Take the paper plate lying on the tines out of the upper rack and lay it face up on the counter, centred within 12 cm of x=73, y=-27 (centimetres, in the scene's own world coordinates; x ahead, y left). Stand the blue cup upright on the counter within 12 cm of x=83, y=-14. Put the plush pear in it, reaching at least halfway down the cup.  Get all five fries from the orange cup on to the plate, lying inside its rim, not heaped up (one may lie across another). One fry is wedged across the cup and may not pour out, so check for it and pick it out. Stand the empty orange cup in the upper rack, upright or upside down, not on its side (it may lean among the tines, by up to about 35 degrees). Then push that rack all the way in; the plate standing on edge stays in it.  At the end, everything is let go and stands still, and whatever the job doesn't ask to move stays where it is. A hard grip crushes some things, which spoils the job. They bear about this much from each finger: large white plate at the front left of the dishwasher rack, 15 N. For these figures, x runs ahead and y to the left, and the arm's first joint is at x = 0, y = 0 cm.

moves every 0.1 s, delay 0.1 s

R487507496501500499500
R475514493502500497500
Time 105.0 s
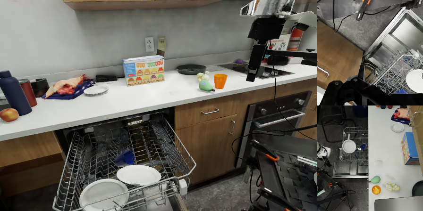C526 R570543369495600503444500417088e671465299

R463520489503500496500
R468518491502500497500
R465519490502500497491
R462518491502501497491
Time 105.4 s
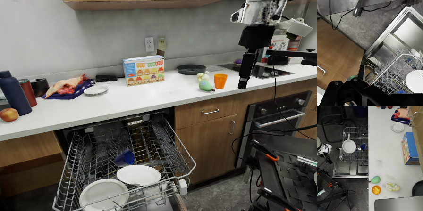C526 R562548367498600507446505416086e665460302

R457519489503501497493
R466515490502501497500
R464516490501501497495
R462518490501501497495
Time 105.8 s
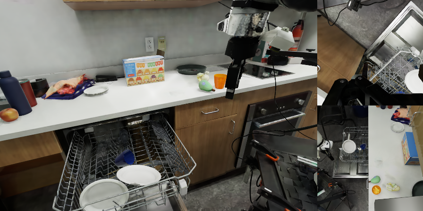C526 R553553364501599510446509416079e657456306

R456520489502501497495
R465516490502501497500
R464517490502501497495
R462518491503501496495
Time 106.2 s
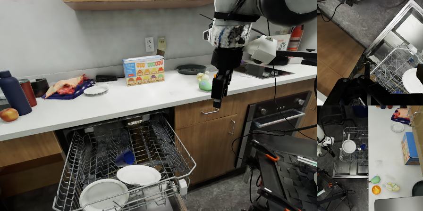C526 R544558361504599512447512416073e646452310

R458520491504500496495
R467516494503500497500
R465518494503500497495
R463519495504500496495
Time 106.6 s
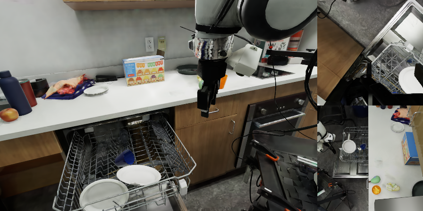C526 R533564357508599514447516417068e632450315

R457521493505500496500
R466516495504500497500
R464518494504500497500
R462519494504500497500
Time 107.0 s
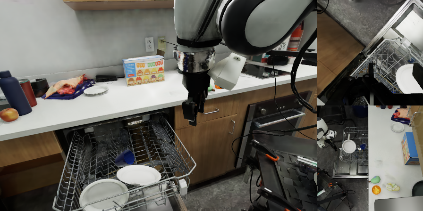C526 R525568355511598517448520417063e622450319

R457521492505500496500
R466517494504500497500
R465519493503501496491
R464519494504501495491
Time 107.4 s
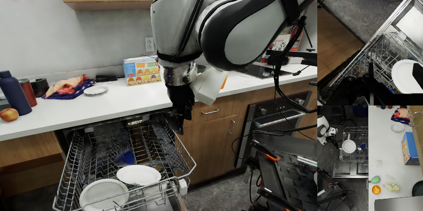C526 R514574352513597520449524417062e610452323

R460520492505501495493
R470515494504500495500
R469516493504500495495
R467517494504501494495
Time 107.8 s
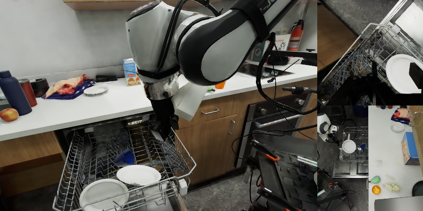C526 R504579349515596522450527418054e598456327

R462518492505501494495
R470514494504501495500
R468517494505501495495
R466518494505501494495
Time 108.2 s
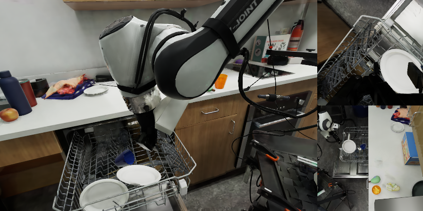C526 R495584346518595525451531418049e587462330

R461519493506501494495
R470515495505501495500
R468517496505501495496
R466518497505501495500
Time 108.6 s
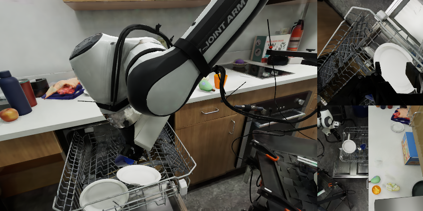C526 R485589343522594528453535419044e576470330

R461519496506501494500
R469515498506501495500
R467517497506501495494
R465518496506500495494
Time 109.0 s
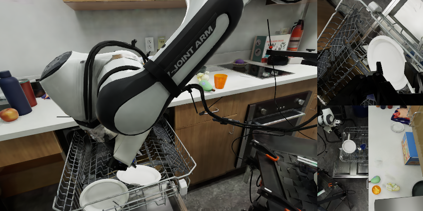C526 R476594340525592530455539420039e567479329

R460519495506500495500
R469515497505500496500
R470521500505500495500
R473524503506500495500
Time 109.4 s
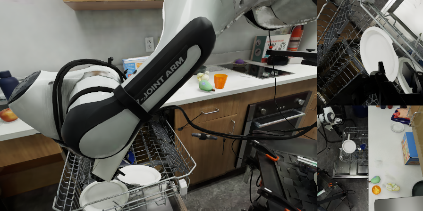C526 R467600337527590533456542421034e558491327

R474524504505500495500
R482525506504499496500
R489523509503499497500
R496519511503499497500
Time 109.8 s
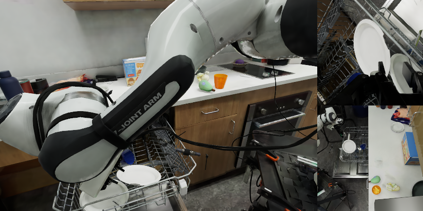C526 R461607337530589535456546423034e552504324

R500513512503499497500
R501508510503498497500
R502506508503498498500
R502505508503498498500
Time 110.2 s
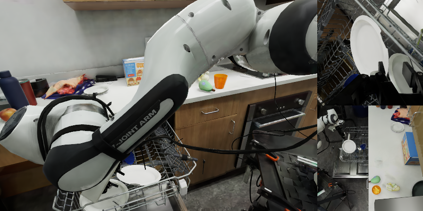C526 R460613339531588535456546423034e551510324

R503506508502498498500
R502507508502498498500
R501506507502498498500
R500503506502498499500
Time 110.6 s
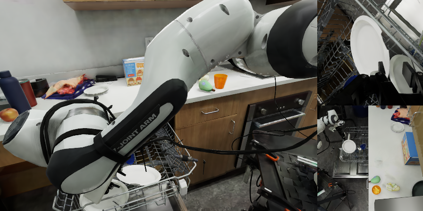C526 R460615340532588536456547424034e550511324

R500501505502498499500
R500499505502497499500
R500499505502497499500
R500499505502498499500
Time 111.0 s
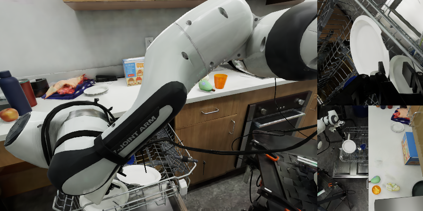C526 R460616340532588536456547424034e550511324

R500499504
R500499503
hold
hold
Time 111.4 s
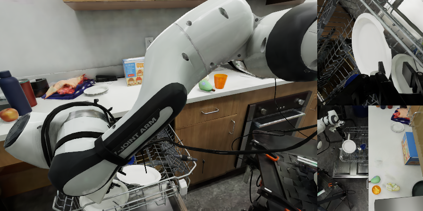C526 R460615341532587538458549424034e550512324

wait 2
R504507504500499499500
R505513508499499498500
R506517510
R505514508
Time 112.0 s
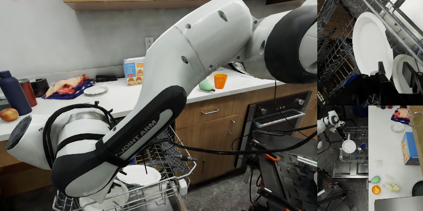C526 R461618343533586539460550423034e550513324

R503513506
R502511505
R501511504
R501511504
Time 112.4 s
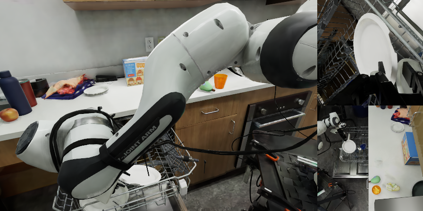C526 R463620344534586539460551424034e549514325

R501512504
R502512504
R503511504
R502509503
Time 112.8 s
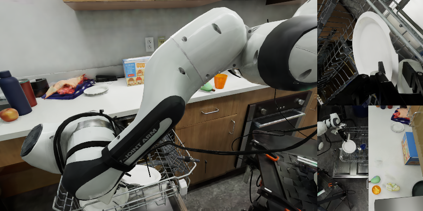C526 R463623345534586539460551424034e549515325

R502506501
R501504500
R501503500
R501503500
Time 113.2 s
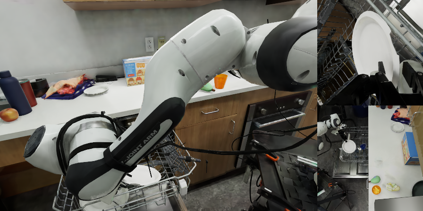C526 R463624346534586539460551424034e549516325

R501503500
R502502500
R502499500
R502496499
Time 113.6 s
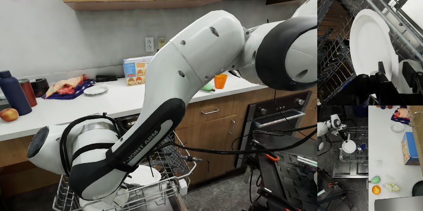C526 R463626346533586538460549423034e549515326

R502495498
R501496497
R501498497
R500501498
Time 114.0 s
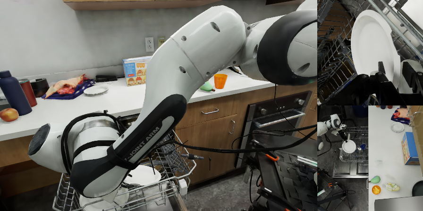C526 R464624346533587538460549422034e550513326

R500502499
R500502500
R499502500
R499502500
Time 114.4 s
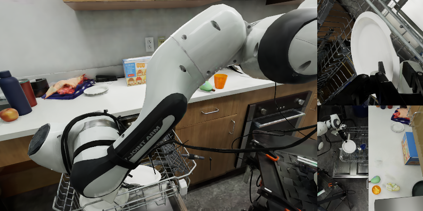C526 R464624346533587538460549423034e550513326

R499501500
R499501500
R499501500
R499501500
R499501500
R499501500
R499501500
R499501500
R499501500500500500466
R499501500500500500466
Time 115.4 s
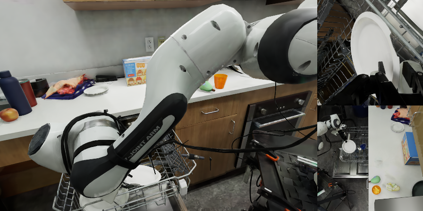C526 R464624346533587538459549423033e550513326

R499501500500500500469
R499501500500500500480
R498501500500500500490
R499501500500500500492
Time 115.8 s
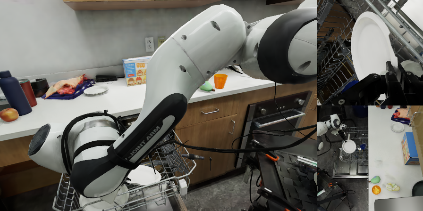C526 R464625346533587538459549423009e550513326

R499501500500500500492
R499501500500500500492
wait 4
R498485507500499500492
R497469514501498500492
R498450521502496499492
R502434525503493498491
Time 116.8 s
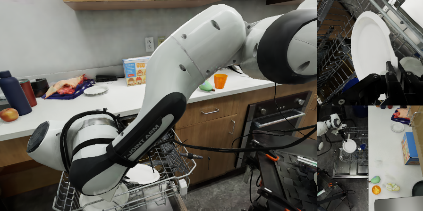C526 R462622347531587538459549423009e550512327

R510424530505491497492
R518421533507489497492
R530428540509487496492
R540435547510485496492
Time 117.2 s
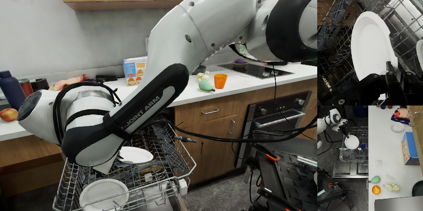C526 R458604356526586544464551422009e553503328

R547443553510484496492
R550448556510482497492
R544463540507487497492
R546464539507486497492
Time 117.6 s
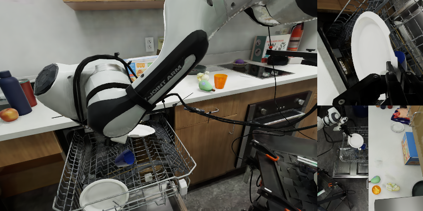C526 R464589371520580557476561424009e561488330

R546461541507485498492
R544463544507485498492
R543465545506486498492
R541469542506487498492
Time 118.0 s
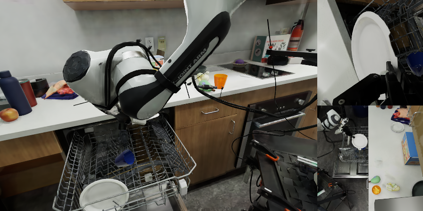C526 R471580384513574566486567427009e569477332

R536477541505488498492
R533483541504489498492
R529488542504490498492
R526492544503491499492
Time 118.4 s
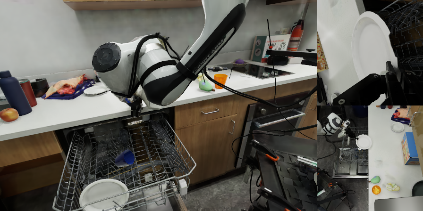C526 R476574398505569572494572431009e576471334

R524494545503492499492
R523495546503492499492
R520494532502494498492
R519495532502494498492
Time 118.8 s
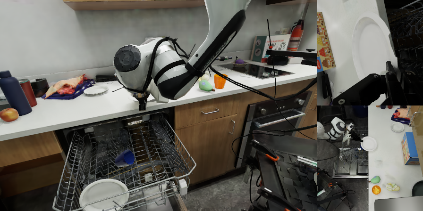C526 R479575412500566575499575434009e578469338

R517495534502494499492
R517496540502493499492
R516497532501495499492
R515503532501495499492
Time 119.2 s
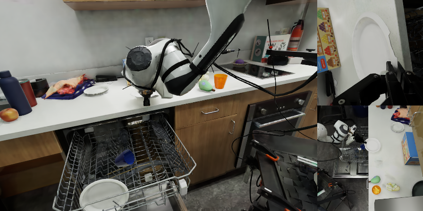C526 R482574423496564577502577436009e579470341

R513507529501495498492
R511509529502496499492
R510507523501497499492
R507508519
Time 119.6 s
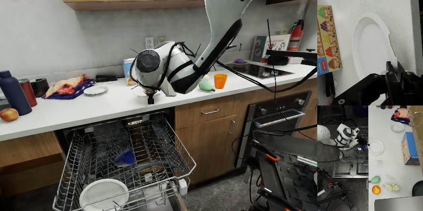C526 R484577431493562578506578438009e579471344

R504508514
R503508512
R503507511
R503505511
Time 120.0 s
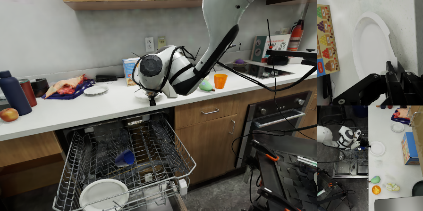C526 R485581435493562578508578438009e577473346

R503504511
R503503511
R504504511
R505504509500500502492
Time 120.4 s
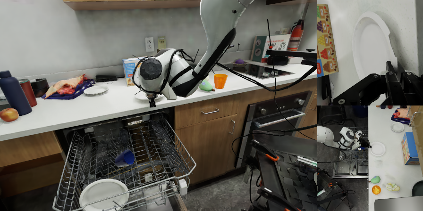C526 R484583436493562578508578439009e576474346

R505504508
R505503506
R505502505
R506502504
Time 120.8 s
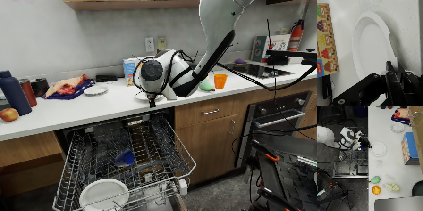C526 R484583437492561579508579439009e575475347

R506502504
R506502503
R505502502
R505502500
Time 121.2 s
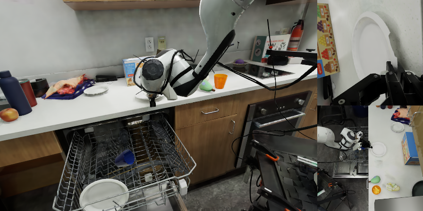C526 R484583439491562578507579439009e575475347

R504502499
R504502498
R504502498
R504502498500500499515
R504502498500500499515
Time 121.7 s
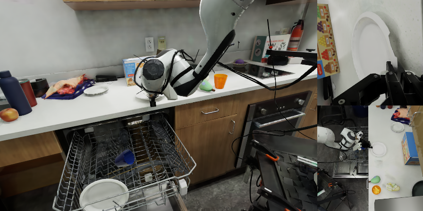C526 R485584439491562578507579439009e575475347

R503501499500500499514
R498496500501500500505
R500500500500500500500
hold
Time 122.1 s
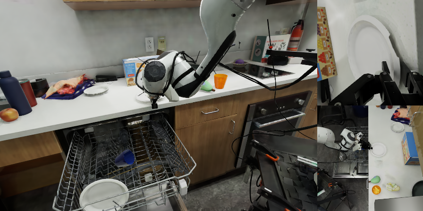C526 R487586438492562578507578438023e575475347

hold
hold
R501496488500500500540
R502492476500500500540
R500489462497500500540
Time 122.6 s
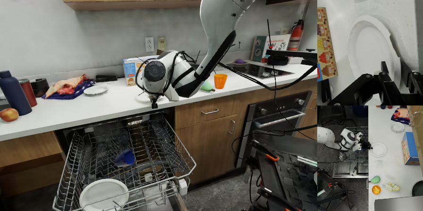C526 R487585438492562578506578438031e576475347

R500500500500500500540
R500500500500500500540
R501503504500500500533
R500505501500500499524
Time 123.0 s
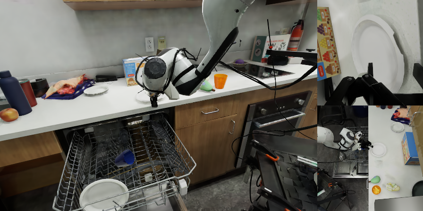C526 R487582438491562578505579439070e577474346

R499508497499500499514
R499510494
R498510493
R498510493
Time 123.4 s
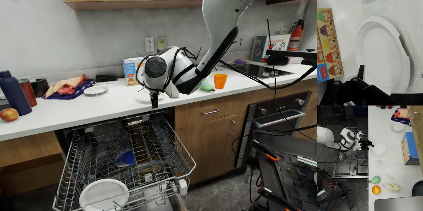C526 R487581440491561579505579439088e577473347

R498502481497499499484
R497495469496499499484
R494492456493499499487
R490488448491500500500
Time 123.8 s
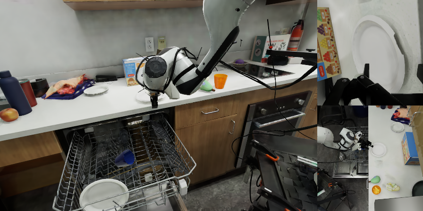C526 R487582436491563577505578437073e577473346

R490484452491499499500
R488485455490499499500
R488489456489499498500
R487492459489499498500
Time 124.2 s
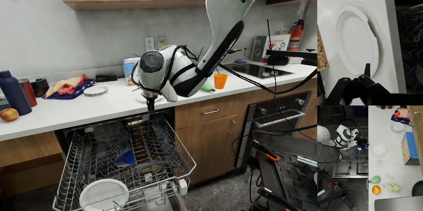C526 R483583422490570570503571429072e579470343

R483501461488498498500
R480509465487498499500
R479513471487498499500
R474520476486498499508
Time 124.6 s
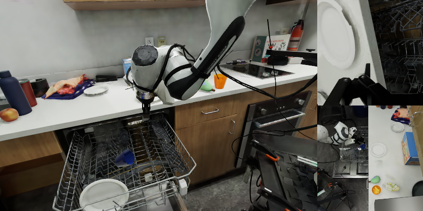C526 R479586410489579561503561421072e579470343

R469525480486497500508
R464529482486497501506
R461532482486497501500
R460533481485497501500
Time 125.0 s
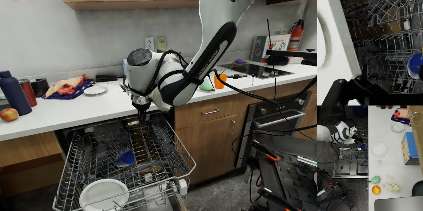C526 R473596402489587548503548413080e575475346

R459532481485497501500
R459533483485497501508
R459534485485497502508
R460533487486497502506
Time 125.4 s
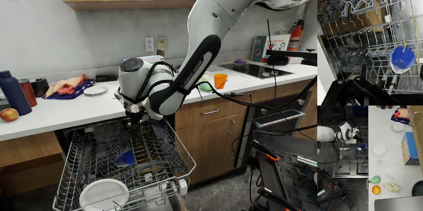C526 R467606397489592536503537407085e570483350

R462536491486497502500
R464538495487497502500
R466537497488497502500
R472526499491497502500
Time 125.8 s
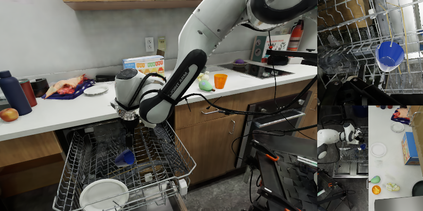C526 R460618394488596524503525403088e566493356

R474522501492497502500
R476517501493497501500
R478515501493497501500
R481513500494497501500
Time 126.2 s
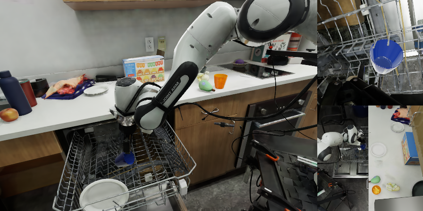C526 R455627394486598517503518402088e563503360

R484511500494497500500
R486508500495497500500
R487505500495497500500
R488504499496497499500
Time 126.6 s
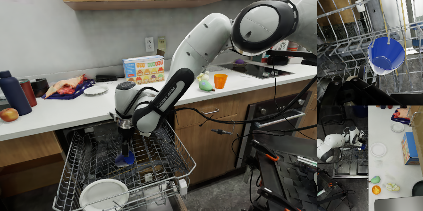C526 R453631395485598514503515401088e562508361

R488504499496497499500
R489504498496498499500
R491501498496498499500
R493498498497498498500
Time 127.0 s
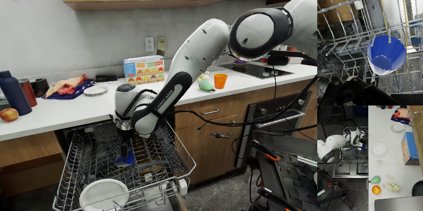C526 R452634395484598512503513401088e561511362

R494496498497497498500
R495495498497497498500
R495494497497497498500
R496495497498498498500
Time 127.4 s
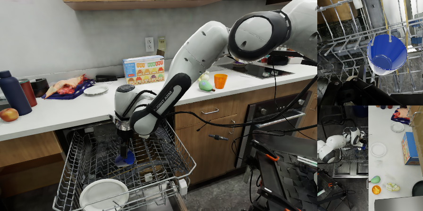C526 R451635395484598511503512401088e561513362

R496495498498498499500
R498497499
hold
hold
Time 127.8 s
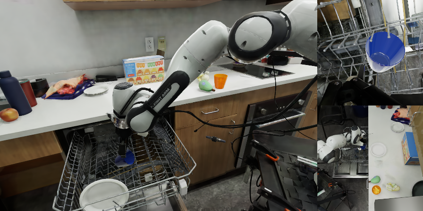C526 R450633394485598509505510401088e561513362

hold
hold
hold
hold
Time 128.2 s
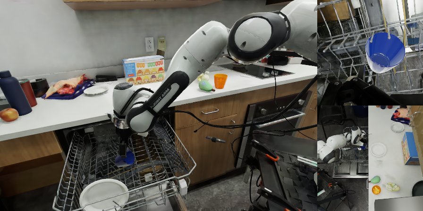C526 R450634395485598509505510401088e561514363

hold
R498513505501506502500
R496525509502510504500
R496526510502511504500
R493530510503509505500
R490528509503508504500
R489525508503507504500
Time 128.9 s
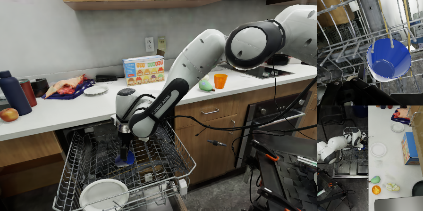C526 R451641396484598509498509400088e560519363

R489518507503506504500
R489515506503504504500
R489513506503503503500
R490511505503502503500
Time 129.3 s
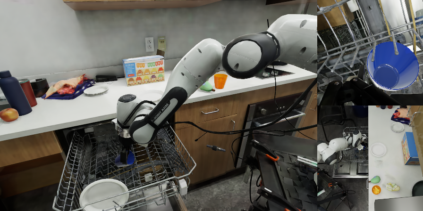C526 R450647397484598510494509401088e559525362

R491511505503502502500
R492511504503502502500
R492511504503502502500
R493511504503501502500
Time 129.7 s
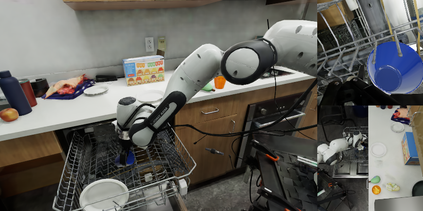C526 R449650398483598510493509401088e558528362

R494509504503501502500
R494506504503501501500
R495503503503501501500
R495501503503501501500
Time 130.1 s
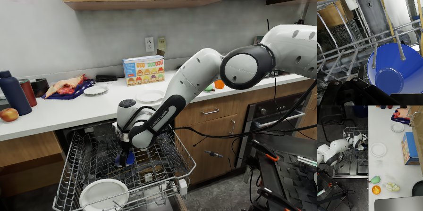C526 R448652398482598510492509401088e558531362

R496500502503500501500
R497500502
R497501501
R498501501
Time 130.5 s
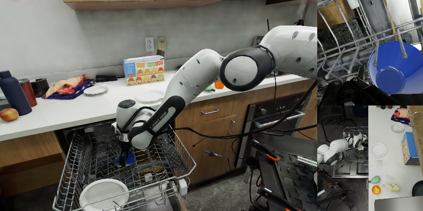C526 R447652399482598512493511401088e558532361

hold
hold
hold
hold
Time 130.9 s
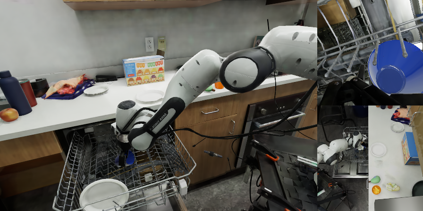C526 R447652399482597513492512401088e557532360

hold
hold
R501500499500500500460
R501500499500500500460
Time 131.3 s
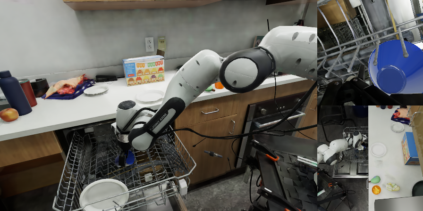C526 R447652399481597513492512401087e557532360

R501500499500500500460
R501500499500500500460
R501500499500500500460
R501500499500500500460
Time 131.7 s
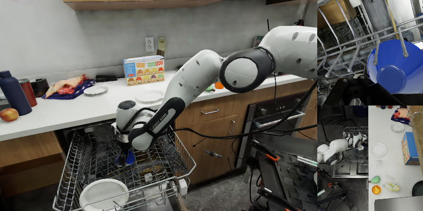C526 R447652399481597513492512401074e557532360

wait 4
R500481498
R500463498500498499490
R502443495502494497490
R506427492504489494490
R514418488506483489490
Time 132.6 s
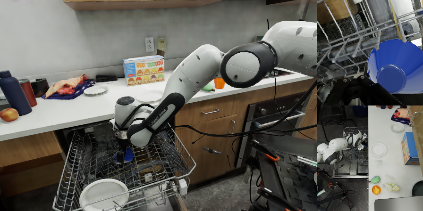C526 R444645400480597514493513401074e557527360

R523416484508478485490
R528418483510476483490
R530421484511474483490
R529430489511474483490
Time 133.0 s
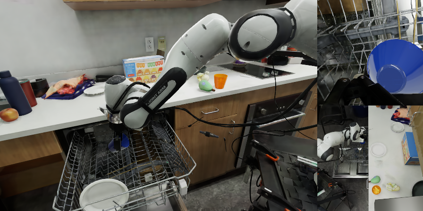C526 R445622397484597519512521403074e559510357

R527437493511474483490
R523444499511474483490
R520448502512473483490
R517449503512473483490
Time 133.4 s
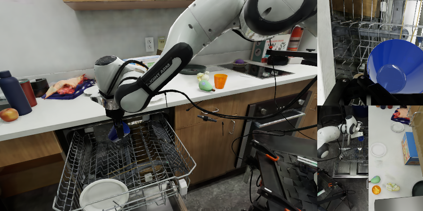C526 R448604395491596527537528412074e562497353

R515450504512474483490
R513449504511474484490
R512448504511474484490
R511447505512474484490
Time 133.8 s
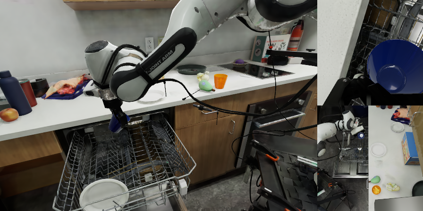C526 R450591397496593536561531427074e564491350

R511447506512474484490
R510452509512474484490
R509457513512475484490
R506469523512475484490
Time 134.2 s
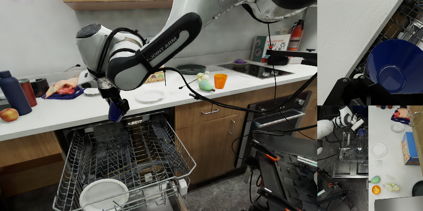C526 R450578399496589545580529448074e566486348

R503479530512475484490
R500487538512475484490
R496491544512475484490
R491494547512475485490
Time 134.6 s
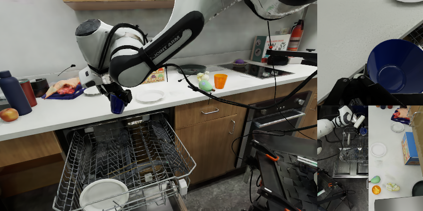C526 R451572406496584554594522473074e567485348

R486496548512475486490
R484498548511474487490
R483498548511474487490
R486497535508481491490
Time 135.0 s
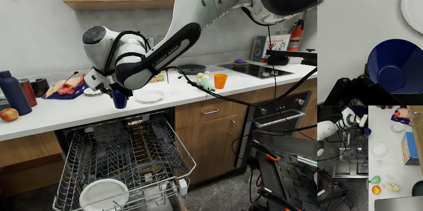C526 R449572419493578562599510498074e566489351

R486499532507484492490
R486500528507485493490
R486501526507486494490
R489505523505490495490
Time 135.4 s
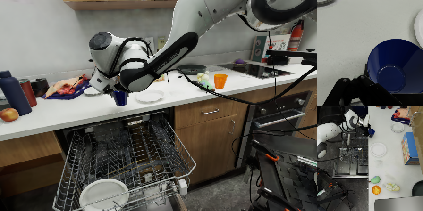C526 R447574427489575565599503514074e565492354

R491506519504493496490
R491506515503495497490
R491505513503496498490
R492504512503496499490
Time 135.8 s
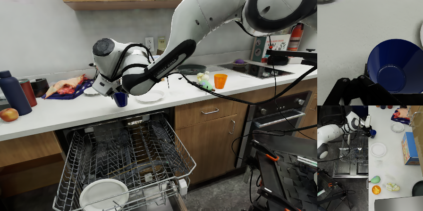C526 R446577431488574566598499519074e564496355

R492503512503496499490
R493503512503496499490
R494501511502497499490
R495501509502497498490
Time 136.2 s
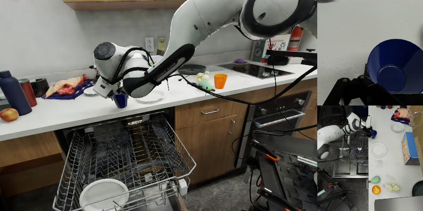C526 R445579433487573567598499520074e563498356

R495501508502497498490
R496501507502498498490
R496501507
R496501507
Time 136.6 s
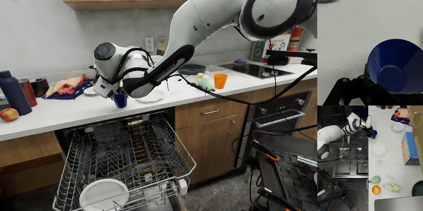C526 R445579433486573567598499521074e563498356

R497501506
R499501504
R500501502
hold
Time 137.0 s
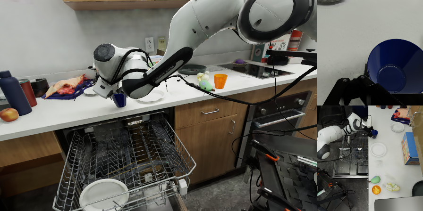C526 R443579435486572568597497523074e562500356

R502501499
R503501499
R503501499
R503501498
R503501498
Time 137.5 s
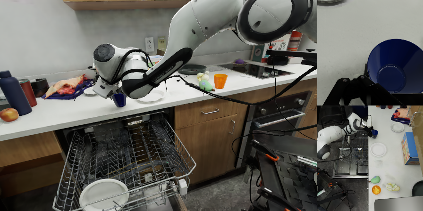C526 R443579435486572568597497523074e562501356

R503501498
R502501499
R502501499
R502501499
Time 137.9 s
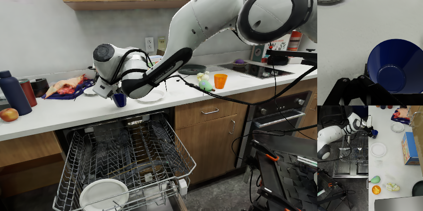C526 R443579435487572568597497523074e562501356

R502501499
R501501499
R501501499
R501501499
R501501499499500500514
R501501499499500500514
R501501499499500500514
R500499499500499501508
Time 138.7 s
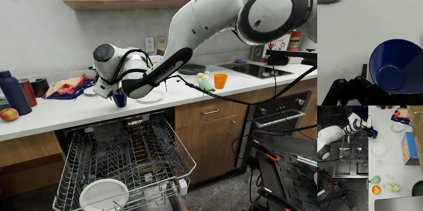C526 R444580435487572568597496522084e562501357

R498495500
R497492500
R497492500
R497493500
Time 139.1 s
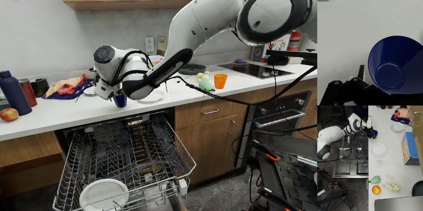C526 R444581435488573568597496522088e562501357

R498494500
R499497500
hold
R504479493
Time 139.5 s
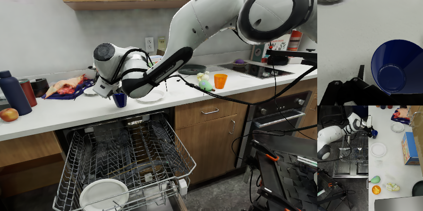C526 R443579435486572568597497523088e562500357

R507457487
R520445482499502500500
R533442478497504500500
R548457479495506500500
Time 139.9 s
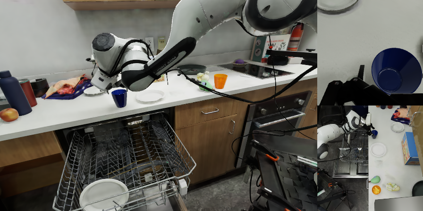C526 R444568433484571568597499524088e565493355

R557473482494507500500
R562485484494508500500
R549494486495506500500
R545494485494506502500
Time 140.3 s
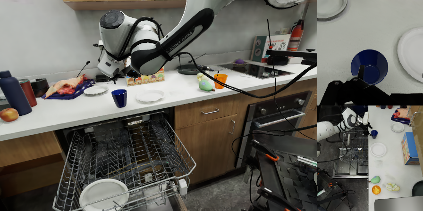C526 R457558430487573567598500519088e575478352

R544493485494506503500
R547490486494506504500
R538490488495505503500
R540489488495506504500
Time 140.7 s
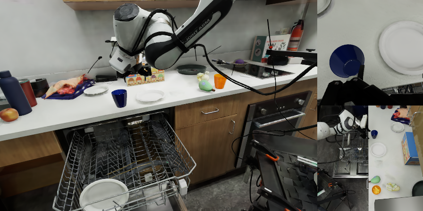C526 R471555428489575565599502514088e584469349

R541488487494506504500
R544487487494507505500
R535488489495506504500
R536488493494507505500
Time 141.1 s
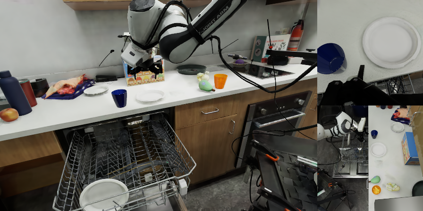C526 R484552426491577563600505509088e593462345

R538489495493508506500
R542490498492510507500
R545490503491511507500
R545491506491513508500
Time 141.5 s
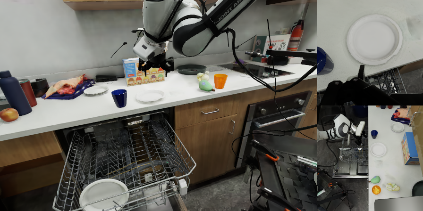C526 R495551426493580559600509501088e600457341

R543491509490513509500
R542492510490513509500
R541492512490512509500
R540492512490512509500
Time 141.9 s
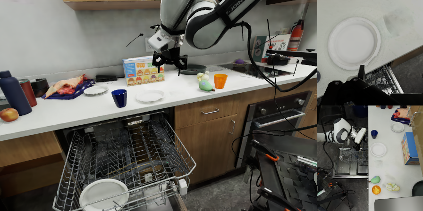C526 R510550429495585552598516484088e608454338

R539491512490512509500
R539491512490512509500
R538490513490512509500
R537490513490512509500
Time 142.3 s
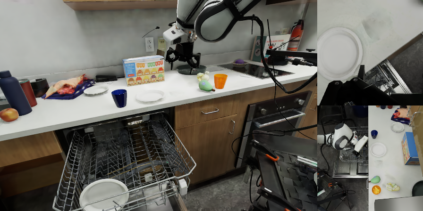C526 R524550433495590544593520468088e614452335

R537491514490511509500
R536491514491511509500
R536492516490512509500
R535493517490512509500
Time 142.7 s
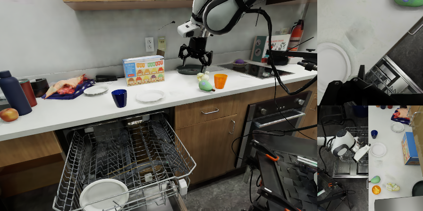C526 R539549438494593536585524453088e619451332

R531493517490511508500
R530495520489511508500
R528496522488512508500
R524497522489511507500
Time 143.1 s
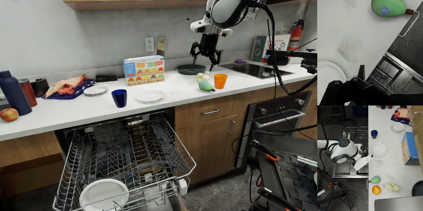C526 R551550443490595528574526438088e622450332

R522496527489511507500
R521497531488511508500
R516498531489510508500
R518499535489510508500
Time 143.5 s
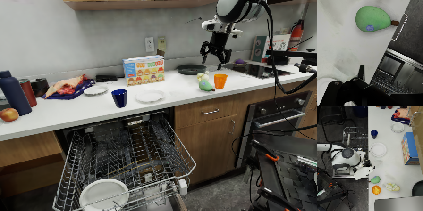C526 R563551449487597521562524425088e623451334

R518501536488511508500
R515500535489510508500
R517500537489510508500
R518500538488510509500
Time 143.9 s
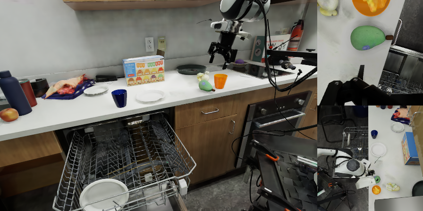C526 R574553457481597513546520414088e622452341

R515499536489509508500
R516499539489509509500
R517500540489510509500
R514500538490509509500
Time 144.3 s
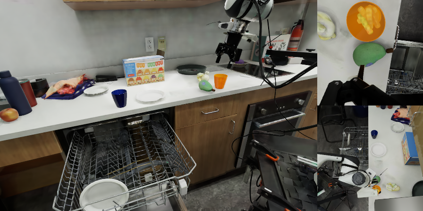C526 R583554464476597507533515407088e622454347

R516501539490509509500
R514502538490508509500
R511502536491507508500
R504500531493504507500
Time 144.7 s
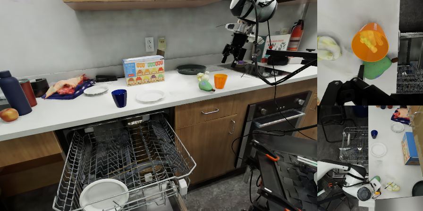C526 R593556471469595501519507402088e622457355

R498503526495502506500
R493505522496501505500
R492506519496500504500
R491506517497500504500
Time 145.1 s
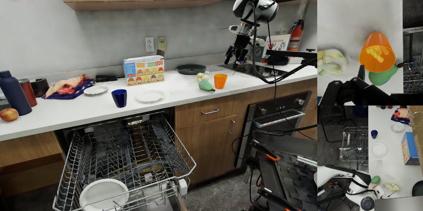C526 R597558476466594499513503401088e622460362

R491504516497499504500
R491503516497499504500
R491502515497499504500
R492502515498499504500
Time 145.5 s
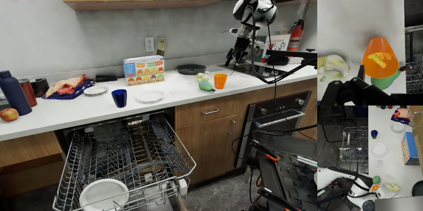C526 R599561477465593498510501401088e622462364

R491501514498499503500
R489499513498498503500
R487497512499497503500
R486495512499497503500
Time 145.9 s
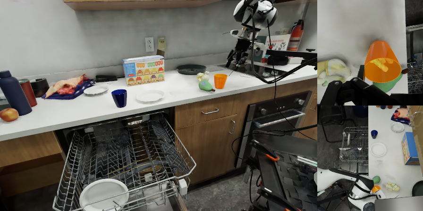C526 R600563479464593497508500400088e622463366

R486495511499497503500
R486495510499497503500
R489495511500497502500
R492495511
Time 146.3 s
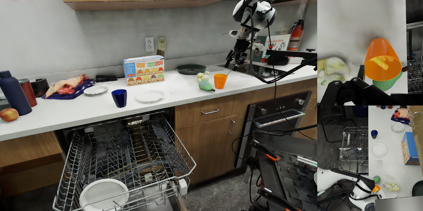C526 R598563479462593495509498400088e622464368

R495494509
R497495505
R499496502
R501498499
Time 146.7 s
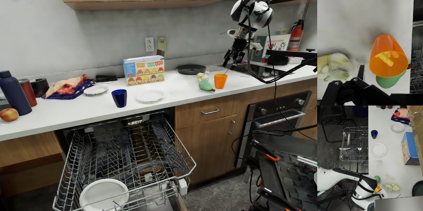C526 R596562482462592495511499401088e621465370

R502499498
R501500498
R500500498
R500500498
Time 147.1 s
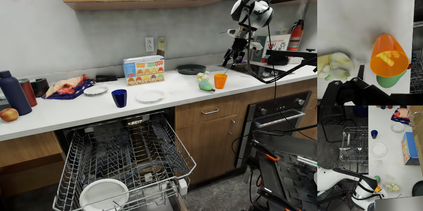C526 R597562482462592495511500401088e621465370

R500500498
R500500498
R500500498
R500500498
R500500498
R500500498
R500500498
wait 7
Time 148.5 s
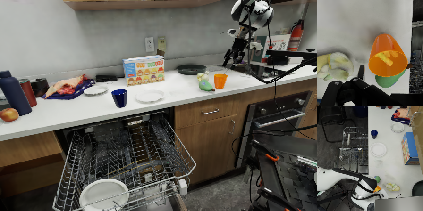C526 R596562481462592495511499401088e620465369

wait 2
Re485502500
Re470505500
Re458510501
R498503502e453515504
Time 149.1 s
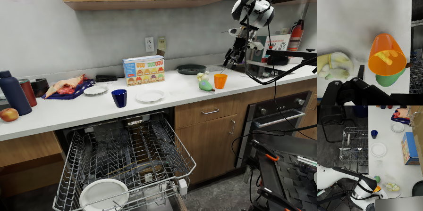C526 R597561481461592496510500400088e617465368

R499505503e450520506
R500504505
R501500507
R500495507
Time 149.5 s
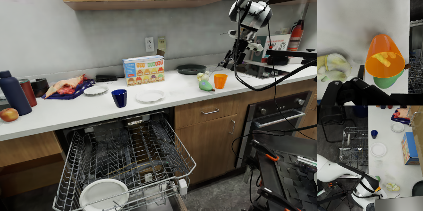C526 R596563480462592495511499401088e606469369

R500492504
R500491501
R499493498
R498497497
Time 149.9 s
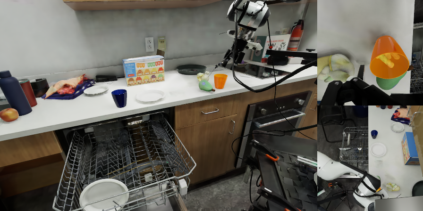C526 R597562482463593495512500401088e603471370

R498499497
R498501497
R499501497
R499501497
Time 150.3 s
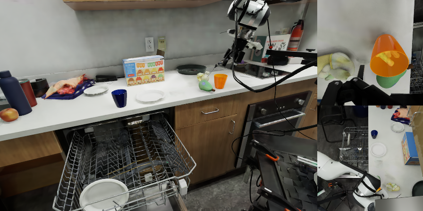C526 R597562482462593495512500401088e602471370

R499501497
R499500498
hold
hold
hold
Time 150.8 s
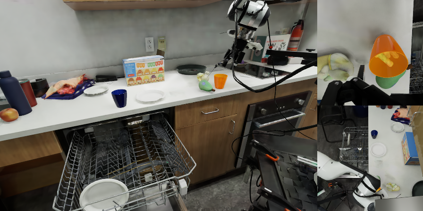C526 R597562481462592495512499401088e602471370

hold
hold
hold
hold
hold
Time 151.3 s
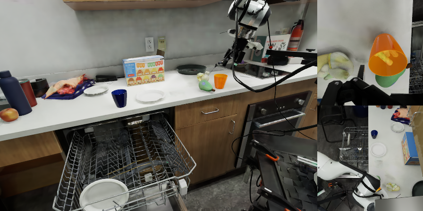C526 R596561481462592495511500401088e603470369

hold
R497515501
R495527501
R496528502
R495530503
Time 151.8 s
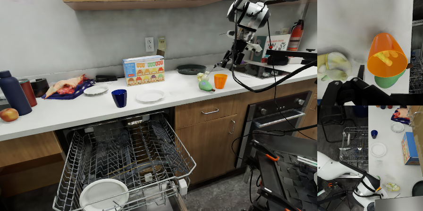C526 R595564480461592495511499401088e602470369

R495529505
R495527506
R497521507
R496516507
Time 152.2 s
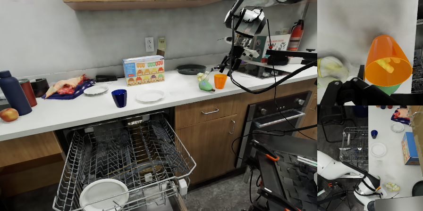C526 R592571479460592494511499401088e601472370

R495512507
R494510506
R494510506
R495510505
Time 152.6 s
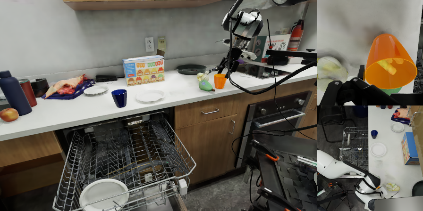C526 R589573479460592494512499401088e600473371

R495510506
R495510506
R498509506
R500508506
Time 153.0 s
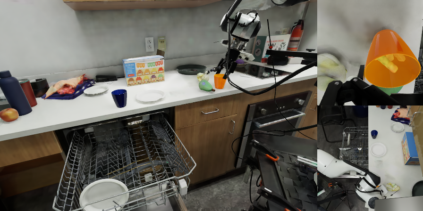C526 R587574479460592494512499401088e599473370

R502507506
R503506507
R503506507
R503506507
R503506506
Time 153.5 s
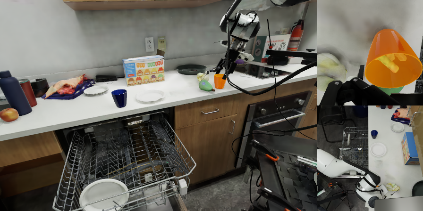C526 R586575479461592495512500401088e598473370

R503504505
R502502504
R501499503
R501498503
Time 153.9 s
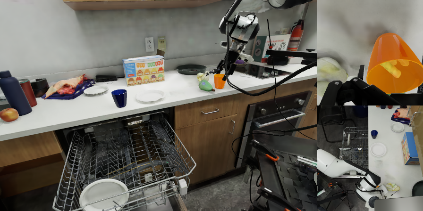C526 R587577480462592495512500401088e598474371

R501498502
R501498501
hold
hold
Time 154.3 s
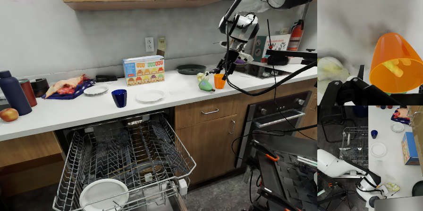C526 R587576481462592496511500401088e597474371

hold
hold
hold
hold
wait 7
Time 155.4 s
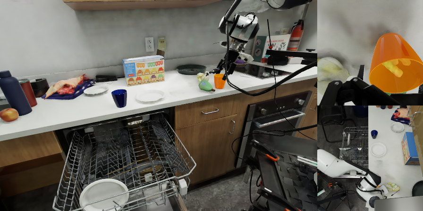C526 R587576481462592495511500401088e597474371

hold
R500500500500500500460
R500500500500500500460
R500500500500500500460
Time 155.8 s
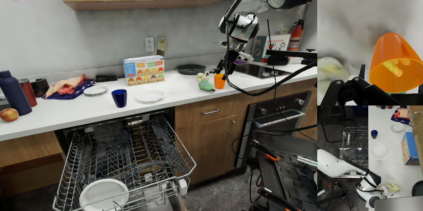C526 R587576480462592495511500401082e597474371

R500500500500500500460
R500501500500500500460
R500501500500500500460
hold
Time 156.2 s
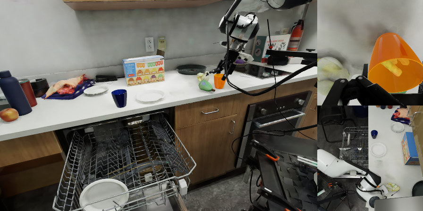C526 R587576481462592495511500401078e597474371

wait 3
R498485499
R495470498
R490454496
R486443493
R481436489
R477434486
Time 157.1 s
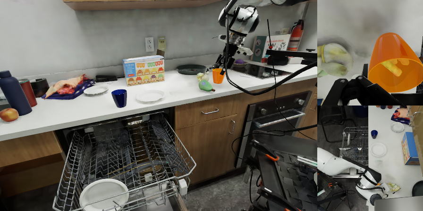C526 R583566481461592496511500401078e598472369

R484452487
R493471489
R501488491
R505497493
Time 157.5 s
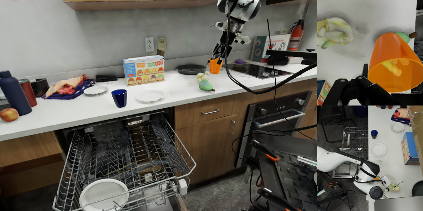C526 R578551479461592496511500401078e600468364

R504499494
R502499495
R500498496
R498498497
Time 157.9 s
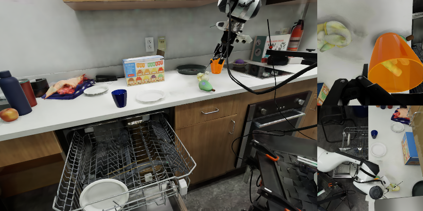C526 R579552478462593495511499401078e600467363

R498499498
R498500499
hold
hold
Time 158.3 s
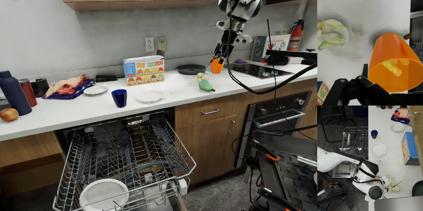C526 R579551477462592495512499401078e601466363

R500501502
R500500503
R500500503
R500500503
R500500503
R500500503
R500500503
R500500502
hold
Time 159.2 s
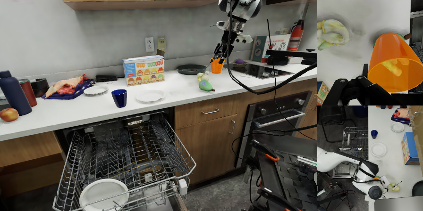C526 R579551477462592495511499401078e601466363

hold
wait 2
Re514495501
Re528491502
Re541488503
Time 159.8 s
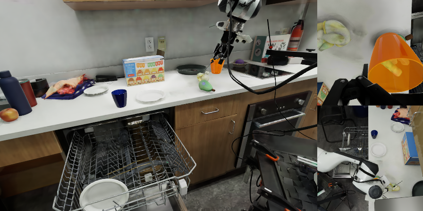C526 R578552478463593496511500401078e602466363

R501495499e548487502
R503494499
R503497498
R501503497
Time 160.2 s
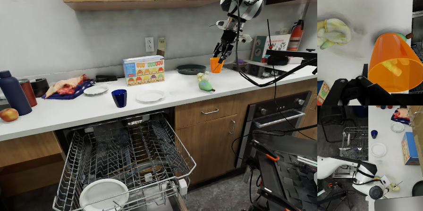C526 R579550478461592495511500401078e613463364

R498508498
R497508499
R500505500
R503502502
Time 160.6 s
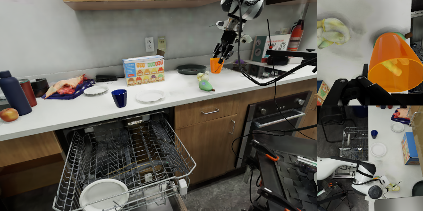C526 R578551477462592495512500401078e615462364

R504500502
R503499502
hold
hold
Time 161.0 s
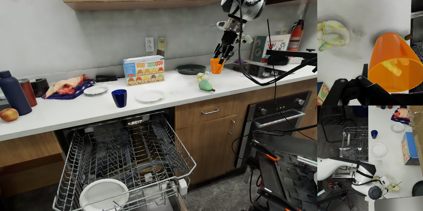C526 R579552478462592496511500401078e615462364

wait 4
R492499497505495496490
R485500492510490492490
R478500487514485489490
R474501481516483489490
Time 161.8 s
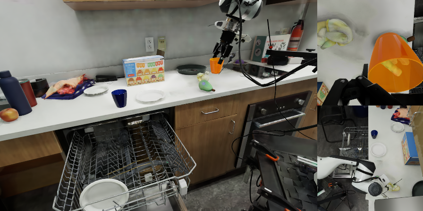C526 R577551478467594499516504401078e614462362

R476501477517482489490
R479501476517481489490
R482501475516481489490
R483502475516481489490
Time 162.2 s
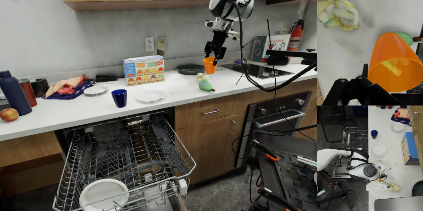C526 R568551475479597511534518408078e612458355

R483502476516481489490
R483503476516482489490
R483503476516482488490
R483502477516483488490
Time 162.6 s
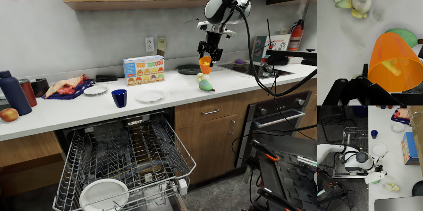C526 R561551470488596525554527420078e613456348

R481503478516484489490
R480503479515484489490
R475506481515484489490
R471509485515484489490
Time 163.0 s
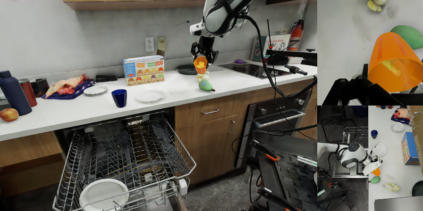C526 R552551465495590542574532440078e613454344

R465512488515485490490
R462514492515485490490
R474513496510490493490
R473514500510490492490
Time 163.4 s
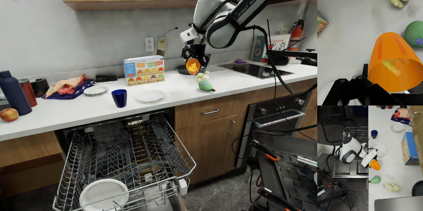C526 R541552461496584555585532457078e612454343

R470514503511490491490
R477511505509493493490
R471512507511492492490
R466512509513490491490
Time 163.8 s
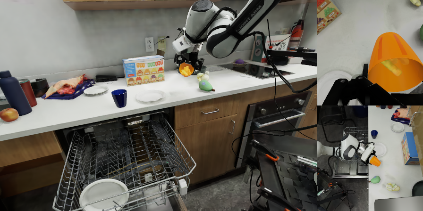C526 R532555458496578563592528471078e607456344

R474509510510492493490
R470512511511492493490
R467512514512491492490
R472511514511492493490
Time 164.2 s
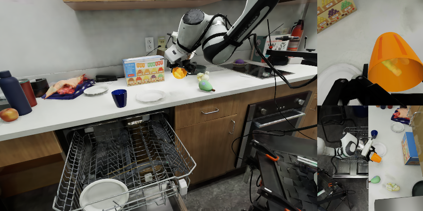C526 R522558458494571570596523485078e601458345

R468514517510493493490
R465516520510493493490
R463516523511493493490
R460518525511493493490
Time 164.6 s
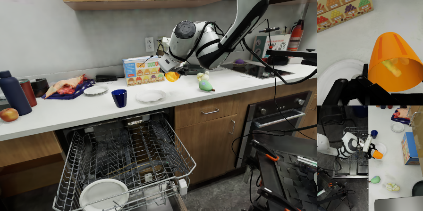C526 R512561459491564576598517497078e594462347

R459520527511493493490
R458520528511493493490
R468516525509495494490
R467515525510495494490
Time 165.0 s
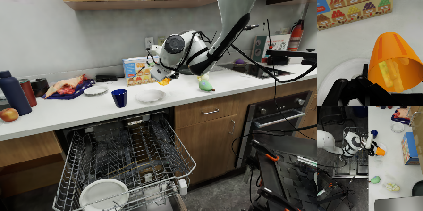C526 R500567462488558580599510508078e584469350

R465515526512495494490
R464514525512495494490
R465513523515495496490
R467511522518496497490
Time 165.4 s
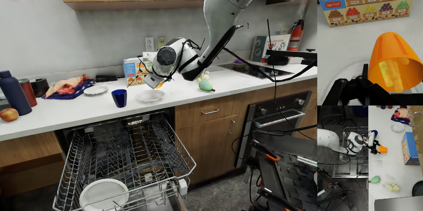C526 R490571466484552584599504516078e576477352

R474506518521498499490
R480501513522499501490
R484497509523500503490
R487494507523500503490
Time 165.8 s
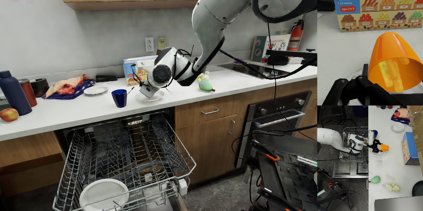C526 R482574468480538590598501521078e569485351

R489492506522500504490
R490491505522500504490
R491490504521500504490
R491489502520500504490
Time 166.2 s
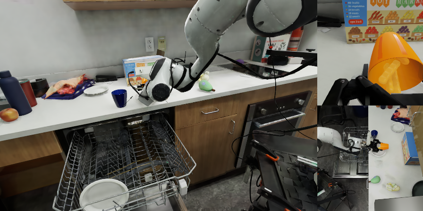C526 R479574467478520596597500522078e563490347

R490488500520499504490
R490487499520499504490
R493489501515499503490
R494490501514500503490
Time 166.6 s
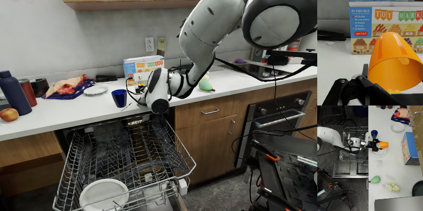C526 R476572466477504597597500523078e559495344

R494488502514500503490
R494488502514500503490
R493489500515499503490
R493489499515499503490
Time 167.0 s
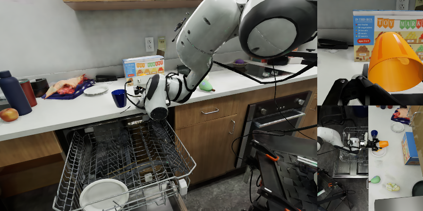C526 R474571465476494597597500524078e557498342

R493490498515499503490
R495491500512499502490
R497492501509499502490
R498492503507499501490
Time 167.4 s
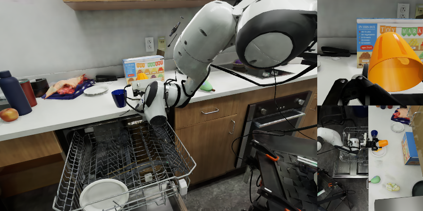C526 R472571464476485596597500525078e555502341

R500491503506500501490
R500491503505500501490
R500491502505500501490
R500494501504500501490
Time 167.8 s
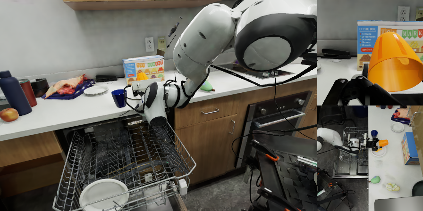C526 R472569464476483595597500525078e555503340

R500497500
hold
hold
hold
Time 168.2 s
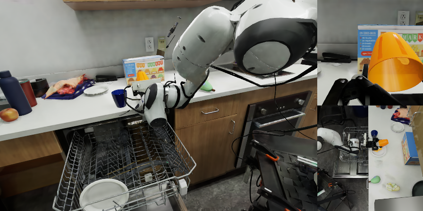C526 R472568464475479595597500525078e554504340

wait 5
R504495499492502502490
R508490497484505504490
R512486495476507506490
R516483493471508507490
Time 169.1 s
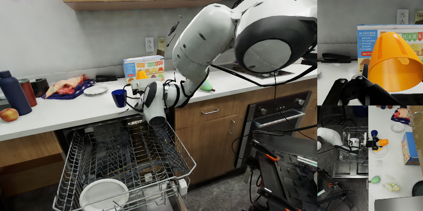C526 R472567465477483596597504524078e555502340

R520482491469508506490
R522484489468508506490
R524489487468508506490
R525493485469507505490
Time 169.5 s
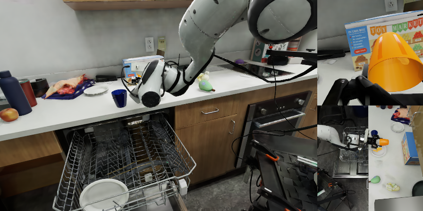C526 R476560465487510599598519511078e563489342

R526499485469506505490
R528504484469505506490
R529506484469505506490
R529506484469505507490
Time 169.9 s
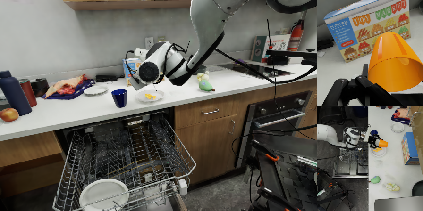C526 R482560464492532594596526499078e570480345

R528505484470504507490
R527504483470504507490
R527503483471503508490
R526502483471503508490
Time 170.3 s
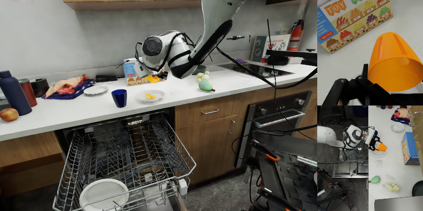C526 R491562463497557582593531482078e578474349

R525501483472503509490
R524500483472503509490
R523499483472502510490
R523498484473502510490
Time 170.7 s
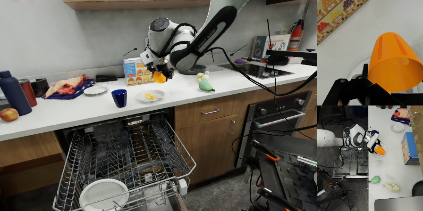C526 R498564461497577564589531466078e586469353

R525497485474503509490
R526497485474504508490
R525497484474504508490
R524496485474503509490
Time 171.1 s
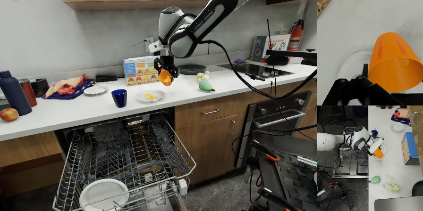C526 R506565459493591541583528452078e593467357

R522496487474503509490
R520495490474504510490
R517497494475504510490
R514499497475504511490
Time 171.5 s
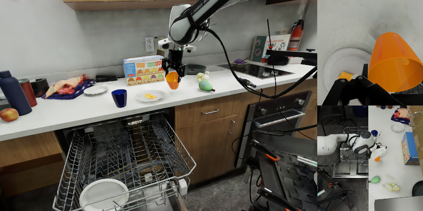C526 R515567455489598516577519439078e598466360

R510503501475504511490
R506507504475504511490
R503511507477503511490
R500512508479503511490
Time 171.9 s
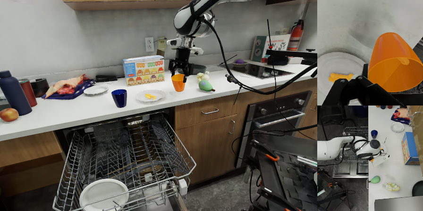C526 R522569454482598492571507430078e601469366

R496509508485501510490
R492507507491500508490
R490505505495499507490
R489503503497498506490
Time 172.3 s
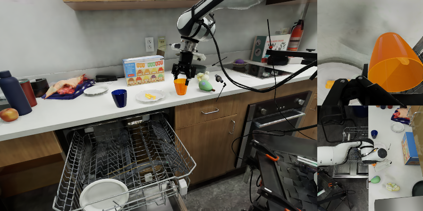C526 R524574455477595478568499426078e602474374

R491502502497498506490
R493502503497498505490
R495502504498498505490
R495504504498498505490
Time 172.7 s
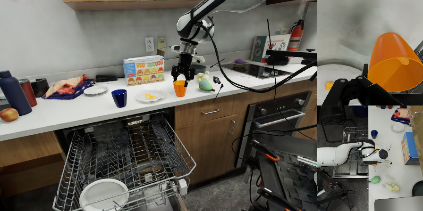C526 R523576455476594476567498426078e601476375

R495504504498498505490
R495504503499498505490
R495504503499498505490
R495504503499498505490
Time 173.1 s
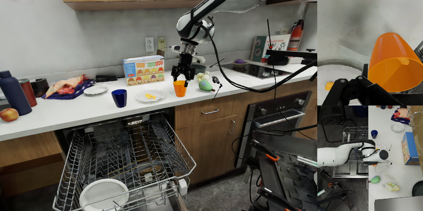C526 R524576455476594475567498426078e601476375

R494504503499498505490
R494504503499498505490
R495503503499499504490
R496503502500499503490
R496503502
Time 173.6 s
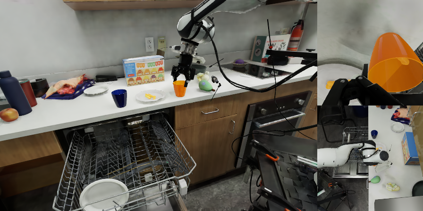C526 R523576456474593475568499426078e602476376

R496503502
R496503502500499502514
R496503502500499502510
R496503502500499502510
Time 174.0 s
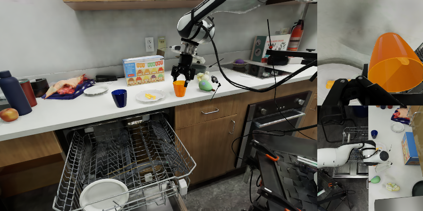C526 R523576456474593474568499427083e602477376

R496502502500499502505
R497498504
R498494504
R499493503
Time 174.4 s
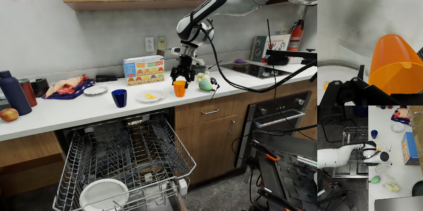C526 R522578455473593473569499427088e601478377

R499495501
R500497500
R501499498
R501499498
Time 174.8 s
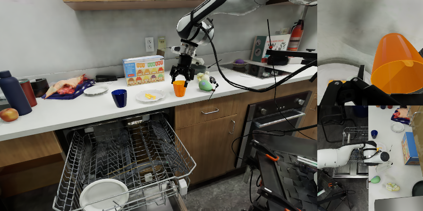C526 R522577456472592474569500427088e601478377

R504485498501499499500
R506470497502498499500
R509466497504492497500
R512466495505487494500
R515477495507482491500
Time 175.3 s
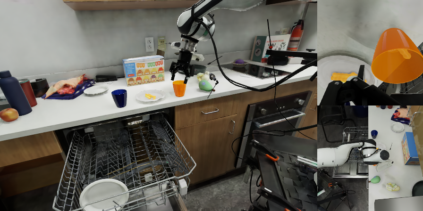C526 R522570457472593476571503430088e602476375

R516487496509479488500
R514495496510477487490
R513498497510476487490
R511500498510475488473
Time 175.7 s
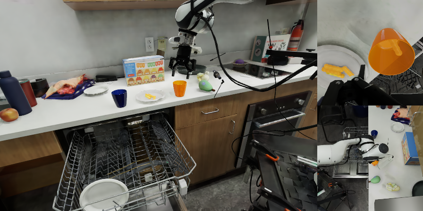C526 R524566456483597481584504445082e601473373

R511501500510475488482
R511502501511475488466
R511502501511475488477
R510502501512475489463
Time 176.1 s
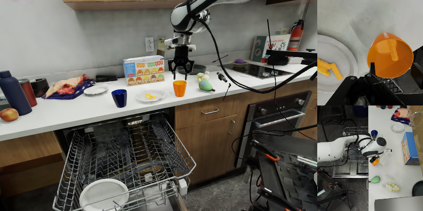C526 R525566456495599488595501469056e599473371

R510502502512475489469
R510502501509482492480
R510501500506490494490
R511500501504495496500
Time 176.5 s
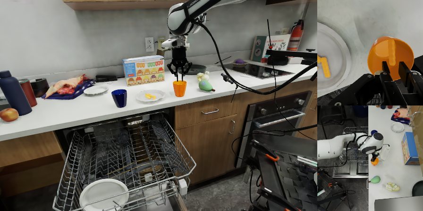C526 R524567456504600496599496490022e597473369

R511499503504498496500
R511499503504499496500
R510500502504499496500
R508500501503500497500
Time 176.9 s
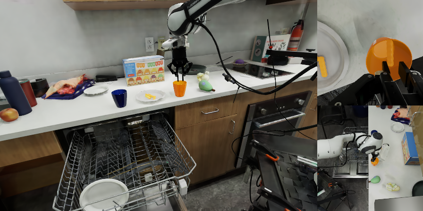C526 R526567456505600498600495493022e598472368

R505500499
R502499499
hold
hold
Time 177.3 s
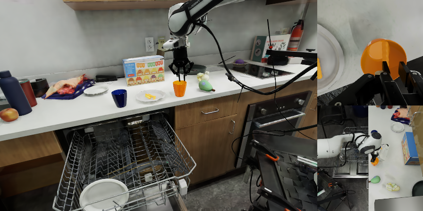C526 R527567456507600500600493494022e598471367

hold
hold
hold
hold
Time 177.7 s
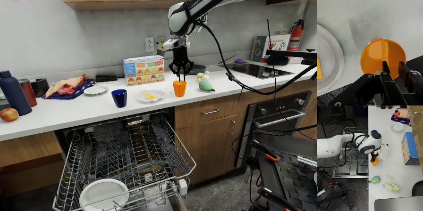C526 R527567456507600500599493493022e598471367

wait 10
R498511502500498500500
R498520504500496500500
R498527503499496500500
R500528502499496500500
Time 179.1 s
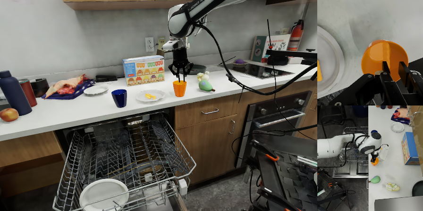C526 R527571457508600501599492493022e597472368

R501524501499496501500
R501515501500497501500
R503511500
R504508500
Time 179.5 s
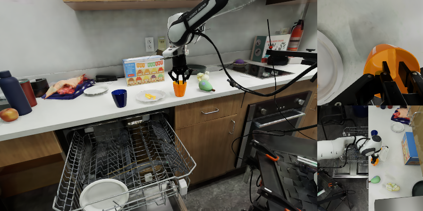C526 R526577457507600501600493494022e596474370

R504509500
R504510500
R504510500
R504511501
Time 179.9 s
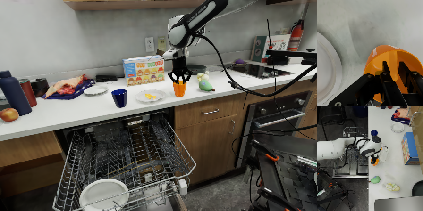C526 R526579457507600501600493494022e596474370

R504508501
R505507500
R505507500
R505506500
R505506500
R505506500
R505506500
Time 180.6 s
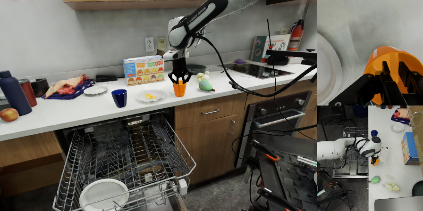C526 R526580457507600501600493495022e596474370

R505506499
R504506499
R504506499
R504506498499499499478
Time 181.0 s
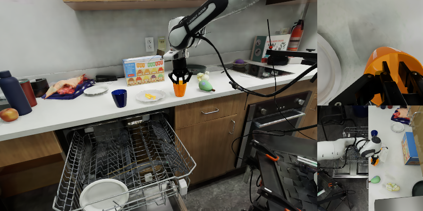C526 R526580457507600501600493495022e596474370

R504506498499499499478
R503505498499499499481
R499502499499500501491
R499502499499500501491
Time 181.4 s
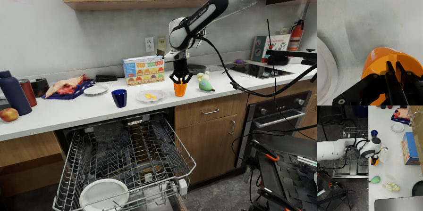C526 R528581457508600501600492496009e596474370

R499502499499500501491
R499502499
R499502499
R499502499
R499502499
R499496499
R499490499
R499484499
R499478498
R499479498
R498479498
R498481497
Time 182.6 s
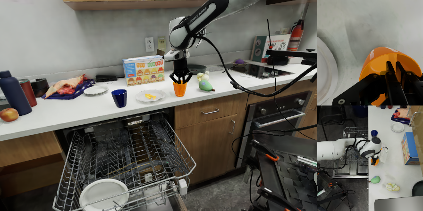C526 R528580458507600502600493496009e596474370

R499483497
R499484496
R499484496
R499485496
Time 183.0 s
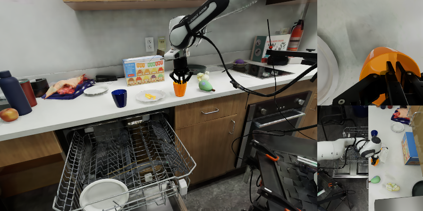C526 R528579458507600502600493496009e596474370

R498489497
R497495497
R497500498
R498503498
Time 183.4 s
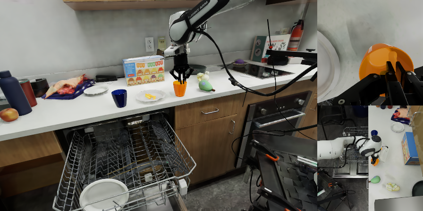C526 R528575457507600501600493496009e597473369

R498503499
R498503500
R498503500
R499503501
R499503501
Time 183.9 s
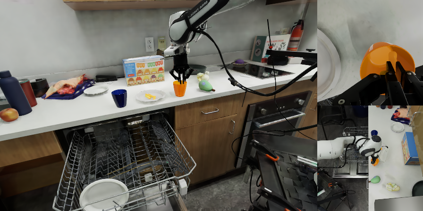C526 R528575457507600500600493496009e597473369

R499502501
hold
R499500502
R499499502
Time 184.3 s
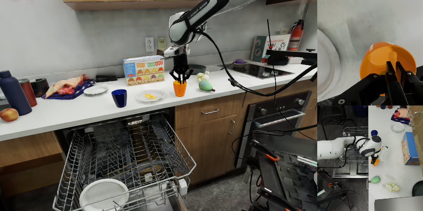C526 R527575457507600500600493496009e597473369

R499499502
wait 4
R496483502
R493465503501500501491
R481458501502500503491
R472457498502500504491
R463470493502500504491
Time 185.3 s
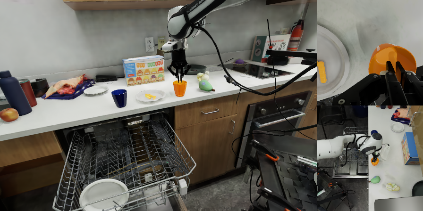C526 R523568459504600502600496496009e596473369

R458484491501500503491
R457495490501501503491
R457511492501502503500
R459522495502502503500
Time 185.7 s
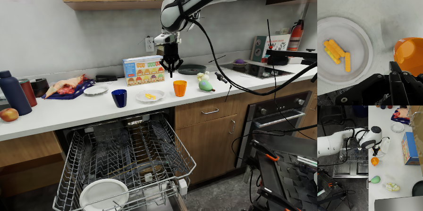C526 R510562456498600504600502498000e593475368

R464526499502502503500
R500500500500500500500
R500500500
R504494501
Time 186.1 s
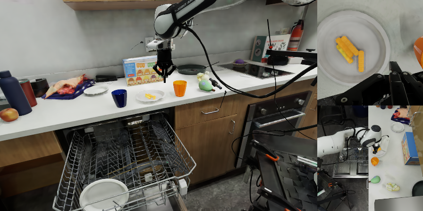C526 R503567455497600504600503498000e590478370

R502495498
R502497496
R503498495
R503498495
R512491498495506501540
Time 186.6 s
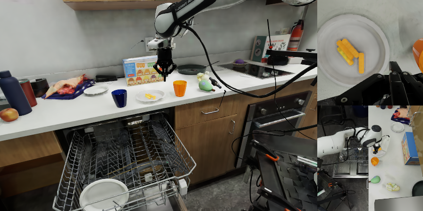C526 R504566456496600504600504498000e590478370

R520484501492513502540
R528478506489519503540
R534476510488523503540
R534481510487525503540
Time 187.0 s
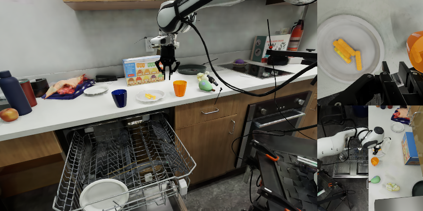C526 R508563456494600496599506487028e592477371

R533487509487525503540
R531495508486525503540
R530500507486525503536
R528503507487524503527
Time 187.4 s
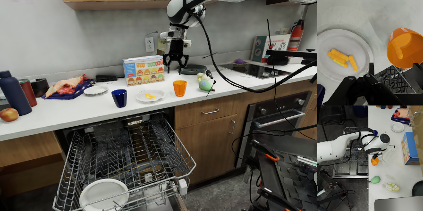C526 R518559459487598484593506463067e597477374

R524504507489521502517
R521505506490518501507
R513505503493513500500
R511504502494511500500
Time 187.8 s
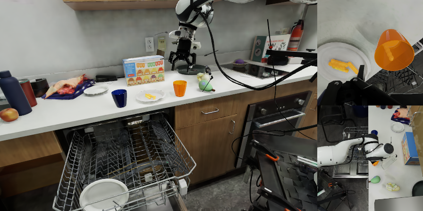C526 R525559462480595476584504446088e601478377

R509504502495510500500
R510504502495510500500
R512504503495510499500
R513504503495510499500
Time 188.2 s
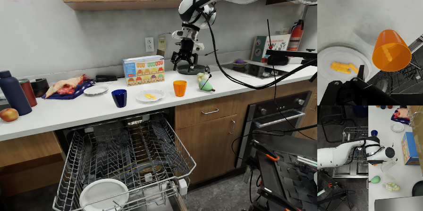C526 R527559463476593473579503438088e602478378

R513504503495510499500
R511504502496508499500
R508504501497506499500
R505504500498504499500
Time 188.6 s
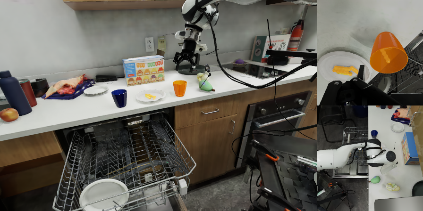C526 R529560464474592471575501434088e604478378

R504504499499503498500
R504504499499503498500
R504503499499503498500
R504503499
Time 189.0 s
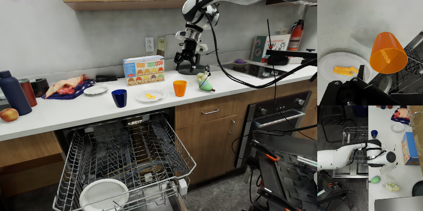C526 R530560464473592471574500433088e604478379

R503503499
R502502499
hold
hold
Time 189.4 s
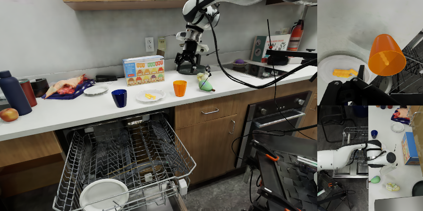C526 R531561464474592471573499431088e604478379

hold
hold
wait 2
R499512500
R498525500
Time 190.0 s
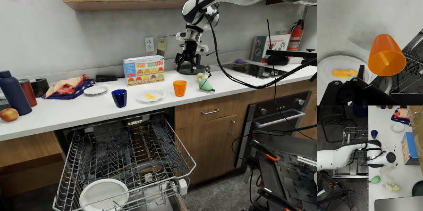C526 R531561463474592471573499431088e603478379

R496535500
R494540502502500501500
R494532503503500502500
R490524499503499502500
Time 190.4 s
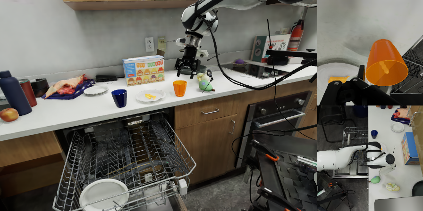C526 R530569462475592470572497431088e603479379

R487516496503499502500
R486511494503498502500
R486508494503498502500
R488505494502499502500
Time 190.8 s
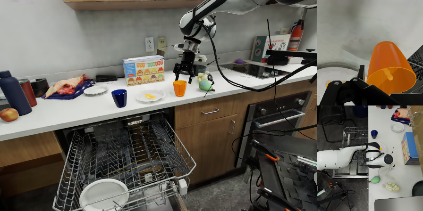C526 R528574460474592470572498430088e602480379

R490503495
R491502496
R492501496
R491501495
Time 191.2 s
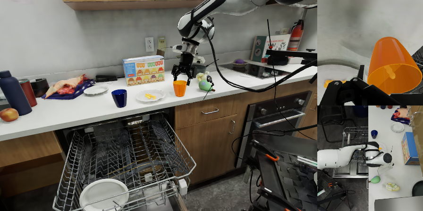C526 R525576458474592470572498431088e601480378

R492500495
R494499497
R496499499
R497498500
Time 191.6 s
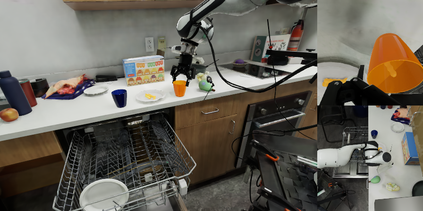C526 R524576456474592470573498431088e600479378

R497499501
R497499501
R497499500
R497499499
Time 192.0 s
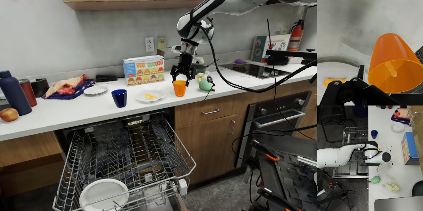C526 R523576457474592471572499431088e600479377

R498499499
hold
hold
hold
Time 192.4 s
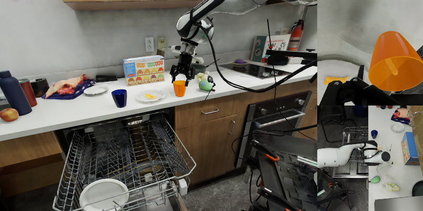C526 R523576456473592472572500431088e600478377

hold
R501500501500500500460
R500500501500500500460
R500500500500500500460
R500501500500500500460
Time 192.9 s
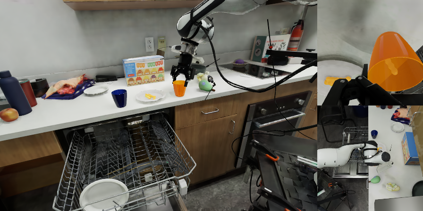C526 R523576456473592472572500431078e601478377

R500501500500500500460
R500501500500500500460
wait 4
R499489500502499499490
R498477501504498498490
R496473501509495496490
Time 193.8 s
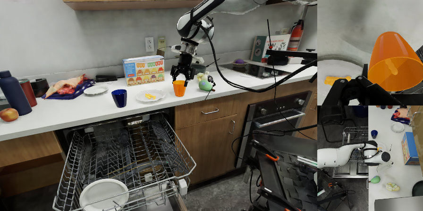C526 R522575456473592472572501431078e601478377

R494474501514493494490
R492481500519490491490
R492489498522489490490
R493494498523489489490
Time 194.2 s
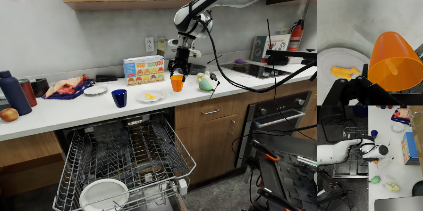C526 R519568457477596483577507437078e600474372

R496496498524489489490
R498496500524489489490
R498494501525490489490
R498493501525490489490
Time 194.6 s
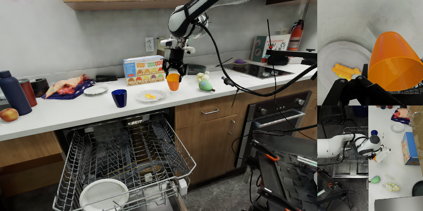C526 R514568456486599504585514449078e597470365

R497492501525490489490
R497492501524489489490
R496491502524489490490
R495492505525490490490
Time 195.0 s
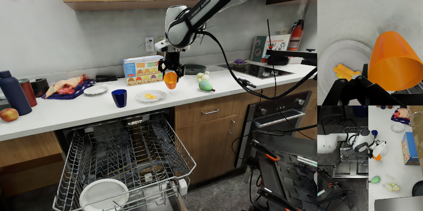C526 R511567456493596527591517463078e595467359

R493493507525490490490
R489497511525490491490
R485500516524490491490
R481503522525490491490
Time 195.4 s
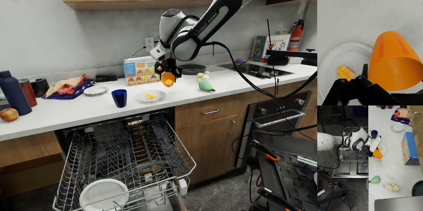C526 R507567457497587549596516478078e592466354

R476507528525490491490
R473510531525490491490
R469510535526489491490
R466507537527489491490
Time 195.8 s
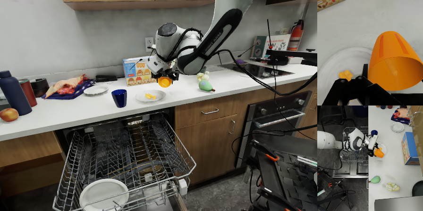C526 R503571460497575566599511493078e585470352

R465504537526490492490
R469500532522492494490
R470496529522493495490
R472493527522493496490
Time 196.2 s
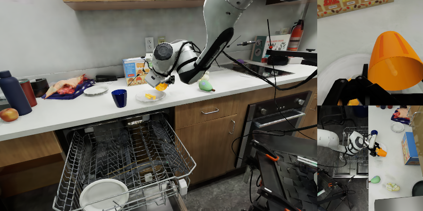C526 R496576466495560580600503504078e575478351

R475490523520494497490
R477489519521495499490
R479486516523495500490
R481483513525496501490
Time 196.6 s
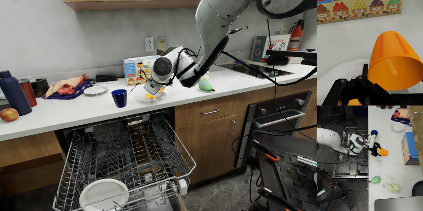C526 R494578469492549587600501509078e570483350

R481481511526496501490
R481478510527497502490
R480477509528496502490
R481475508527496503490
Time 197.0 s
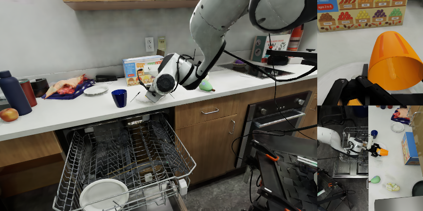C526 R493579470489533594599500512078e564487345

R481474507526496503490
R481472507526497503490
R482471506525497503490
R481470505525496503490
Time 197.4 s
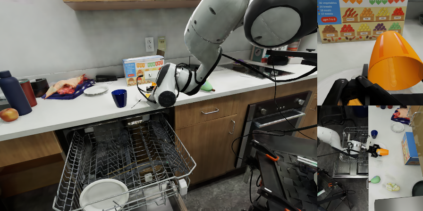C526 R493578471488516598599499512078e560493341

R480470504525495503490
R478469503525495503490
R477469502525495504490
R475471500520494503490
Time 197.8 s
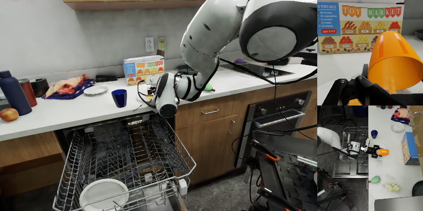C526 R494576472489500599599499511078e557498339

R474475500515494502490
R475478500511494502490
R476479500510495501490
R476480499510495501490
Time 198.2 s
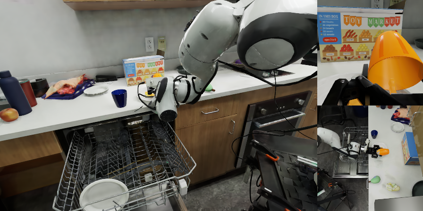C526 R494574472488493599599499512078e555501337

R476480499509495501490
R479483499508495501490
R485488499505497501490
R492492499503498501490
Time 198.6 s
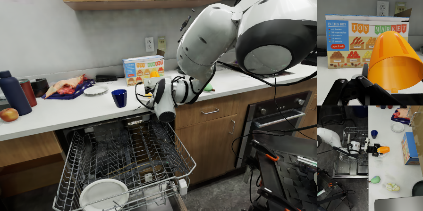C526 R489571472485486598599499515078e554503337

R498496500
R502498501
R503499501
R503500500
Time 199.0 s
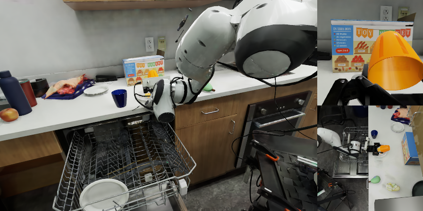C526 R487569472483484597599499517078e554504336

R503500500
R503500500
R504494497493504504490
R505487494486506508490
R506481492480509511490
R507478489475510513490
R508478487473511513490
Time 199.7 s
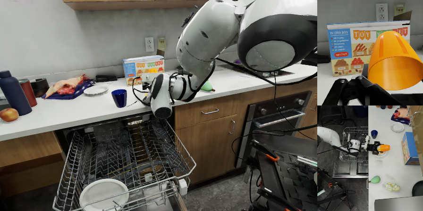C526 R487564471489492599599510511078e556498337

R509481485472510513490
R509484483471510512490
R508487481471509512490
R504493475472508512490
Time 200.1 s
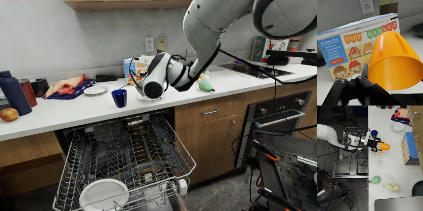C526 R489558470499511599597524499078e562487338

R500498469472508512490
R495505461472507513490
R491510456472507513490
R489513454473506513490
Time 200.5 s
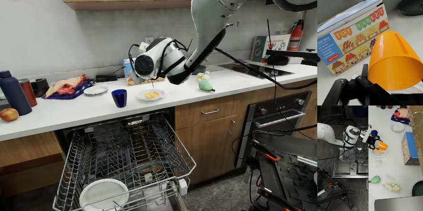C526 R488556461506537593591536480078e570478340

R489514454473506513490
R490513455474506513490
R491511455474507513490
R491510455475507513490
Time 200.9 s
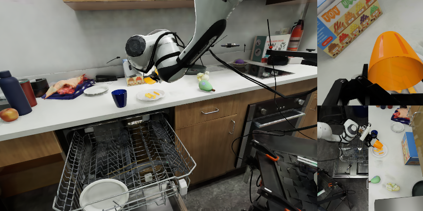C526 R485560451506556583584542466078e573475340

R491509454475507512490
R492508454475507512490
R492508454475507512490
R491508454475507513490
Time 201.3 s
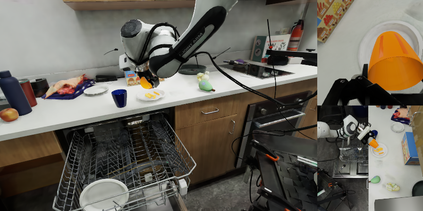C526 R481564439504574568574543449078e576472341

R491507454475507513490
R491507454475507513490
R491506455475506513490
R491505455476506514490
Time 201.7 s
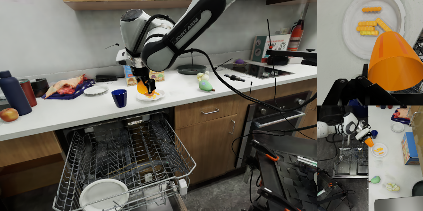C526 R477567425498589546561538431078e579470343

R491505455476506514490
R490505456477506515490
R489505457477506515490
R488515462479506515490
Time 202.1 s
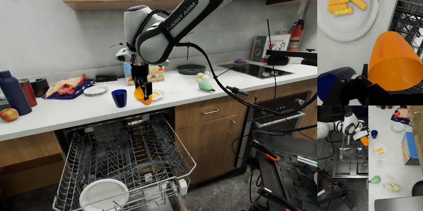C526 R475570414492596528551528419078e581469344

R488524467481505515490
R491519479487503512490
R492526486490502510490
R491531491491502510490
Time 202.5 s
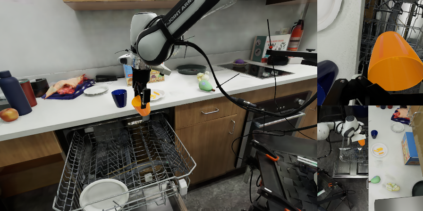C526 R473577405484598512543518412078e582469346

R489539492491502510490
R489545494491502510490
R488547495492502510490
R488546496492502510490
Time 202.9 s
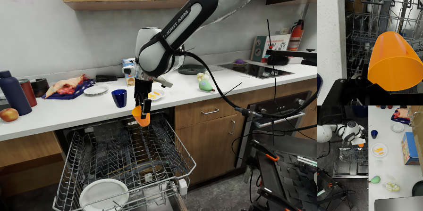C526 R472591400478597503539511408078e579473349

R489532498495501508490
R489531499495501508490
R488532499494502509490
R487535498493502509490
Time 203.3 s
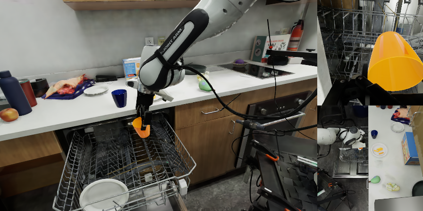C526 R472602398475597498536507407078e576478353

R489530501495502508490
R489528503496502508490
R487523504496502508490
R486519504497502508490
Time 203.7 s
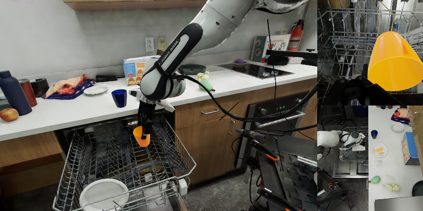C526 R471612396471595492534503406078e574483358

R487516506497501507490
R488513507498501507490
R488510507498501506490
R488508507499501506490
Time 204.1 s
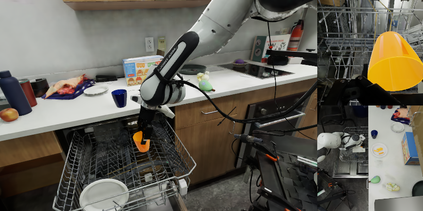C526 R471618395469594489533500406078e573486361

R488507507499501506490
R489507507499501506490
R490507507499501506490
R490505509500501506490
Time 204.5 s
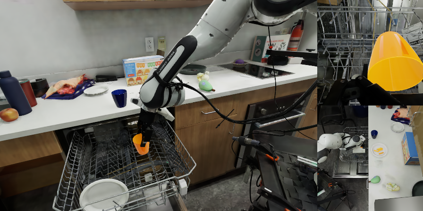C526 R470621394468594488533499405078e572489362

R491502509500501505490
R491500509501501505490
R491498509501501505490
R491498509501501505490
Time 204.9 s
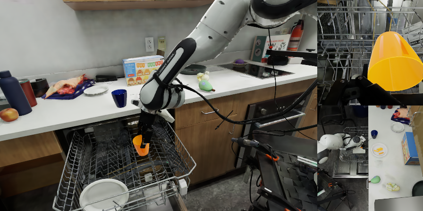C526 R470622394467594487532498405078e572490363

R492498509501501505490
R494499507500500504490
R496500505
R498500503
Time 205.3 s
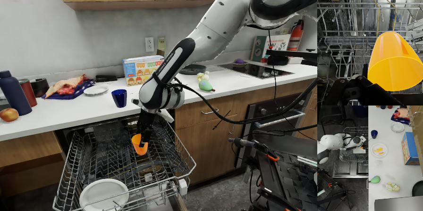C526 R468622396464592488532500405078e572491364

hold
hold
hold
hold
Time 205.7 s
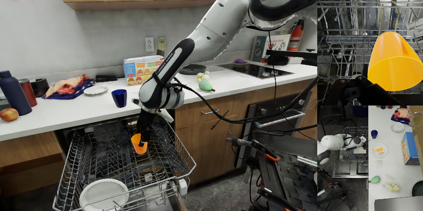C526 R467622396463592487532500405078e572491365

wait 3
R499506500
R497512501
R497518501
R496522502
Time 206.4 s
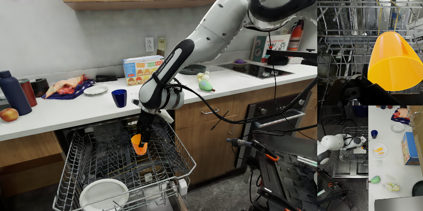C526 R467623396463592487532500405078e572492365

R496526501
R497527500
R498528499
R498527499
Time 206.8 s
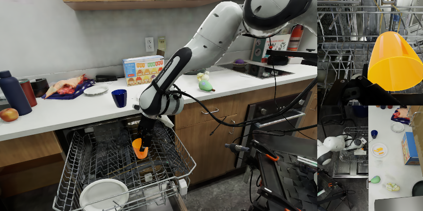C526 R468630396463592487532499405078e570497366

R498524499
R497516500
R497513500
R497510499
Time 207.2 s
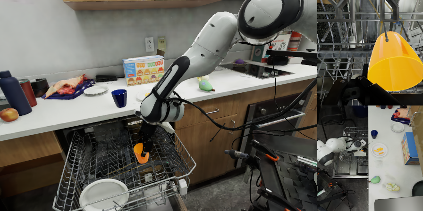C526 R468637396463592487532499405078e569502368

R498510499
R499510499
R499511499
R499511499
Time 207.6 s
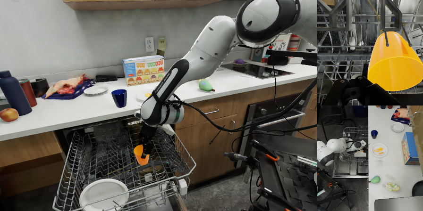C526 R468640396463592487532500405078e568504368

R500510500
R500508500
R500505501
R500503501
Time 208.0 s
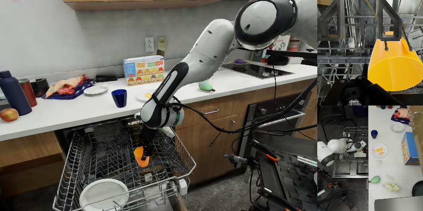C526 R468642395463592487532500405078e568505369

R500502502
R500502502
R500502502
R500502501
hold
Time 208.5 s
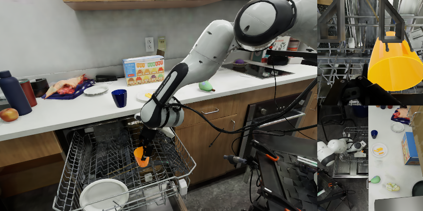C526 R468642395463592487532500405078e567505369

hold
hold
hold
R501500501501500499514
R501500501501500499510
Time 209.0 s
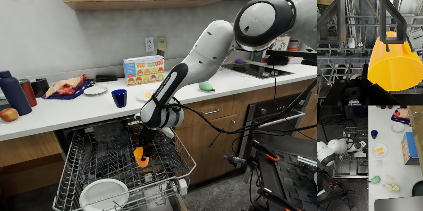C526 R468643395463592487532500405078e567506369

R501500501501500499510
R501500500500500499505
hold
R499498498
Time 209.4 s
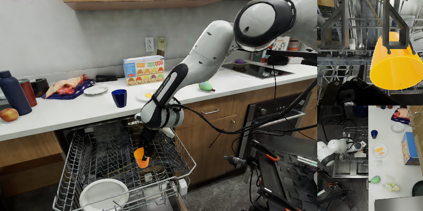C526 R468643396463592488532500405088e567506368

R499498498
R500499498
hold
hold
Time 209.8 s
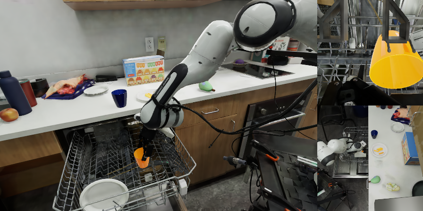C526 R468643396463592488532501405088e567505368

hold
R501479500499502499500
R502459499
R505438499499505497500
R510424499498508495500
R518416499498512493500
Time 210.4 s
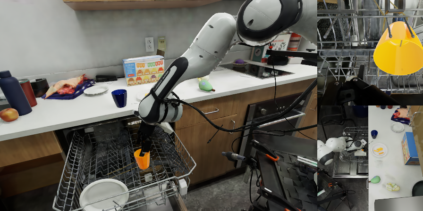C526 R466634397463592489529500404088e568500366

R525415498497514491500
R535420501496515490500
R542425505496516490500
R549431511496516490500
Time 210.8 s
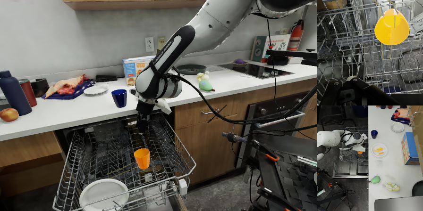C526 R469606400468594492513495401088e574482356

R554435516497515491500
R556438518497514490500
R557440519498513490500
R558446521498514489500
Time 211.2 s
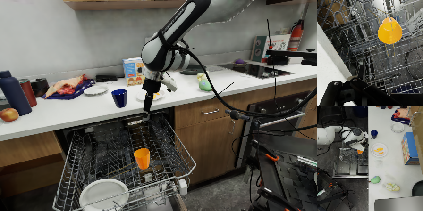C526 R480588407473596492498491400088e582471351

R558451524498515489500
R555465524498515489500
R551476524498515490500
R547485524498514490500
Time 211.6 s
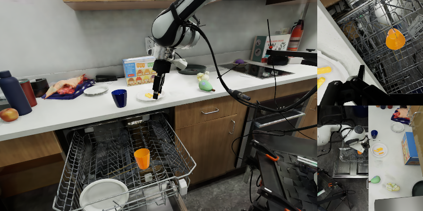C526 R494573416480598493481489403088e591464348

R535493517499510492500
R534493519499509492500
R534491522499510491500
R538488528498512491500
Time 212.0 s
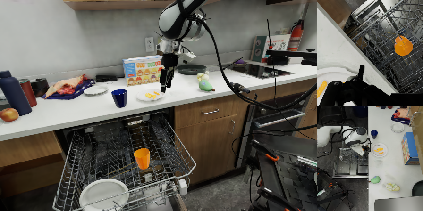C526 R505569423486599492466488407088e594462348

R531489524499510492500
R532488526499510492500
R534488526499511491500
R537488529498512490500
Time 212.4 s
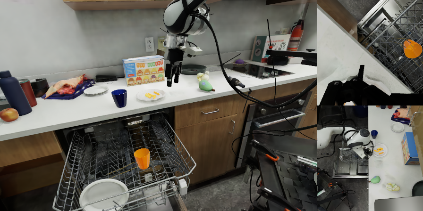C526 R513565430490599491455488411088e595462349

R530491525499509492500
R531492527499509492500
R532494529499510491500
R535494533499512490500
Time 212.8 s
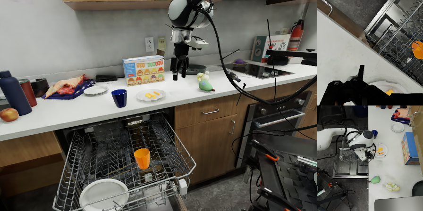C526 R522561437494599490445488417088e597462351

R528497529499509491500
R528499532499509491500
R530502534499509491500
R534503539499510490500
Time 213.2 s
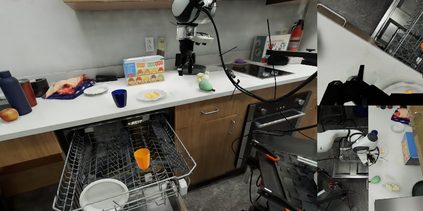C526 R531558444498599488435489425088e597464354

R528504532499507492500
R528506534499507492500
R528507536499507492500
R531508540499508491500
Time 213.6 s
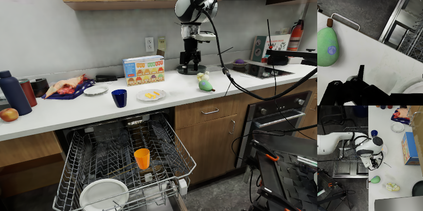C526 R540558454502599486427492432088e595467360

R526508534499506492500
R527510535499506493500
R528510536499507493500
R530510538499507493500
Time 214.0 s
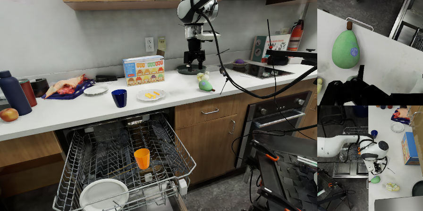C526 R547558462505599485423494437088e594471365

R525510533499506494500
R521512530499505495500
R517513526498504496500
R514513523498503496500
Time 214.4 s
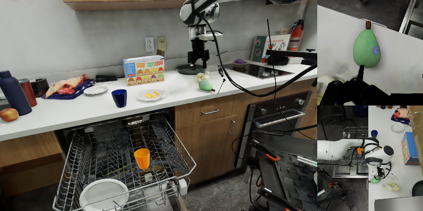C526 R555560470508598484419497441088e594476371

R512513521499502497500
R510512518499502498500
R508511515
R508510513
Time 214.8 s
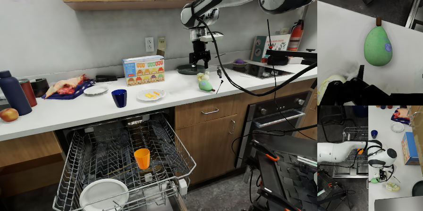C526 R558562476510598484418499443088e593480375

R508510512
R508510511498501499500
R508510510
R506509509
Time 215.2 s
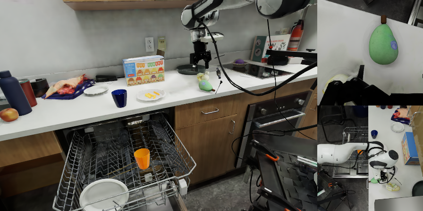C526 R560563478511598483417500444088e593483377

R504508507
R503507505
R503507503
R503507503
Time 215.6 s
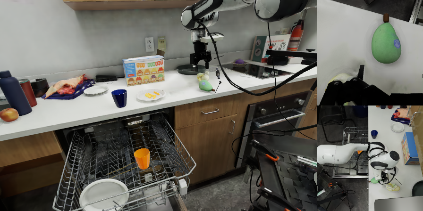C526 R561563479511598483417500445088e593484378

R503507502
R502505502
R500503501
hold
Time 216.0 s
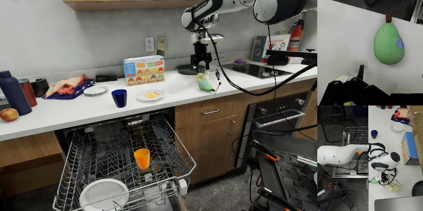C526 R562565480512598482416500445088e593486379

R498499499
R499498499
hold
hold
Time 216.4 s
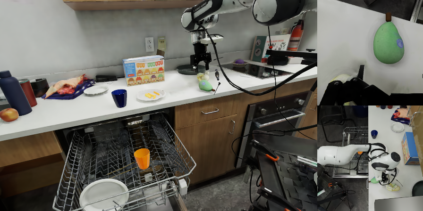C526 R561565480511598482417499444088e593486380

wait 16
R502515495500497499500
R503528493500495499500
R503527495501495499500
R503530497502495499500
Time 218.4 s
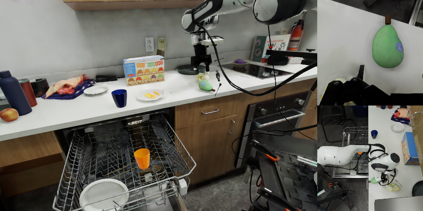C526 R562570478511597480418497442088e593486379

R504527498503496499500
R504524499504496499500
R504518501504497499500
R504514502504498499500
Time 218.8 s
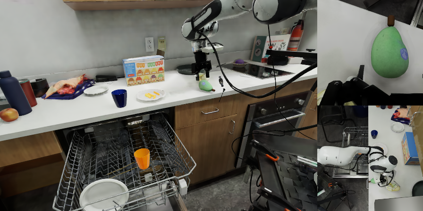C526 R562577476512597480420497440088e593485379

R503512503503499499500
R503510503503499499500
R503510504504499500500
R502510505504499500500
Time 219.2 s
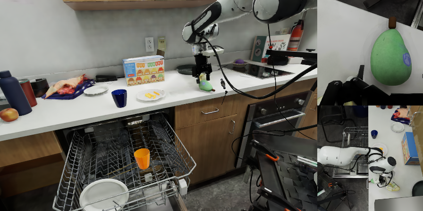C526 R563580475512597479420497440088e592485378

R502510505504499500500
R502510505504499499500
R501508505504499499500
R501505506503499499500
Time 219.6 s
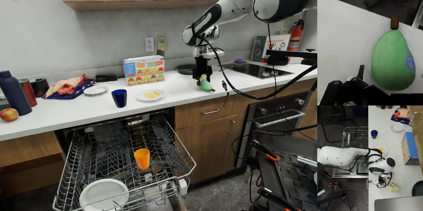C526 R564583475512597480420497440088e592485378

R501502507503499499500
R501501508504499500500
R501500508504499500500
R501500508504499500500
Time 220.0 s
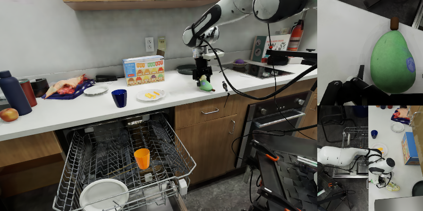C526 R563584474512597480421497439088e592485378

R501500506
R501500504
R502500502
hold
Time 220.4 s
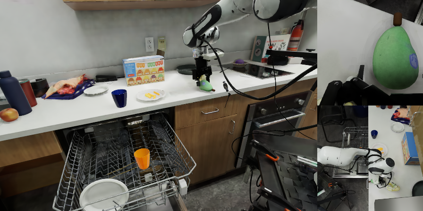C526 R563584476512598483421499439088e592485378

hold
hold
hold
hold
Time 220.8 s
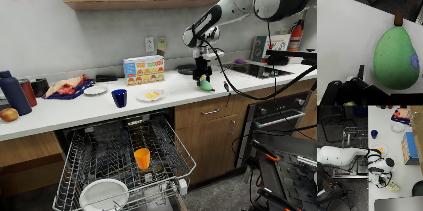C526 R564584476512598483421499439088e592484377

hold
hold
R499500500500500500460
R499500500499500500460
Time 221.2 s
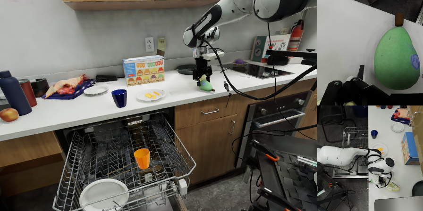C526 R564584476512598483421499439087e592484377

R499500500499500500460
R500500500499500500460
R500500500499500500460
R500501500499500500460
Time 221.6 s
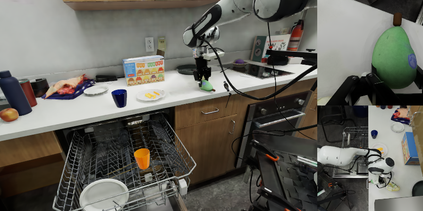C526 R564584476512598483421499439056e592484377

R500501500499500500460
R500501500499500500460
hold
hold
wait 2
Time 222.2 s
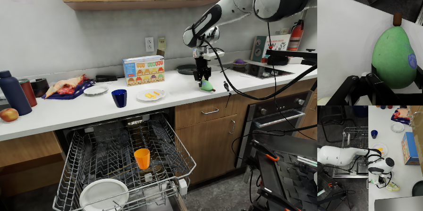C526 R564584476512598483421499438056e592484377

R498484499501501500490
R496468498
R491450493504502502490
R486437487507502503490
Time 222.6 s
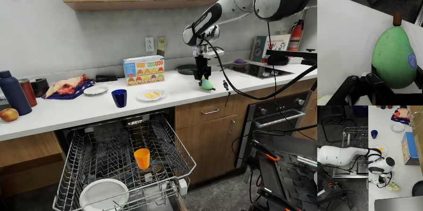C526 R563581476512598483421499438056e592483376

R476435477511504505490
R469439467513505506490
R465456462514506507490
R464471462515506507490
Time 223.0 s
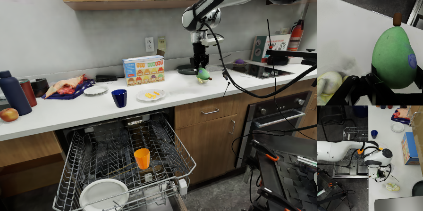C526 R553561472506600494420501440056e594473367

R465482463515506507490
R466488465515506507490
R466489466515505508490
R466487467515505508490
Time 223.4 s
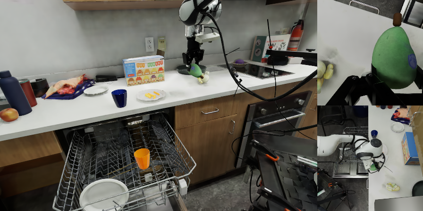C526 R542556465500600506418504443056e596465357

R478489474511505506490
R478488474511505507490
R475487476512505508490
R469486474514505508490
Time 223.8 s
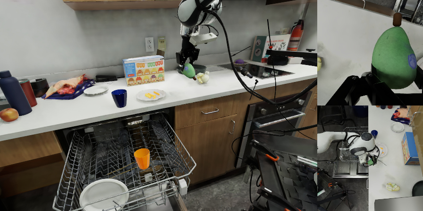C526 R533553458496599516416505446056e599460349

R476489477511504507490
R472489477511504507490
R469489479512504508490
R463488479514505509490
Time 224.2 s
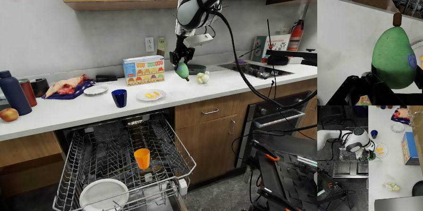C526 R523550453491596527414507449056e601458344

R457489480514504510490
R454490481514504510490
R454491484514504510490
R468493489511503508490
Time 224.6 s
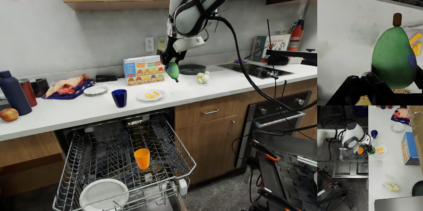C526 R510548448486591540412508452056e600458341

R467495491511503508490
R463496494511504509490
R456496493513504510490
R464497494510503508490
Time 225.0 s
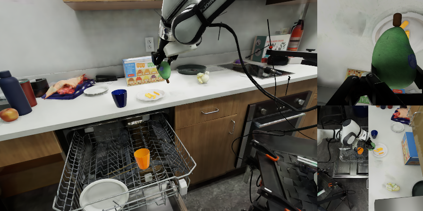C526 R500546446482585550411508456056e597458340

R460496495510503508490
R456493496511503509490
R449491496514503510490
R459494497511502508490
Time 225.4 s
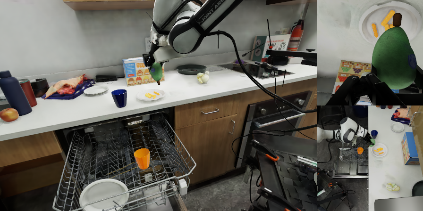C526 R490546443479579558409507459056e592460338

R456495496511502508490
R453494496512502508490
R448492496513503509490
R457493495510502508490
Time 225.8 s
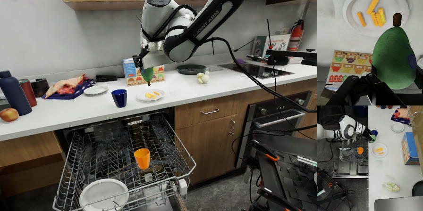C526 R479545442478571567407506463056e584464335

R454494495511501508490
R452493495512501509490
R447492495513501509490
R457495495510501508490
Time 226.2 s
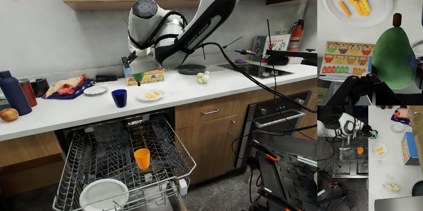C526 R468544440476562574406505466056e576470331

R455500493510500507490
R454504493510501507490
R453505492509501506490
R455516491508500505490
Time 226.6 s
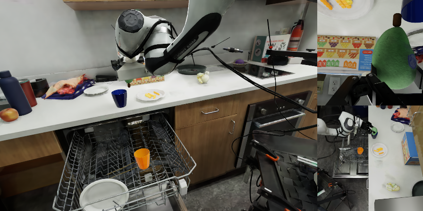C526 R457544438474555580405502468056e568478328

R459525492506500504490
R470522494504501503490
R479526497503501503490
R486525498502501503490
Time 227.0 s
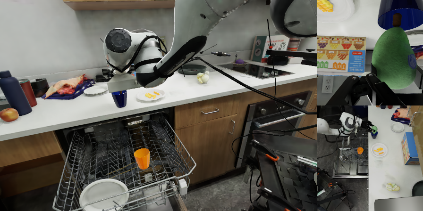C526 R447552436473550582405503468056e561487327

R490525499501501503490
R492518497500500503490
R492515496499499503490
R492513495499499504490
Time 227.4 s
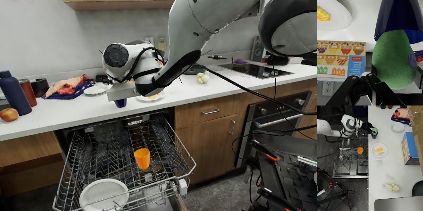C526 R446559436475548584405504469056e557493327

R492512495499499504490
R492512495499498504490
R492512494499498504490
R492511494499498504490
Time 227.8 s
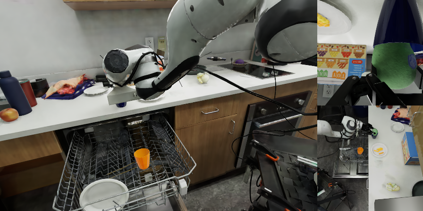C526 R446563437475548584405504470056e556495327

R492511493499498503490
R492510493498498503490
R492508493498498503490
R493505493498498504490
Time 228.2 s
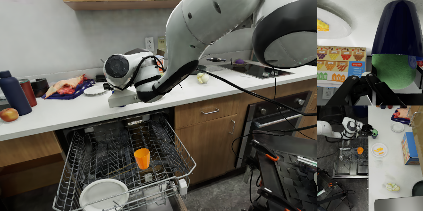C526 R446566437475548584405504470056e555497327

R493503493498498504490
R493502493498498504490
R493501493498498504490
R493501493498498504490
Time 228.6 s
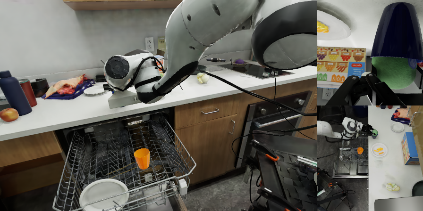C526 R446566437475548584405503469056e555497327

R495502494498499503490
R498502496
R499502498
R501501499
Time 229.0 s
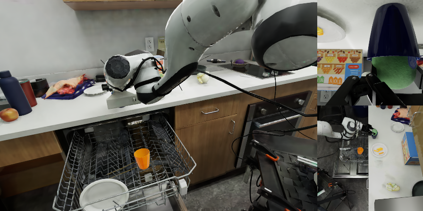C526 R444567435472548583405500468056e555497326

hold
hold
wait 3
R501500499500500500533
R501500499500500500533
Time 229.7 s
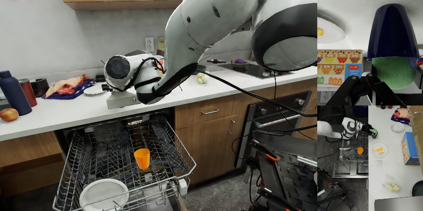C526 R444567435472548583405500468056e555497326

R501499500500500500533
R500499500500500500524
R500499500500500500515
R500500500500500500505
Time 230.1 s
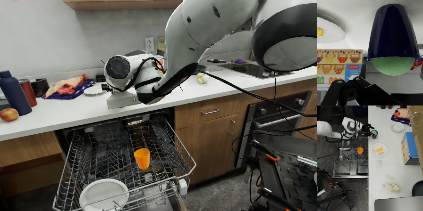C526 R444567435472548583405500468086e555497326

hold
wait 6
R504480488
R508460477
R513457465
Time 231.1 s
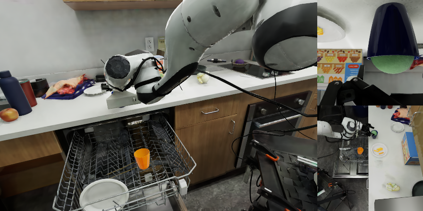C526 R444565434472548583405500468088e556496325

R519461457498500498500
R523475461498501497500
R527492461498501496500
R529503461498501495500
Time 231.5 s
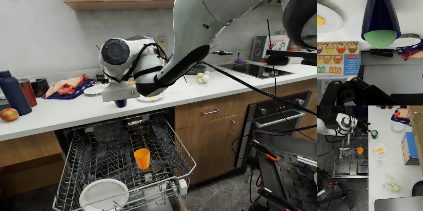C526 R445554423469548582406497467088e560488317

R530509459498502496500
R525506470499502497500
R524505469500502497500
R524504468500502497500
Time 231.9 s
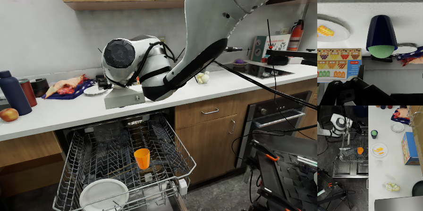C526 R451557412470551581406498467088e565483309

R525505464500502498500
R521502470
R521504469500502498496
R521506468
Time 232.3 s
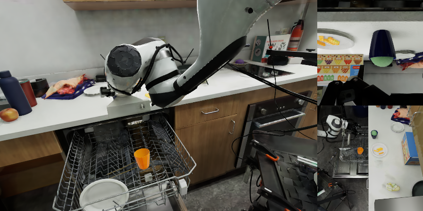C526 R456562400471553580406499467087e569480302

R522508465500501498500
R518504472
R518505471500501499485
R517507471501502499485
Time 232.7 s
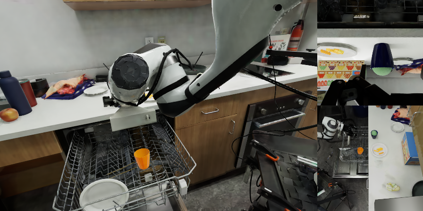C526 R460566390472554579406499467083e572479297

R518510467501502499488
R514505474
R513506473501501499486
R513507472501501499485
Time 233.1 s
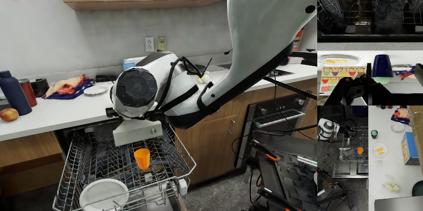C526 R465573379472555578406499467067e575478291

R514510469501501499488
R512506475
R511507473502501499486
R511509471502501499486
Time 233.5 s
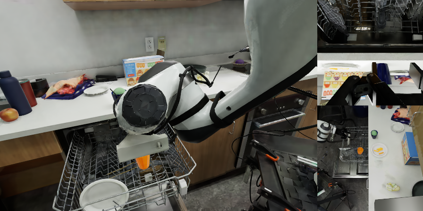C526 R468578371472556578406499467053e577478288

R512512468502502500488
R509509474
R509511473502502500485
R509513471501502499485
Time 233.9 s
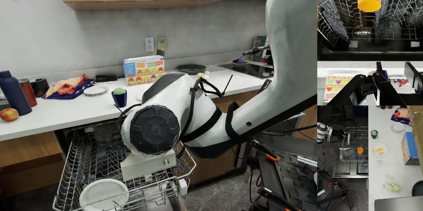C526 R472583361472557578406499467040e580478283

R510516468501502499486
R507512474501502500495
R507513473502502500486
R508515471502502500485
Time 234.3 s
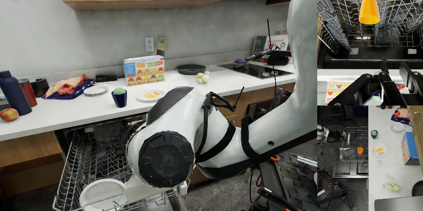C526 R475588351472558577406500466024e582479280

R509518467502503500488
R507513474502503500500
R506517476502502500490
R505522478502502500490
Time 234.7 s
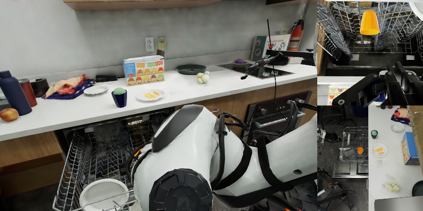C526 R479595340472558576406500466008e584482275

R506527477502502500492
R504534480502503500500
R502538484502502500500
R498541487503502501500
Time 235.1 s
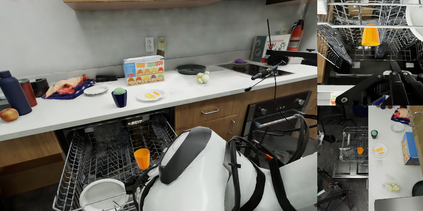C526 R483604334473560576406500467000e584485272

R493531492503502501500
R490534496
R487538499
R487541500
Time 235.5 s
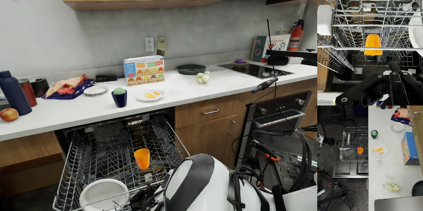C526 R485614331474558577405501468000e582493268

R485541507
R483536512
R482530515
R483523512
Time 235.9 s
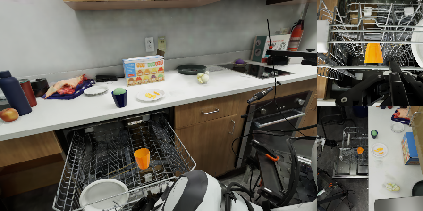C526 R484625333475557578405501468000e578502266

R484516511
R486512509
R487509508
R487508508
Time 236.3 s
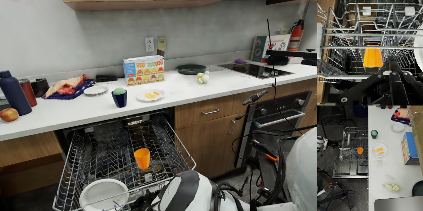C526 R482628338475557578405501468000e575506266

R487507509
R487507509
R488507509
R488506508
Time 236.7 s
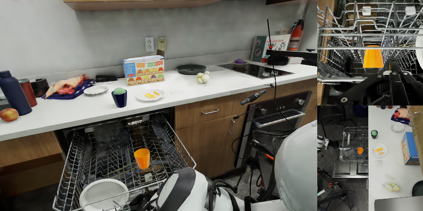C526 R481629340475557578405500469000e573507267

R489505505
R489504503
R489503502
R490503501
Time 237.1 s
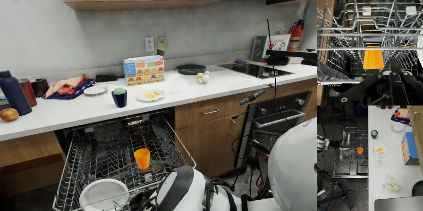C526 R481630341475557578405500469000e573508268

R491503502
R495503501
R498503500
R500502499
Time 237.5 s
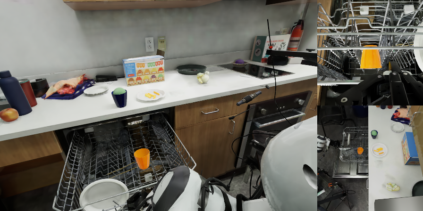C526 R478630342474557578405499469000e571509268

R501502498
R502501498
hold
hold
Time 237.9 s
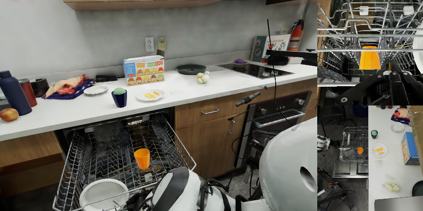C526 R478631342474557578405500468000e571510269

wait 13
R500499505
R498500509
R496500515
R494501518
R491501522
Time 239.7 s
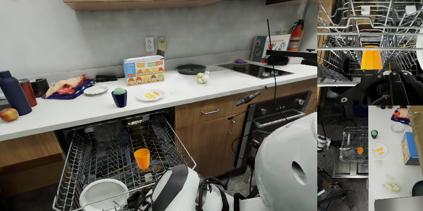C526 R478631344476558578405501470000e570510270

R488500528
R484499539
R480497550
R482497544503498501500
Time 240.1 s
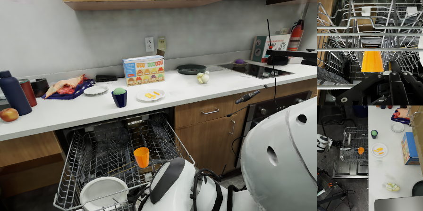C526 R477632350476560576405500470000e567510273

R480497549504498501500
R479497552504498501500
R478497550505498501500
R477497554505497501500
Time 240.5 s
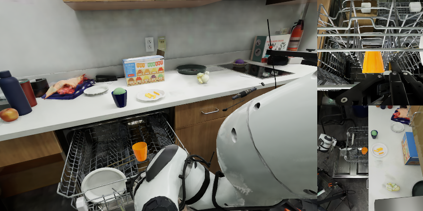C526 R474632359477561576404500470000e563512278

R476497556505497501500
R476497557505497501500
R475497558505497501500
R475497559505498501500
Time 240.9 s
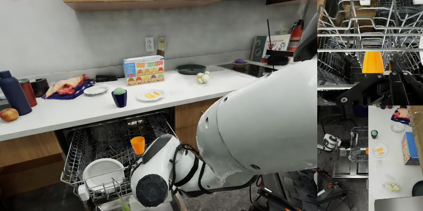C526 R470632372477561576405500470000e558515285

R476497557505498501500
R476498557504497501500
R476498557504497501500
R476498556504497501500
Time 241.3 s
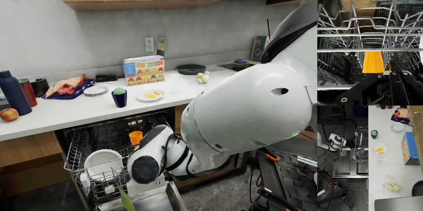C526 R465632386476561576404500471000e554519294

R476498557505497501500
R476498557505497501500
R477498555505497500500
R476498555505497500500
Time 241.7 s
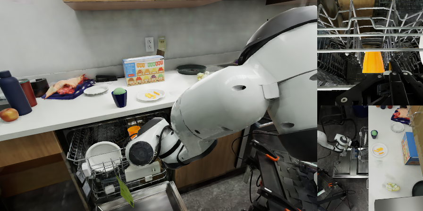C526 R461632400476561576404499470000e550522304

R476498555504498500500
R476498553504498500500
R476499553504498500500
R476499554504498500500
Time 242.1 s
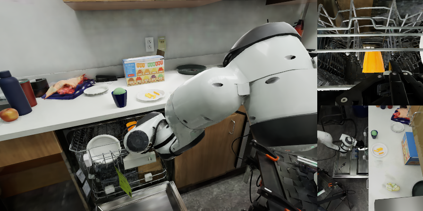C526 R456632415476560576405499470000e548527315

R478499548504498500500
R479499545505498499500
R481499539505498499500
R482499533505499499500
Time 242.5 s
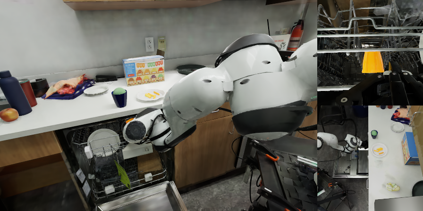C526 R452632428475561575405498469000e548531327

R484500527504499499500
R485500521504499499500
R486500517504498499500
R487500512504498499500
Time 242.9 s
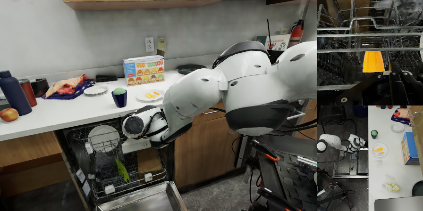C526 R450631436475560576405498470000e549535335

R488501510504498499500
R489501509504499498500
R489501509504499498500e505513516
R489500509504499499500e505513517
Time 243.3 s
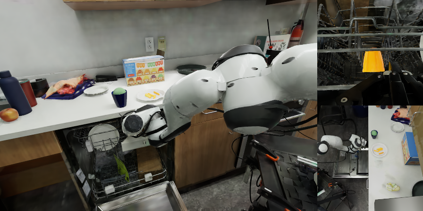C526 R449632439475560576405498470000e550537338

R489500509504498499500
R500500500500500500500
hold
R501500499
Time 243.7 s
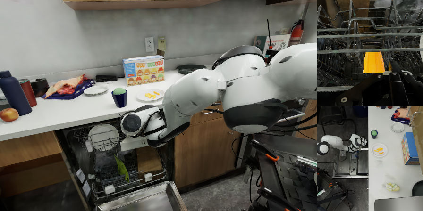C526 R448632439476561576404497471000e550537340

hold
hold
R505498485
R510496471
R510496469
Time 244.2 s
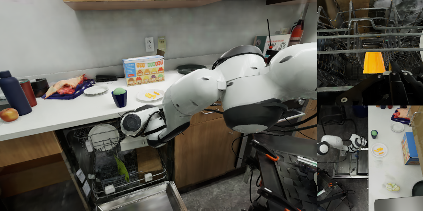C526 R448632439476561575404497471000e550536338

R514494459501499499514
R518495452
R520499456
R523497454501500499519
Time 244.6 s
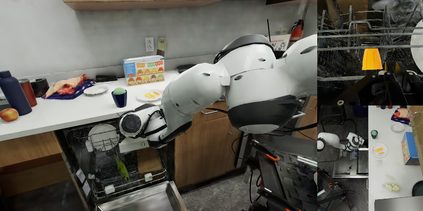C526 R449627430475561576404497471014e548530330

R525494454501499499517
R524492458501499499514
R525488456501499499533
R525486457500499499528
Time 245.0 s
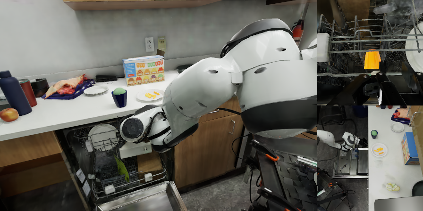C526 R454625419476561576404498472032e548523318

R524486459500499500528
R520490468500499500522e508483464
R518491473501499500540
R516493476501499500531
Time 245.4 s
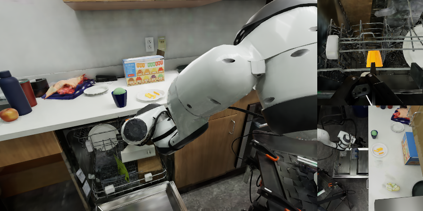C526 R458620410477561576404498472059e550517309

R514494478501499501528
R511494480501499501521
R509494482500499501512
R507494484
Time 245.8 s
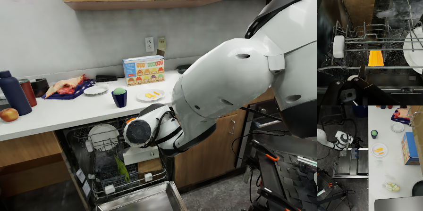C526 R462618405477561576404499472087e552514303

R506494486
R505494487
R505495486
R504496488
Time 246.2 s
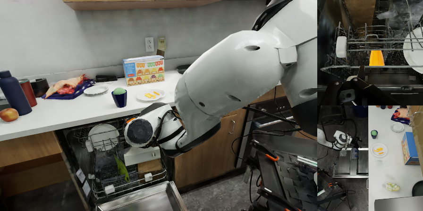C526 R463616402477562575404499472088e553511301

R502497490
R501498492
R500498494
R500498495
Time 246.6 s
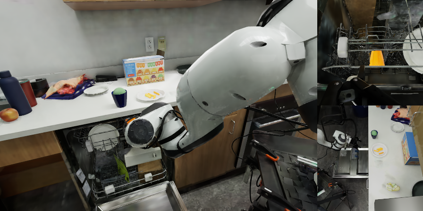C526 R464616401477562575404499472088e554510300

R500498495
R500499495
R500500497
hold
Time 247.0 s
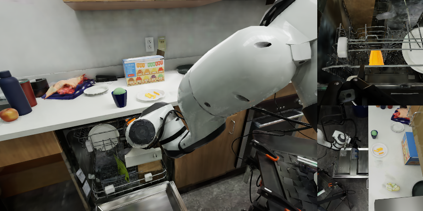C526 R464616399476562575404498472088e554510298

R499501501
R498501503
R498501503
R498502502
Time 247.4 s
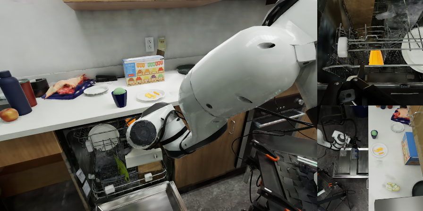C526 R465615399476561575404498471088e554510297

R498502501
R497501501
R497500500
R496499500
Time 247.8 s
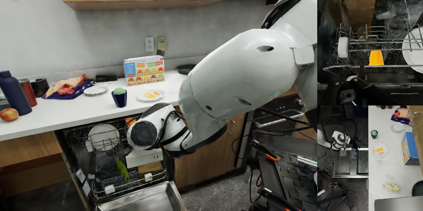C526 R465616399476561575404498471088e554511297

R497499500
R498500501
hold
hold
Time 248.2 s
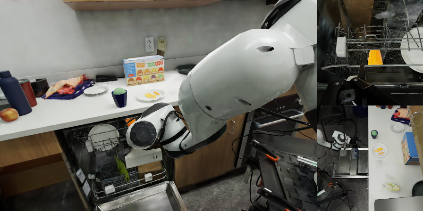C526 R464616399475561575404498471088e554511297

hold
hold
hold
hold
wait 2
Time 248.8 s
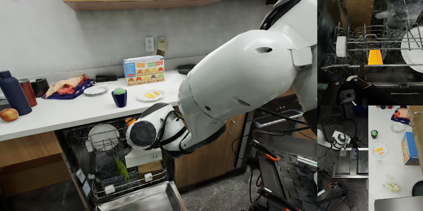C526 R464616399475561576404498471088e554511298

hold
hold
hold
hold
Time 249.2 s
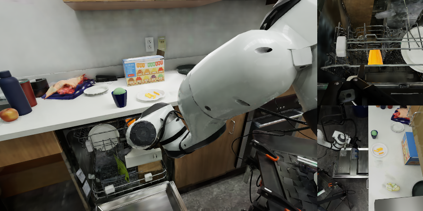C526 R464616399475561576404498471088e554511298

hold
hold
hold
hold
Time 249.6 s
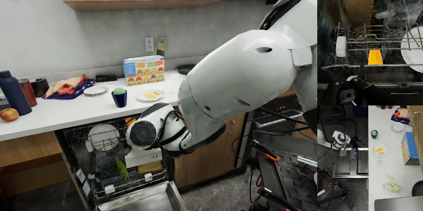C526 R464616399475561576404498471088e554511298

done
